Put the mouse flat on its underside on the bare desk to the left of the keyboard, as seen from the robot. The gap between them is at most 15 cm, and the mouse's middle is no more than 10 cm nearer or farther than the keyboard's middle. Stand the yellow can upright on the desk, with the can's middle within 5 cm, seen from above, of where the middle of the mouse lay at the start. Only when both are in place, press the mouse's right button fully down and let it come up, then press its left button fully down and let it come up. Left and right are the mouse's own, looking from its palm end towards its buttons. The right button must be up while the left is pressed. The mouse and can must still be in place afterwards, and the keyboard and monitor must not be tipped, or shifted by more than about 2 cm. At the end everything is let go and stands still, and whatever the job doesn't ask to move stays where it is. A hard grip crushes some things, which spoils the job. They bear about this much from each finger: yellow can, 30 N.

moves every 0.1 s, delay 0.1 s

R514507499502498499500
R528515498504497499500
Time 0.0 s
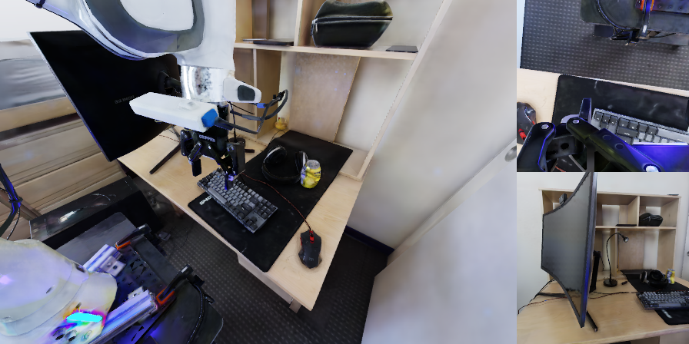C541 R480571317490597479413502549088e395469263

R549526496507494498500
R565535494509492497500
R577541492510491497500
R583544493511491497500
R587545494511491497500
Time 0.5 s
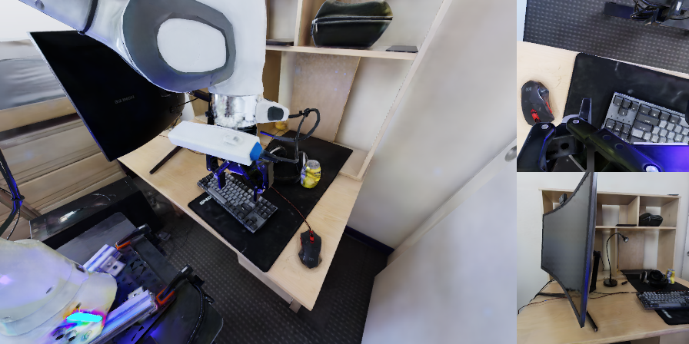C541 R497581315495599489409500542088e403469269

R589546494511490496500
R590548494511490496500
R590550494510489495500
R582555495510490495500
R575560495509490495500
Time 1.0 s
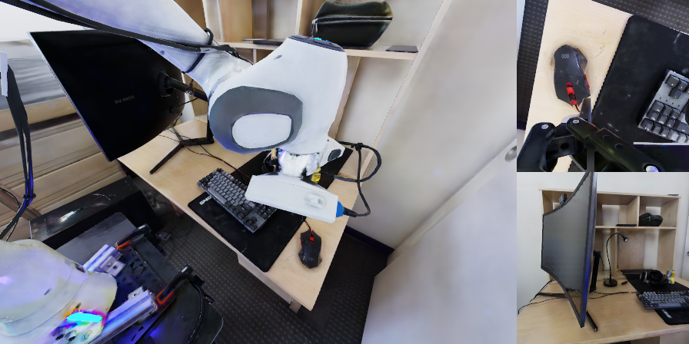C541 R525597313500600505405498532088e424473286

R560560497507492496500
R549557499505493497500
R538548501503495498500
R530538503502497498500
R522523504502498498500
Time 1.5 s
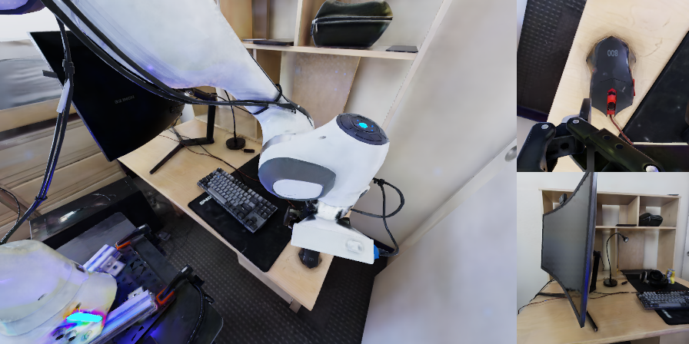C541 R542617311501599511403498525088e443484297

R516511504502499498500
R512503503503499498500
R509499502503499498500
R507498502503499498500
R506499501502499498500
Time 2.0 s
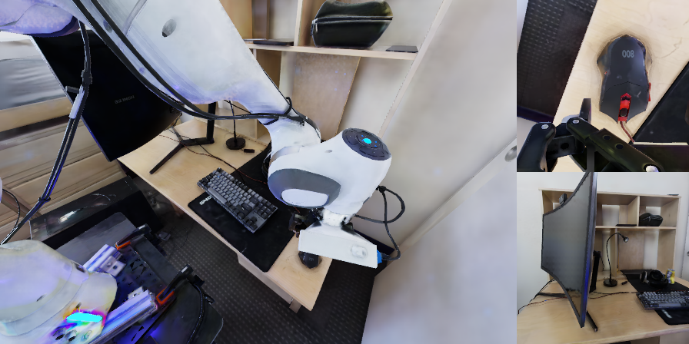C541 R545622312502599512403499524088e448489299

R505500501
R503500501
hold
hold
hold
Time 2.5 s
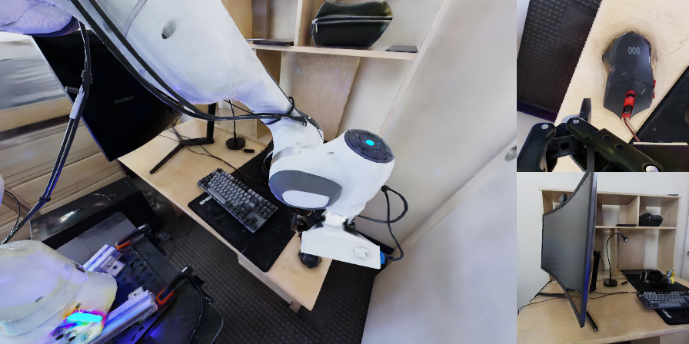C541 R547621312503599513403500523088e448489299

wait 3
R500513503500501500500
R500524506500502500500
R499524506
R500527504
R501525502
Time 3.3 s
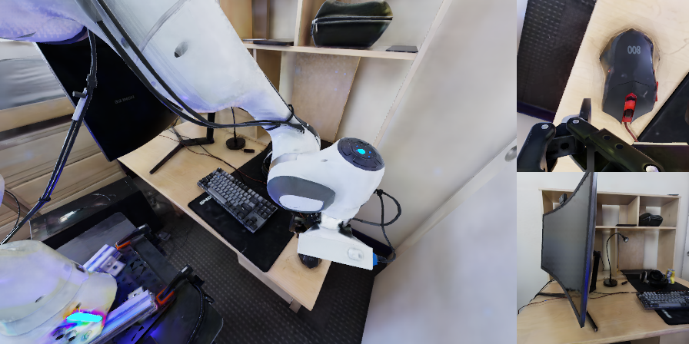C541 R546627314503599514403500525088e450491300

R502522501500501500500
R503519501
R503513501
R503510501
R503509501
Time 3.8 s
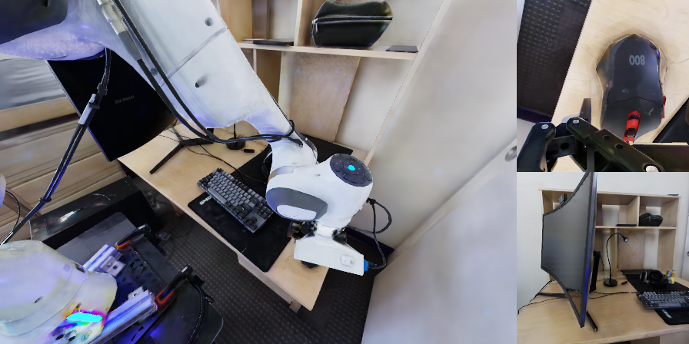C541 R546634314503599513403500526088e454495302

R502509501
R502509501
R502510501
R502508501
R502505501
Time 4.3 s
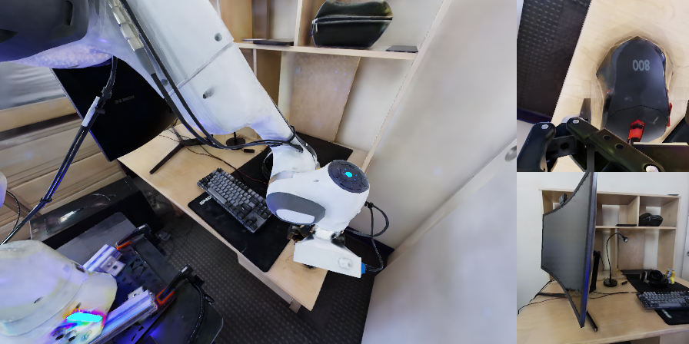C541 R546638314503599513403500526088e455497302

R502502501
hold
hold
hold
hold
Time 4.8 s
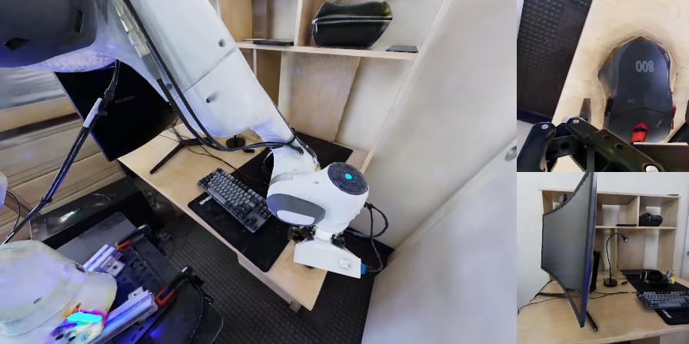C541 R547639314503599513403500526088e456498302

hold
R499500500500500500460
R499500500500500500460
R499500500500500500460
R499500500500500500460
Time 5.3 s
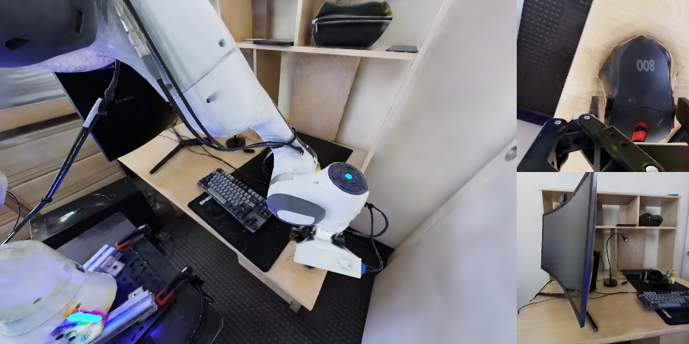C541 R547639314504599513403500526071e456498302

R499500499500500500460
R499500499500500500460
R499500499500500500460
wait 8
R499484500
R498468500
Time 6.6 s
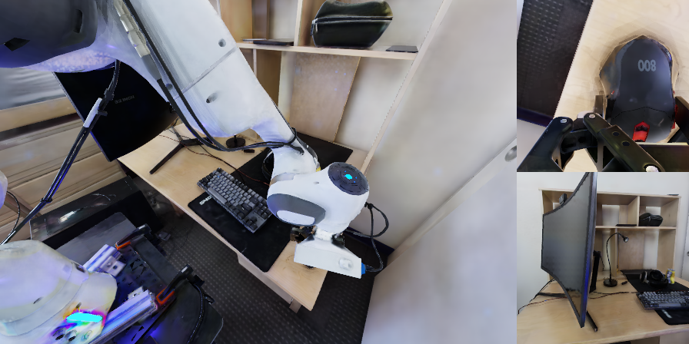C541 R547639314504599513403500526068e455497302

R489447507500501500490
R478428513500502501490
R453431528499504502490
R432441541499506503490
R415461550499507504490
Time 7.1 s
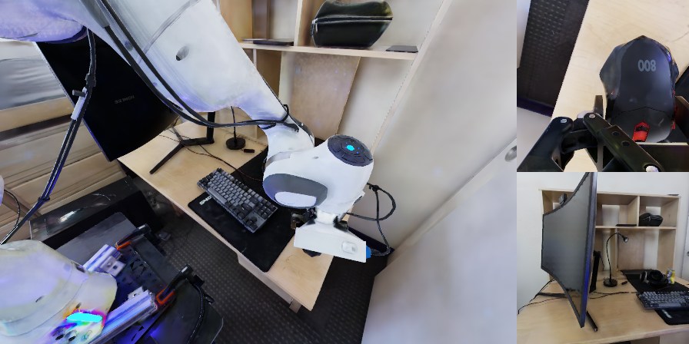C541 R545624319506599514404502527068e448489300

R408478552499508503490
R410488549499508502490
R414492547498509500490
R417491546499509500490
R419490548499509500490
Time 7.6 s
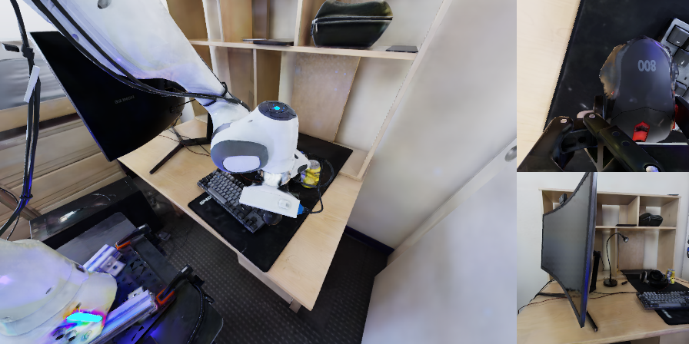C541 R515619340504599513406499534068e430478300

R419489549500509500490
R421489549500509499490
R422489550500509499490
R422490550500509499490
R423490550501509499490
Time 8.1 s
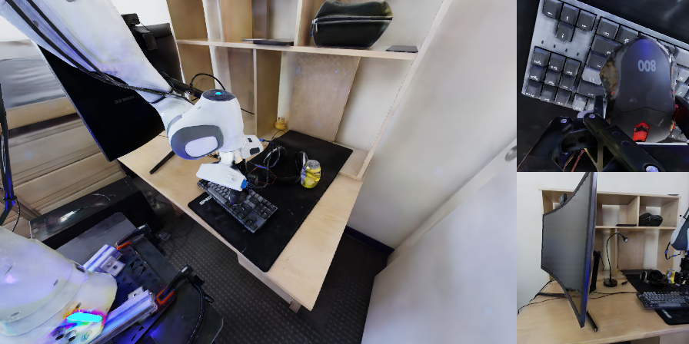C541 R486619360505599512409500541068e419474300

R424491550501509499490
R426492550501509499490
R427492550500509499490
R427493550500510499490
R428493551500510499490
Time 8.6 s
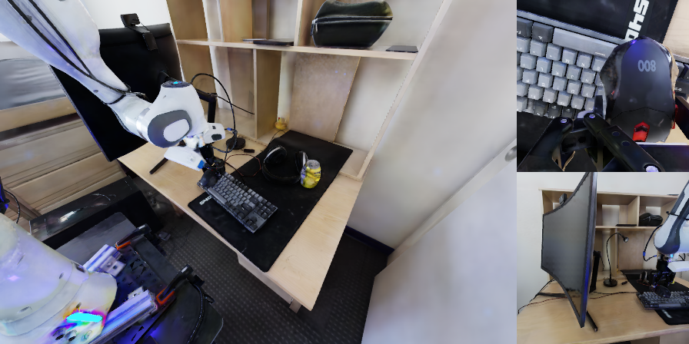C541 R457618380506599512412500548068e411473302

R430496553500509499490
R432499555500509499490
R440514551498507499490
R448528546497505499490
R466543534497504499490
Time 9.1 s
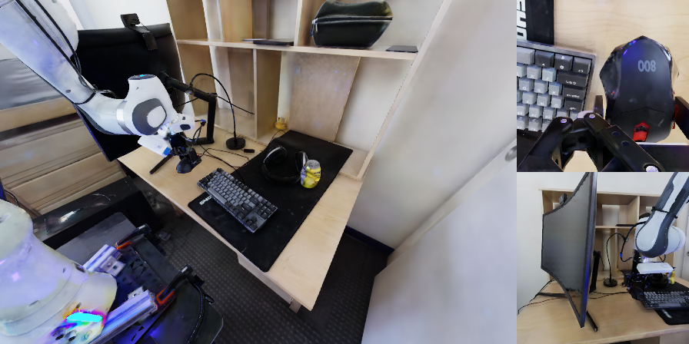C541 R429618398506599514416497554068e405475308

R482552525497504498490
R496549517498503498490
R503544512499503498490
R504531510499503498490
R504520509500503498490
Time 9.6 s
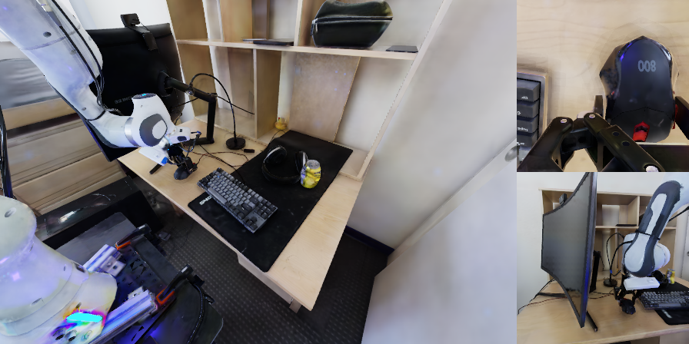C541 R421634403506599512417499555068e403482322

R503511509
R503507508
R502505507
R502504506
R502503506
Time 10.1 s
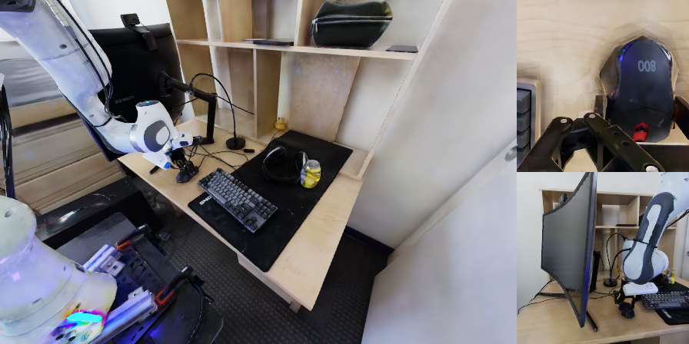C541 R421638404507599512417499556068e404486327

R502502506
R502501506
R502501505
R502501505
R502501504
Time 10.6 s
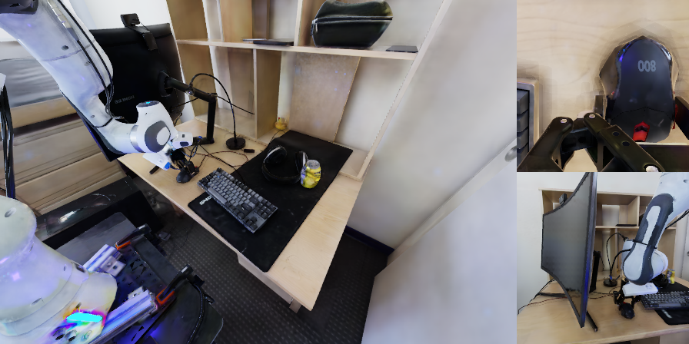C541 R421639404507599512417499556068e404486327

R502501502
R502501501
hold
R501501498
R500500498
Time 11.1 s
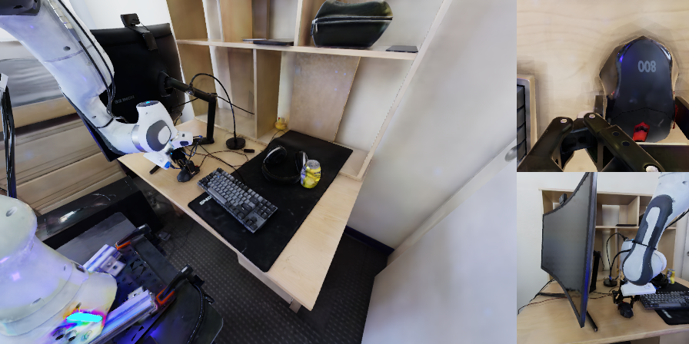C541 R422639406508599513418499557068e403487328

R500500497
R500500497
R500500497
R500500497
R500500497
R500500497
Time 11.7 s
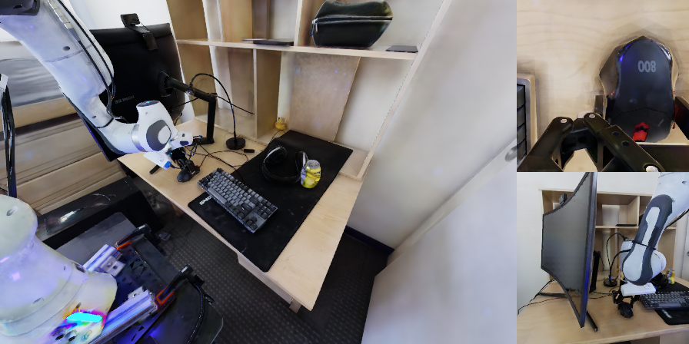C541 R422639406508599512418500557068e403487328

R500500497
R500500498
R500500498
R500500498
R500500498
R500500498
R500500498499500500521
R500500498499500500521
R500500498499500500521
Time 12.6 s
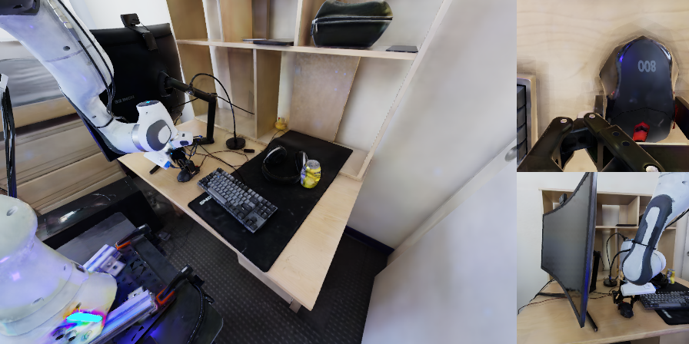C541 R422639405508599511418500557071e403487328

R500499501501499500513
R499498504
R499498504
R499498504
R499498504
R499498504
R499498503
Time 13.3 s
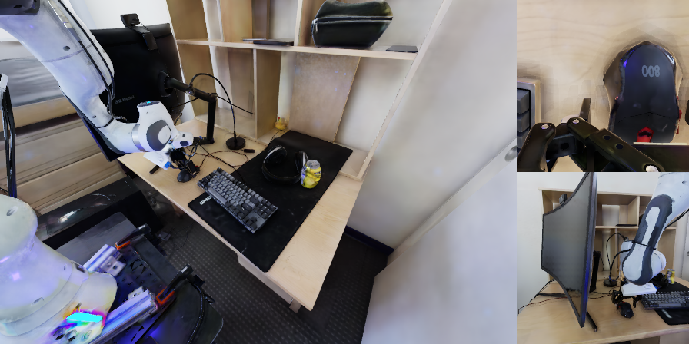C541 R422639405508599510418501557088e403487328

R499499502
hold
hold
hold
R498485498
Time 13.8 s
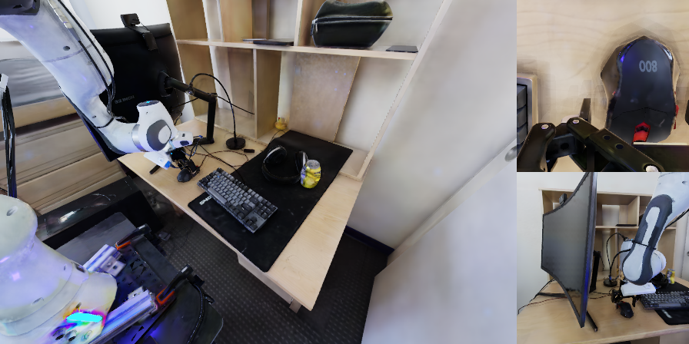C541 R422639406508599512418500557088e403486327

R497470496
R503448492
R509431486
R527425477
R545425470
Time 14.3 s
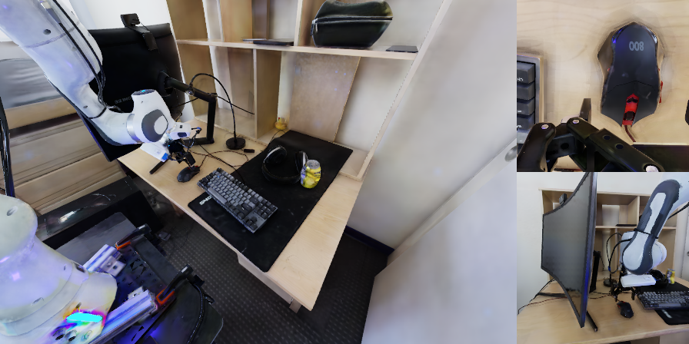C541 R423627407508599514417499556088e403481320

R563438465497501501500
R573450462497501501500
R577464463497501501500
R576473466498501502500
R576479471498501503500
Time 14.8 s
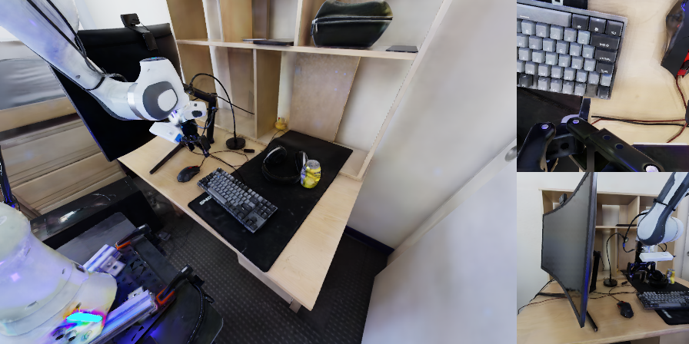C541 R448606398510599513417501556088e407473302

R577482476498501503500
R579485482498501503500
R581487487498501503500
R584492492498501503500
R586497496498500503500
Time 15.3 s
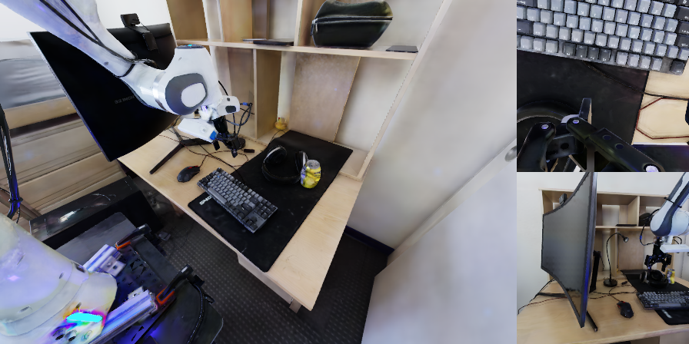C541 R478599388510599513417501556088e413472299

R588503501498500503500
R589507504498500503500
R590509507498500503500
R591511509498500503500
R592511510498500503500
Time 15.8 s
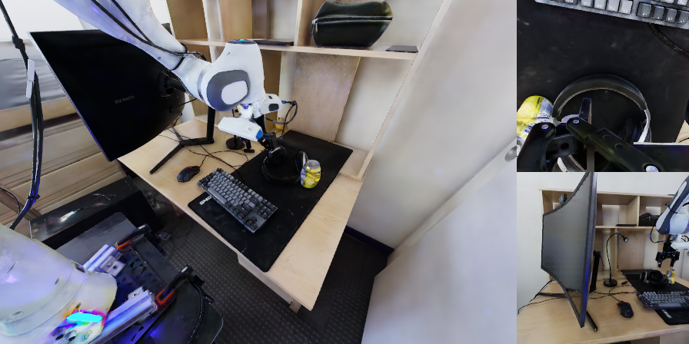C541 R510597384511599513418502557088e423478307

R592512511499500504500
R587512512499500504500
R583512513500500504500
R572512515500499504500
R563511516501499504500
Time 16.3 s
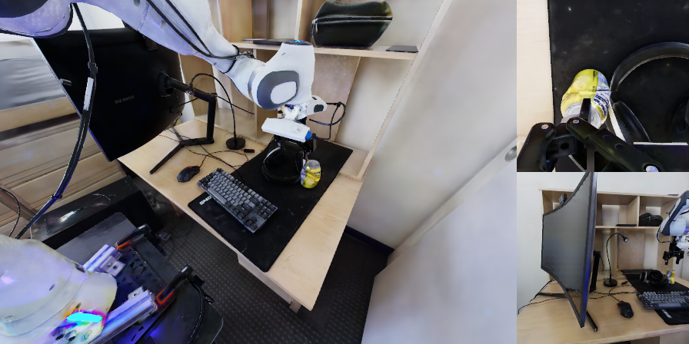C541 R542598383511599510418503557088e439491316

R550511516501499504500
R540510516502499504500
R524509515502499503500
R513507515502499503500
R503506513502499504500
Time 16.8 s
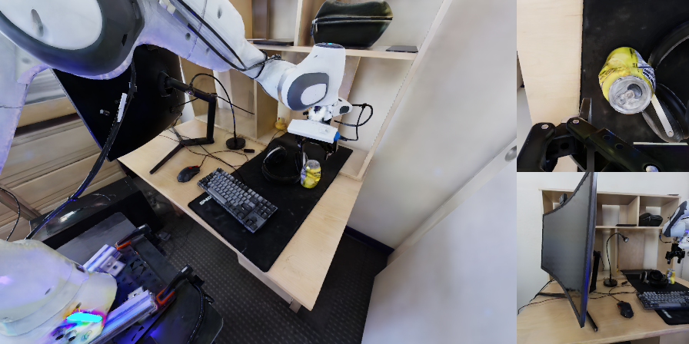C541 R559600383511599510418504557088e449503320

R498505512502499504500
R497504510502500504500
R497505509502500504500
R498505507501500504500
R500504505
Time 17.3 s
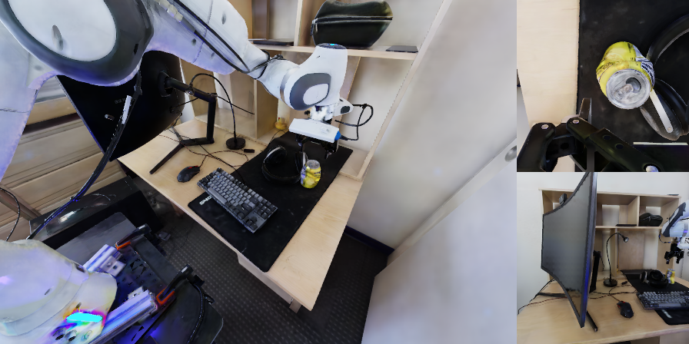C541 R559600386509599511418501557088e451506321

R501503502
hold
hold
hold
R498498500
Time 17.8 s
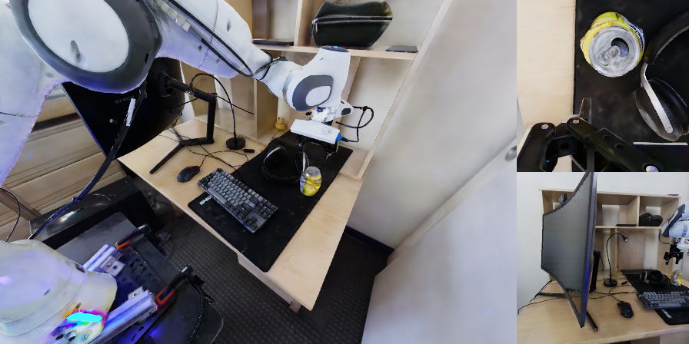C541 R559602387507599511418500557088e452508321

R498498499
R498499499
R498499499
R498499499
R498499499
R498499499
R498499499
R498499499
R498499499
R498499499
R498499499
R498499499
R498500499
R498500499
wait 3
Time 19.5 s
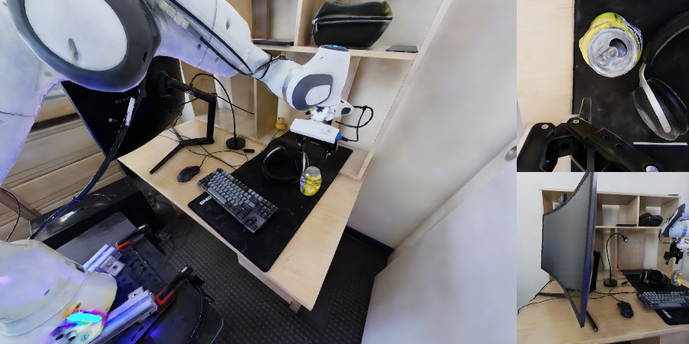C541 R559601387507599511418499557088e452508321

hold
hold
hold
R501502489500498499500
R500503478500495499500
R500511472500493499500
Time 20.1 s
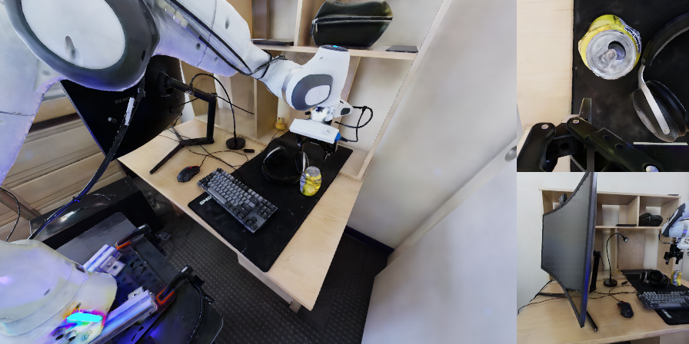C541 R558602386506599511417499556088e452507321

R502518469501491498500
R503527477501491498500
R502532487502492498500
R502527497502494498500
R504524502502496498500
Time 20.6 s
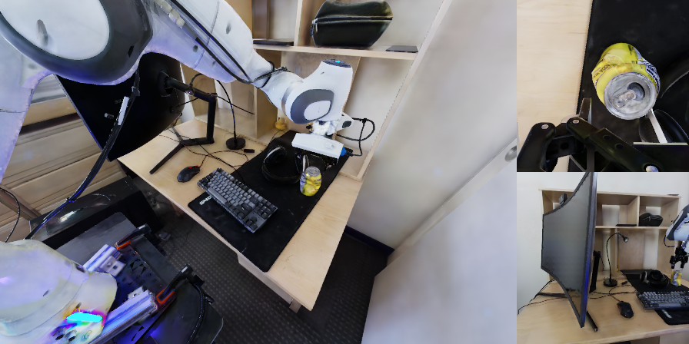C541 R557609376505599510413499549088e452505318

R507521504503498498500
R509521504503499498500
R511520504503499498500
R511517504503499498500
R512516504503499498500
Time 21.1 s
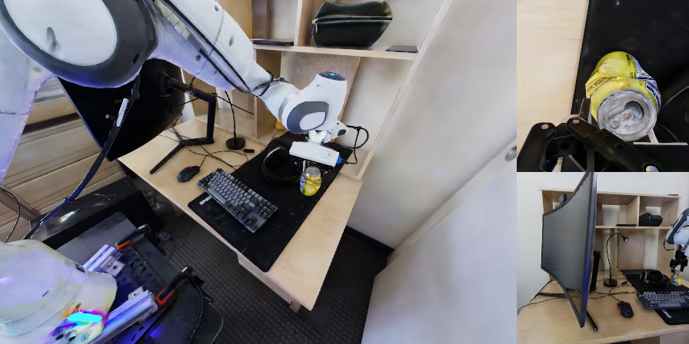C541 R555615376504599510412499547088e453506318

R512515505503500498500
R512515505503500498500
R512516505503500498500
R512514505503500498500
R512511505503500498500
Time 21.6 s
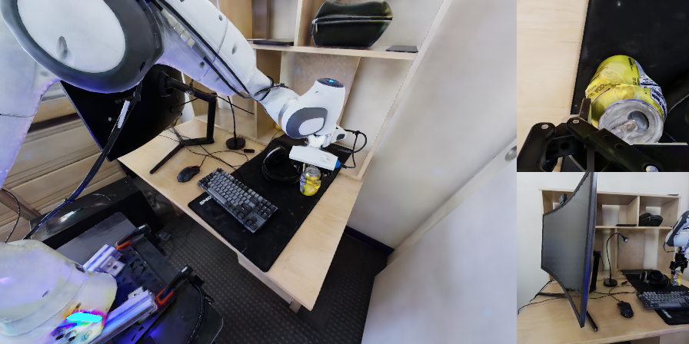C541 R555618376504599510412499547088e454507319

R512508505503499498500
R512506506503499498500
R511505505502499498500
R509504504
R506502503
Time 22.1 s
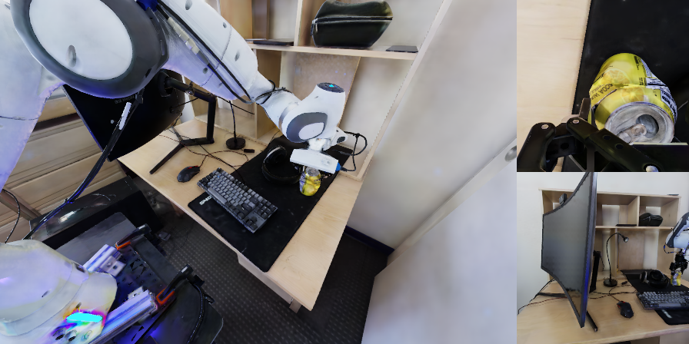C541 R557621376506599512411500546088e455509319

R503501503
R501499502
hold
hold
hold
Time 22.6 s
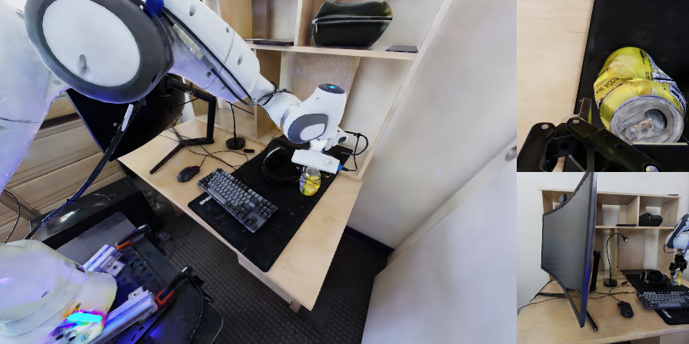C541 R558621377507599512411500546088e455510319

R498500498
R498500498
R498500498
R498500498
R498500498
R498500498
R498500498
R498500498
R498500498
R498500498
R498500499
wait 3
R499499499500500500477
R499499499500500500477
R499499499500500500480
R499498500500500500490
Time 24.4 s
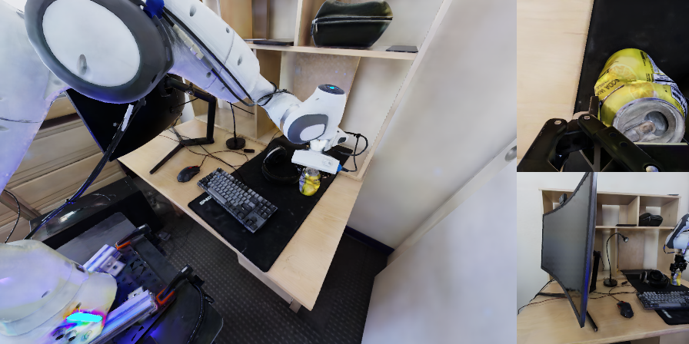C541 R558621377506599512411500546070e455510319

R499499500
R499499500
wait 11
R501494500
R501488499
R501476499
R500467499
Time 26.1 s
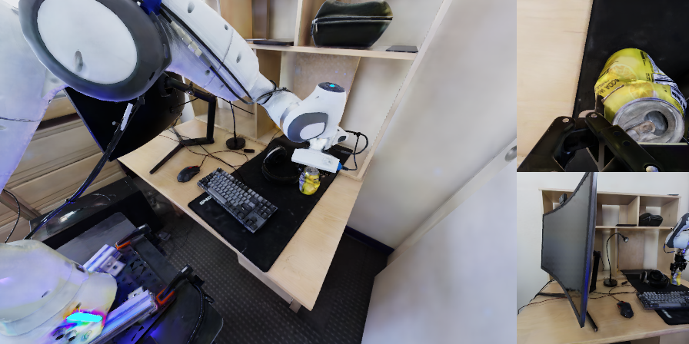C541 R558619378506599513411500546065e455509319

R500461498
R500458497
R500471496
R501484496
R501496496
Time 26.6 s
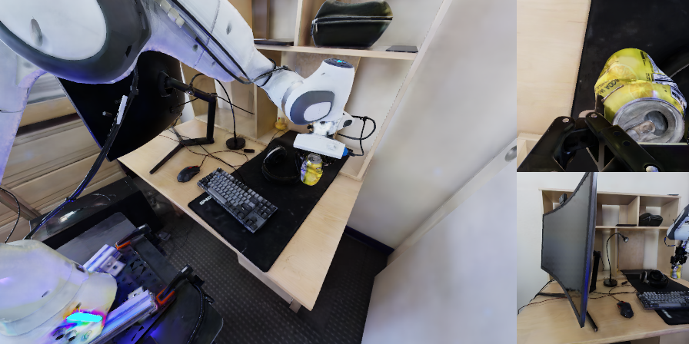C541 R558606378506599515411498545065e452504317

R502503495497501500500
R502504495497501499500
R503503496497501499500
R503502497
R503502499
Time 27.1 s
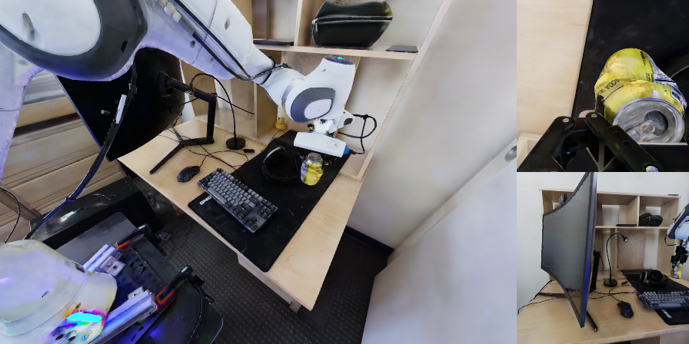C541 R557606377506599513411499545065e452503316

R502501500
R502501501
R502502501
R502502501
R502501501
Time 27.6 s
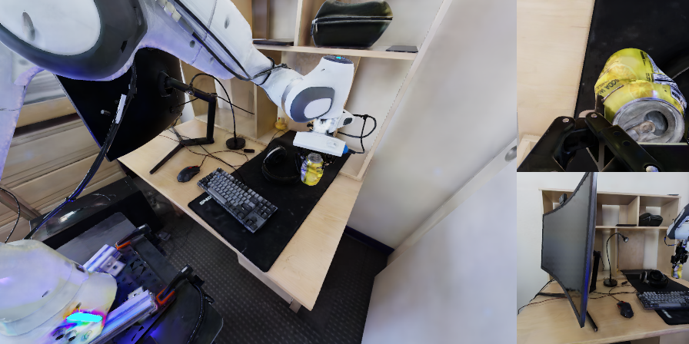C541 R557606377506599512411500546065e452503317

R502501501
R503500502
R503500502
R503499502
R502499502
R502500501
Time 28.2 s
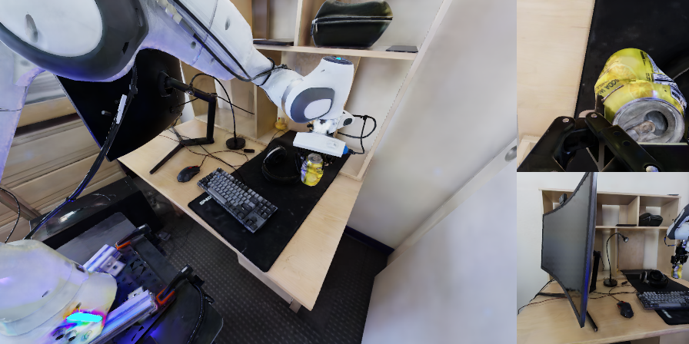C541 R558606377506599512411500546065e452503317

hold
hold
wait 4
R498499489
R496499478
R492500459
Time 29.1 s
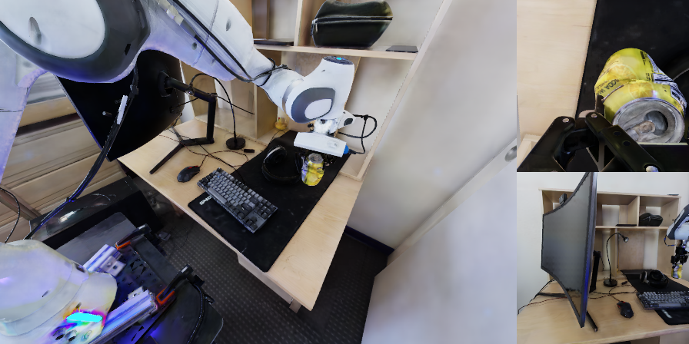C541 R559606376507599512411501546065e452503316

R486499444
R481497431
R475494425502498500500
R471492422503497500500
R468492423503497500500
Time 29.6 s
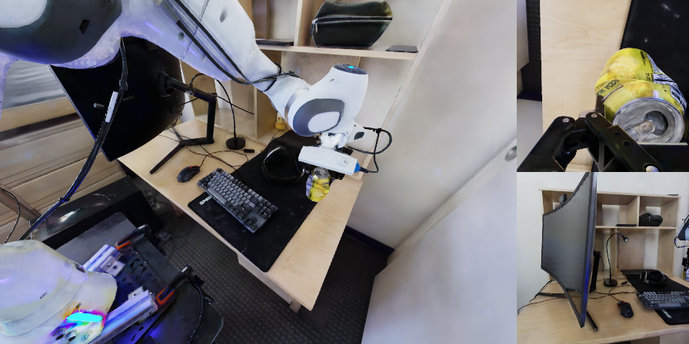C541 R559608356506599509413501548065e451497310

R467492424503497500500
R467493425504497499500
R468499430504497499500
R469504433504497499500
R473517451504498499500
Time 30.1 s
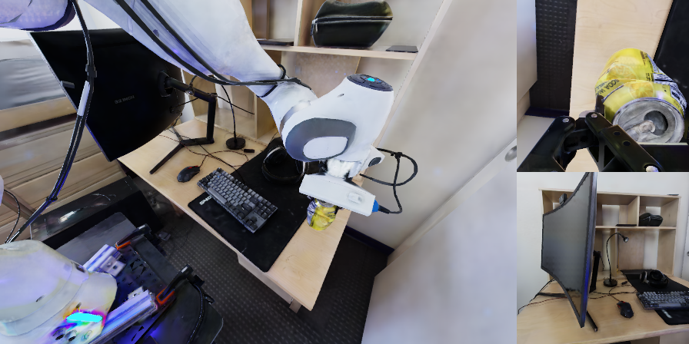C541 R553608327505599509412500548065e447488300

R478527467504498498500
R483531485504498498500
R487530497503497498500
R492524503503497498500
R495518505503498498500
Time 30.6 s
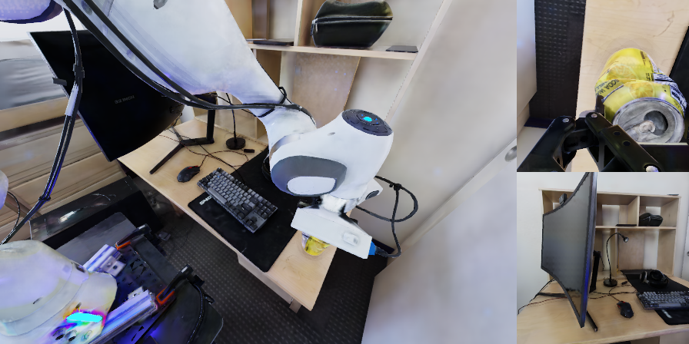C541 R548617314505599509412500548065e447487296

R497512504503498498500
R497509503503498498500
R498506502504498498500
R498504502504498498500
R498503502504498498500
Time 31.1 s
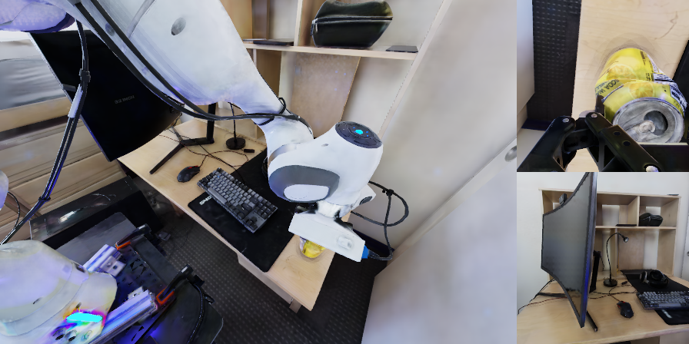C541 R547621315505599509412500547065e448488297

R498502502503498498500
R498501503503498498500
R498501503503498498500
R498501503503498498500
R497501502502499498500
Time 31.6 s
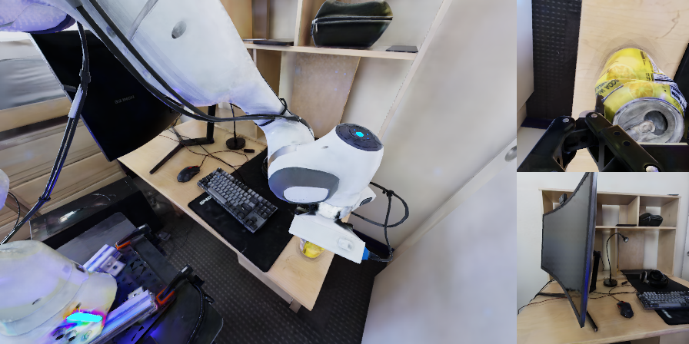C541 R548622315505599511412500547065e449489297

R496501501
R495500500
R494500500
R495500500
R495501500
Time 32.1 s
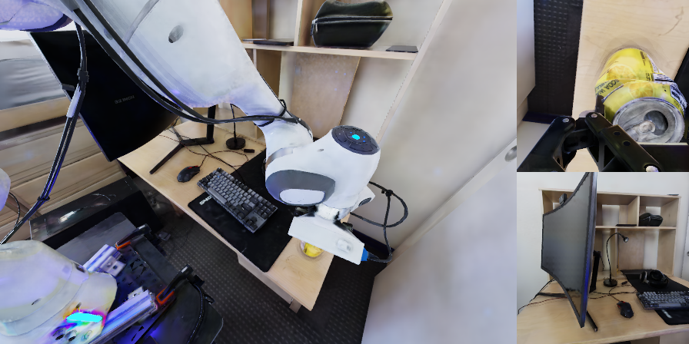C541 R548622315507599512411501546065e449488296

R496500500
R497500500
R498500500
hold
hold
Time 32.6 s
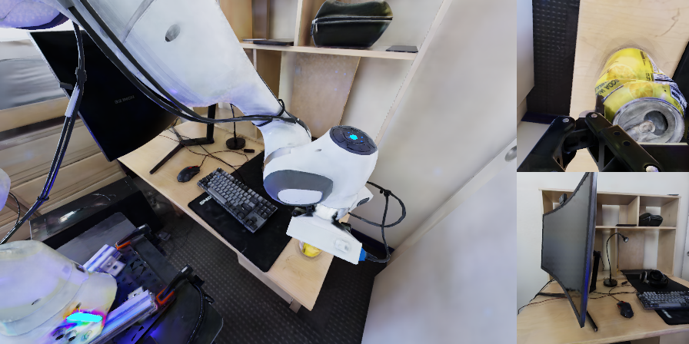C541 R547622316507599512411501546065e448488296

hold
R499500500500500501523
R499500500500500501523
R500500500500500501521
R503498500500500500511
R504497501
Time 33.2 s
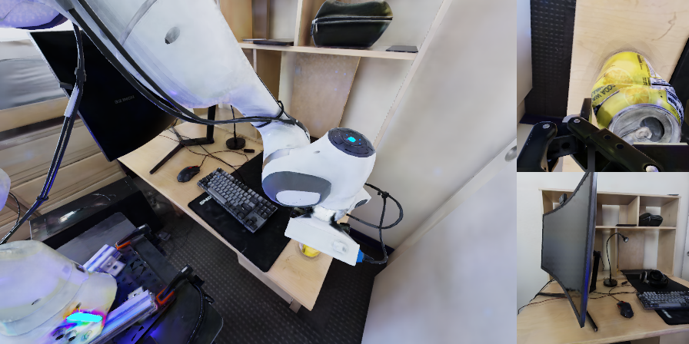C541 R546623315506599512411500546087e448488296

R504497501
R504497501
R504497501
R503498500
hold
hold
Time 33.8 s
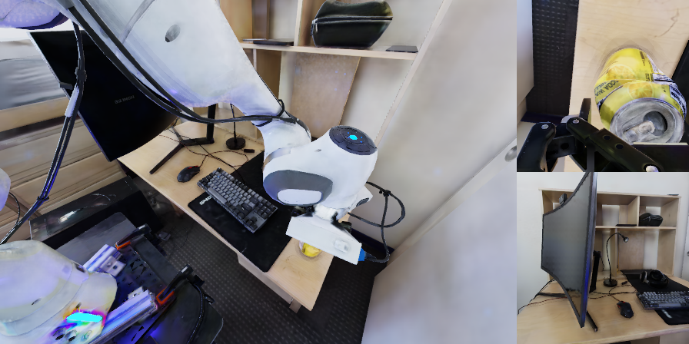C541 R547622316507599512411500546088e448488296

hold
hold
hold
R501485499
R502469500
R500445501
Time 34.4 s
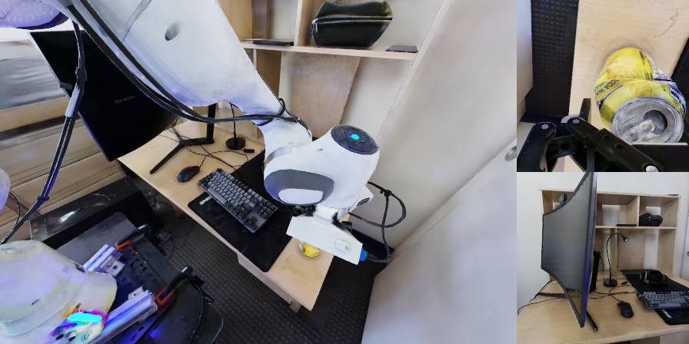C541 R547621316506599513411500546088e447487295

R498427502
R478426514
R459433527
R438461539499503500500
R423486546499504500500
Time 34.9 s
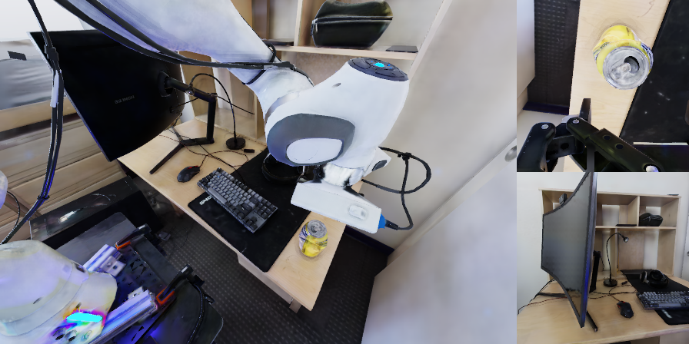C541 R545598321506599514411499545088e437479292

R415504547498504500500
R415512547498504499500
R418512547499504497500
R420511547500504496500
R421509546500504496500
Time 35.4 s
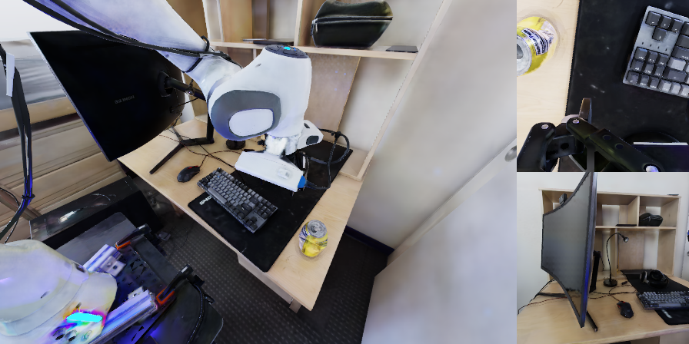C541 R517598340503599512412497548088e423473289

R422508546500504496500
R423507546501504495500
R424507546501504495500
R425507546501504496500
R425508546501504496500
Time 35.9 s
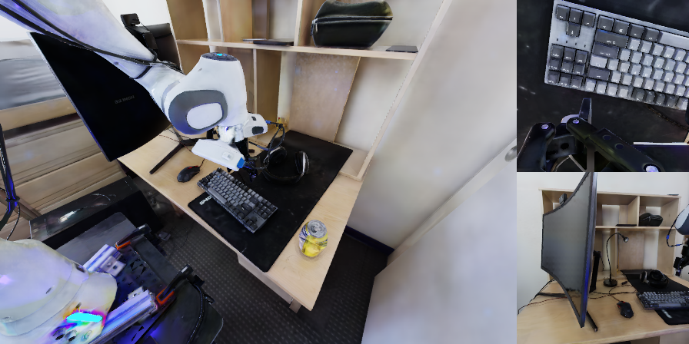C541 R488602359504599510414498551088e413470288

R427508547502504496500
R427508548502504496500
R427509548502504496500
R428510549502504497500
R430516551502504497500
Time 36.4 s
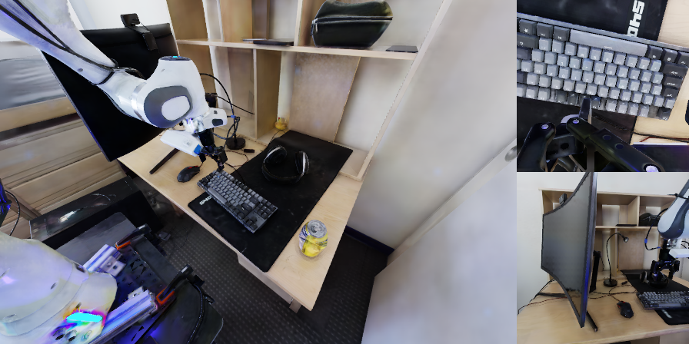C541 R460605377505599510416499554088e408470291

R432523553502504498500
R440531553502503498500
R446537554503502499500
R457540550503501499500
R464541546
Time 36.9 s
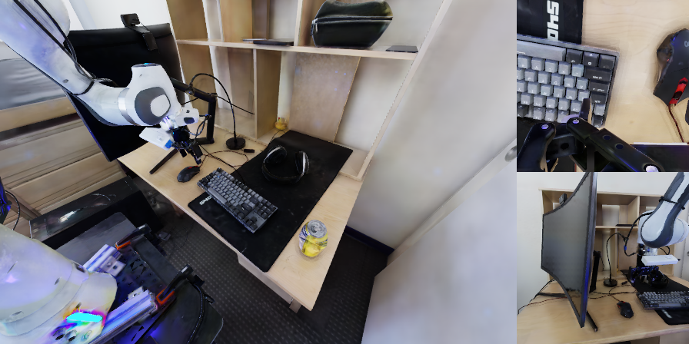C541 R436612393507599510417501556088e408472301

R472536539
R477530534
R486520525
R493513517
R497507511
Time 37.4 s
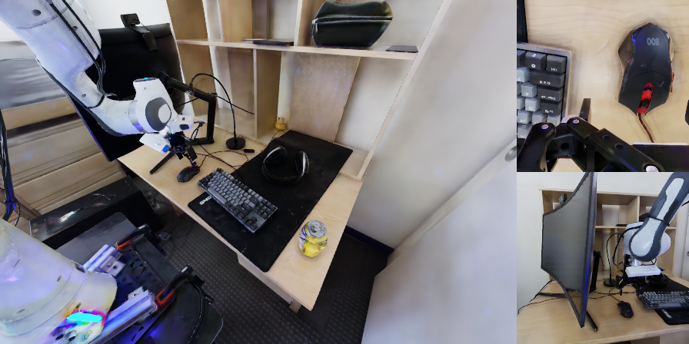C541 R426622404507599509417500556088e411478313

R499504508
R498503507
R497503507
R496504505
R497503503
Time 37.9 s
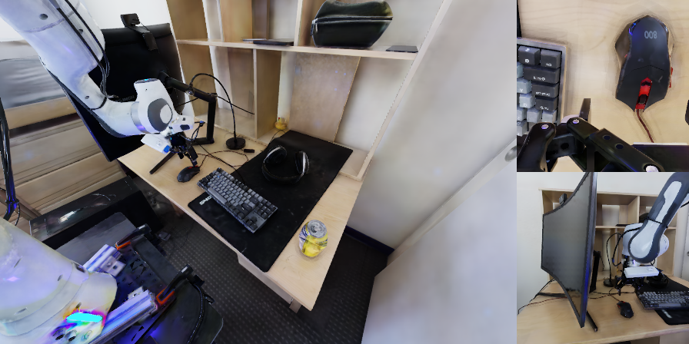C541 R426623405508599511418500557088e411479315

R498502501
hold
hold
hold
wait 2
R502501502500500500460
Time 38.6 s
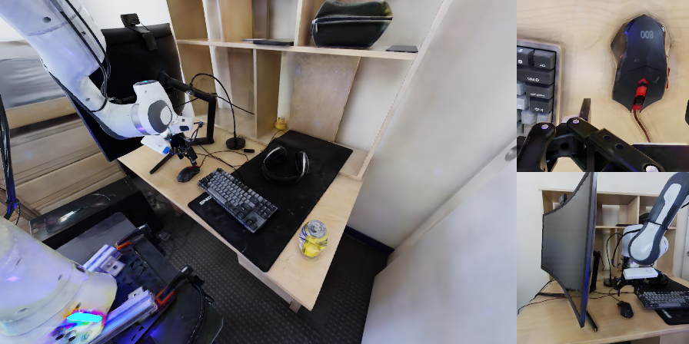C541 R426624406508599512418500557088e411479316

R504504504500500500460
R506506506500499500460
R507509507499499500460
R506512507499498500460
R505514507500498500460
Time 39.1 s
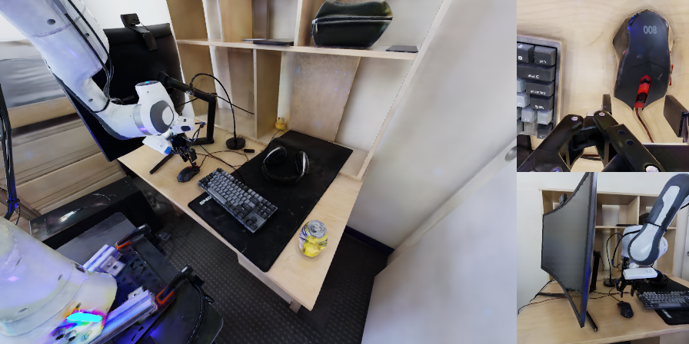C541 R427624407508599512418500557049e411480317

R504515506500498500460
R504515505500498500465
R502514504500498500475
R501513504500499500486
R501511503
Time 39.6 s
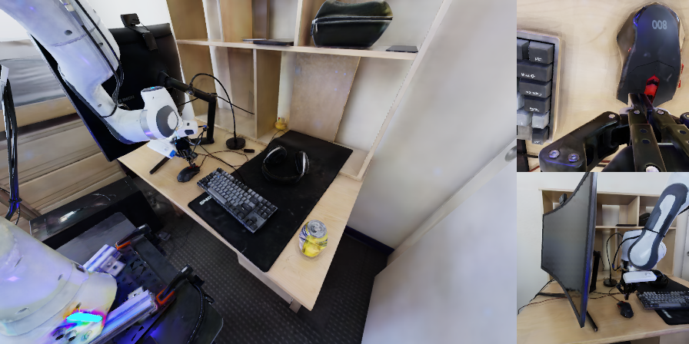C541 R428629408508599512417500556002e413483321

R500511503
R500511503
R500510502
R500507502
R500505502
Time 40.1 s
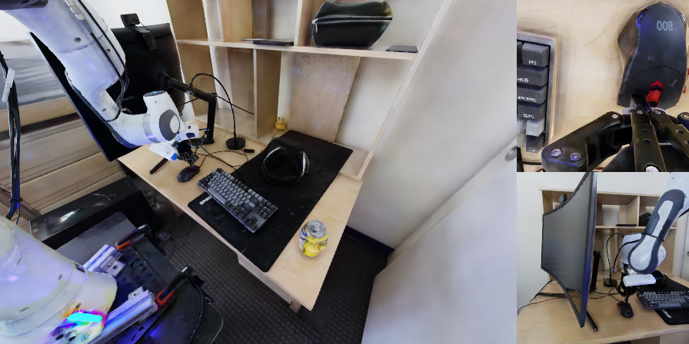C541 R429632409508599512417500555000e413484323

R499504501
R499504501
R499504501
R499504500
R499504500
R498503500
R498503499
R498503499
R498503499
R502494499
R507485499
R504478499
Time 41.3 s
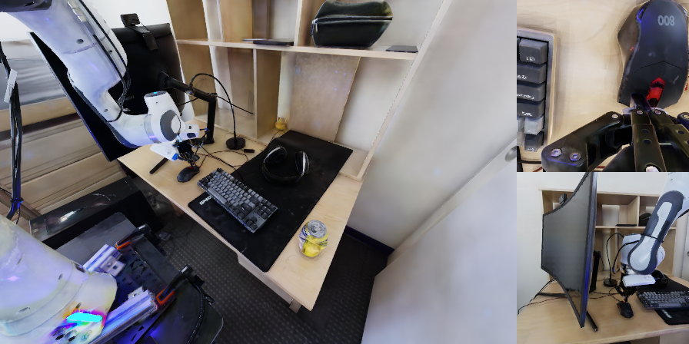C541 R429632409508599512417500555000e413485324

R500471500
R490471502
R480472504
R483477501
R484487501
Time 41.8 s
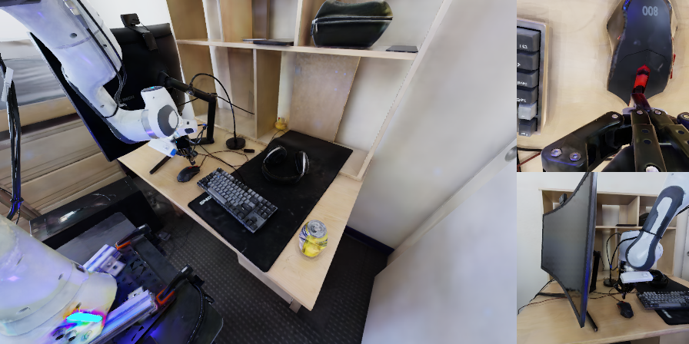C541 R427628412509599514416500554000e412484322

R487495501497501501500
R492497499497501501500
R496502499497501501500
R499505499
R501506499
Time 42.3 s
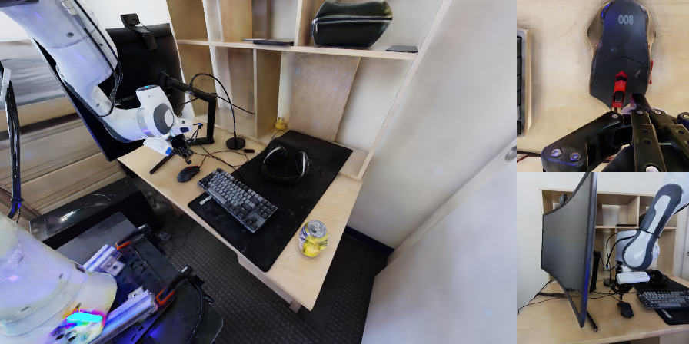C541 R422629413508599513416500554000e411484323

R502504499
R502503500
R503502501
R503502502
R503505501
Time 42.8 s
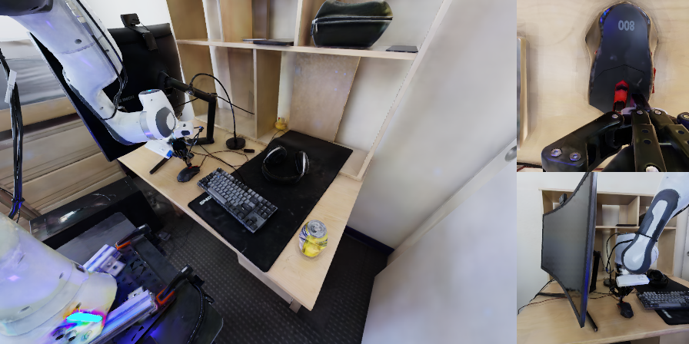C541 R422632413507599511416500554000e412486325

R503505499
R503504498
R503503497
R503503496
R503503496
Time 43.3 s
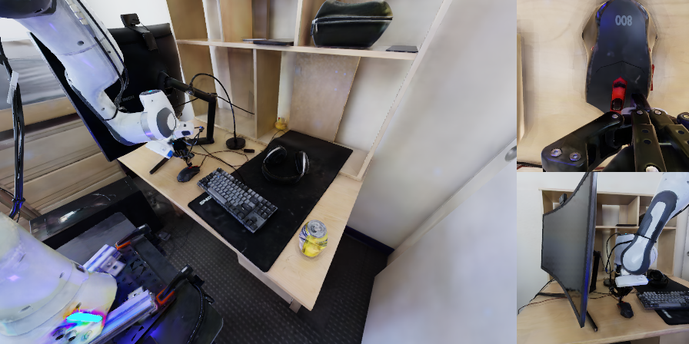C541 R422633414508599512416500555000e411486326

R503503495
R502503495
R502503495
R503503495
R502490495
R502477494
R499463487
R497448479
R492443467
R489443457
R489451453
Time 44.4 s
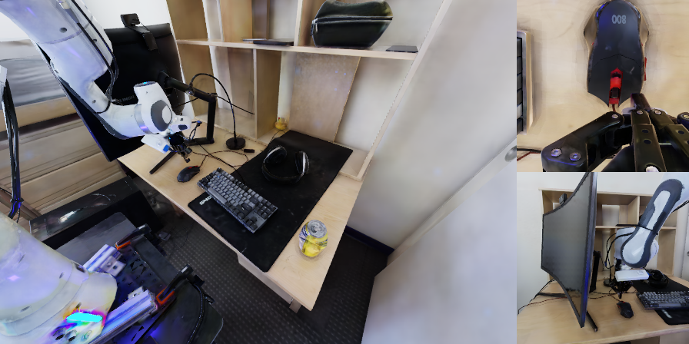C541 R421624413508599513417500556000e410482320

R490459452
R494471461
R497479471
R499485479
R501487485
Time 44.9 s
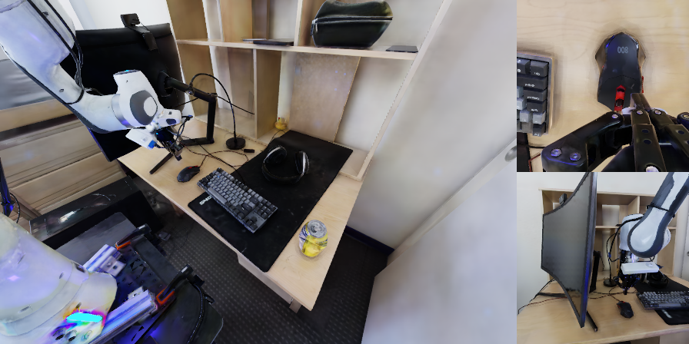C541 R418615403509599513417500556000e406475308

R501488488
R501488491
R501490494
R500494496
R499498498
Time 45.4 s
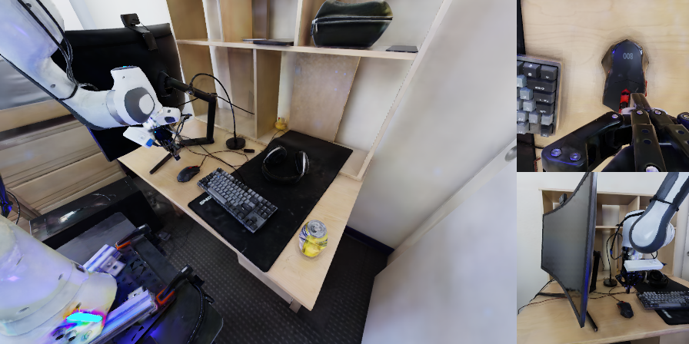C541 R418612400508599511417500555000e405473304

hold
R500503502
R500503503
R500502503
R500502503
R500502503
R500502503
R500502503
R500502503
R501502503
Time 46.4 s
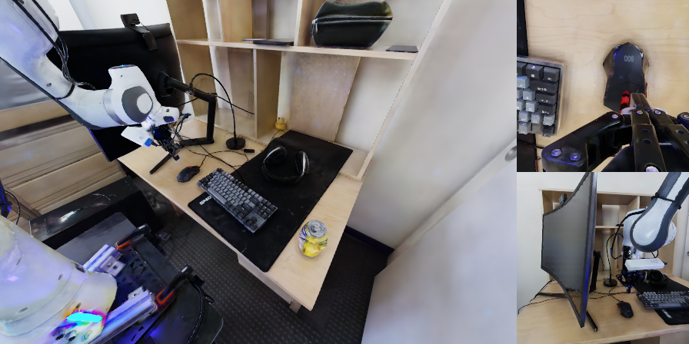C541 R418612399508599511416501555000e404473303

R501501504
R501500504
R501500503
hold
hold
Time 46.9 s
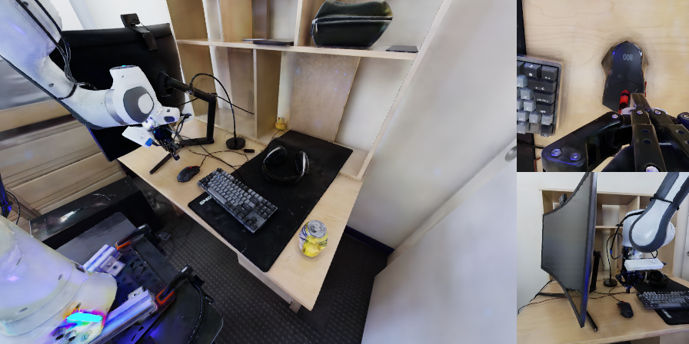C541 R418612400508599511416500555000e405473304

hold
hold
R500500499501501500540
R500500500501501500540
R500500500501500500540
R500500500501500500540
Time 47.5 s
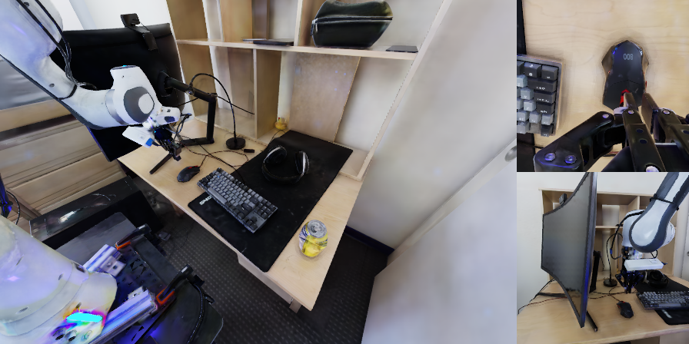C541 R418612400508599511416500555017e405473304

R499500500501500500540
R499500499500500500540
R499500498500500500540
R499500498500500500538
R499500498500500500528
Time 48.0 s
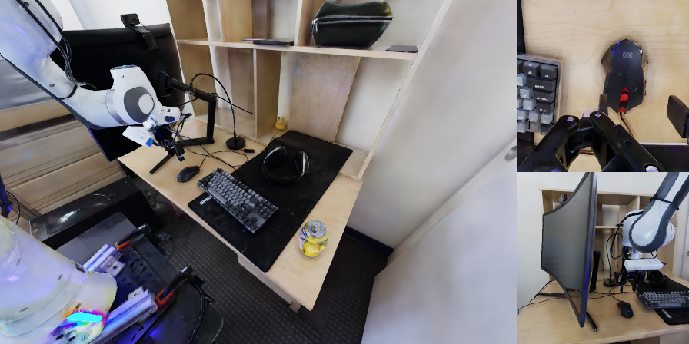C541 R418612400508599511416500555065e405473304

R499500498500500500519
R499500499500500500509
hold
hold
hold
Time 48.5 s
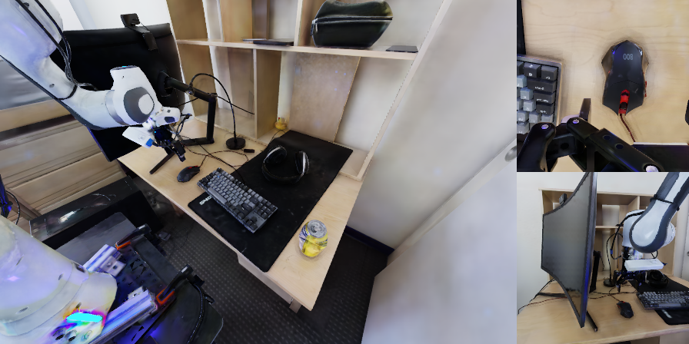C541 R418613400507599511416500555088e405473304

hold
hold
hold
hold
hold
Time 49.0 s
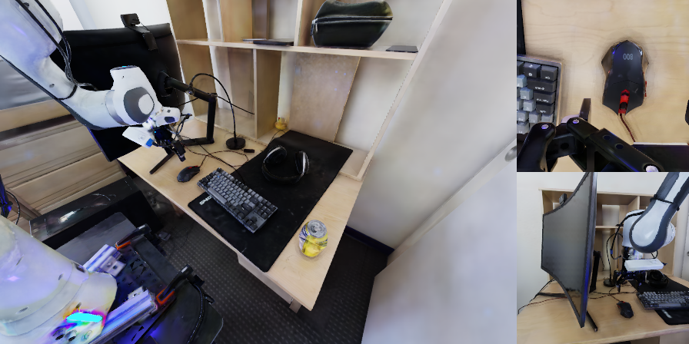C541 R418613400507599511416500555088e405473304

hold
hold
hold
hold
hold
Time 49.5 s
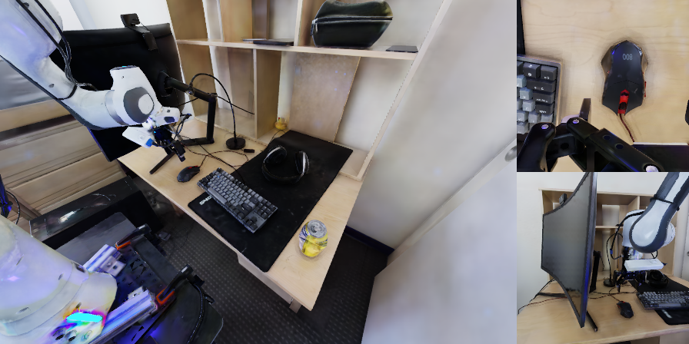C541 R418613400507599511416500555088e405473304

done
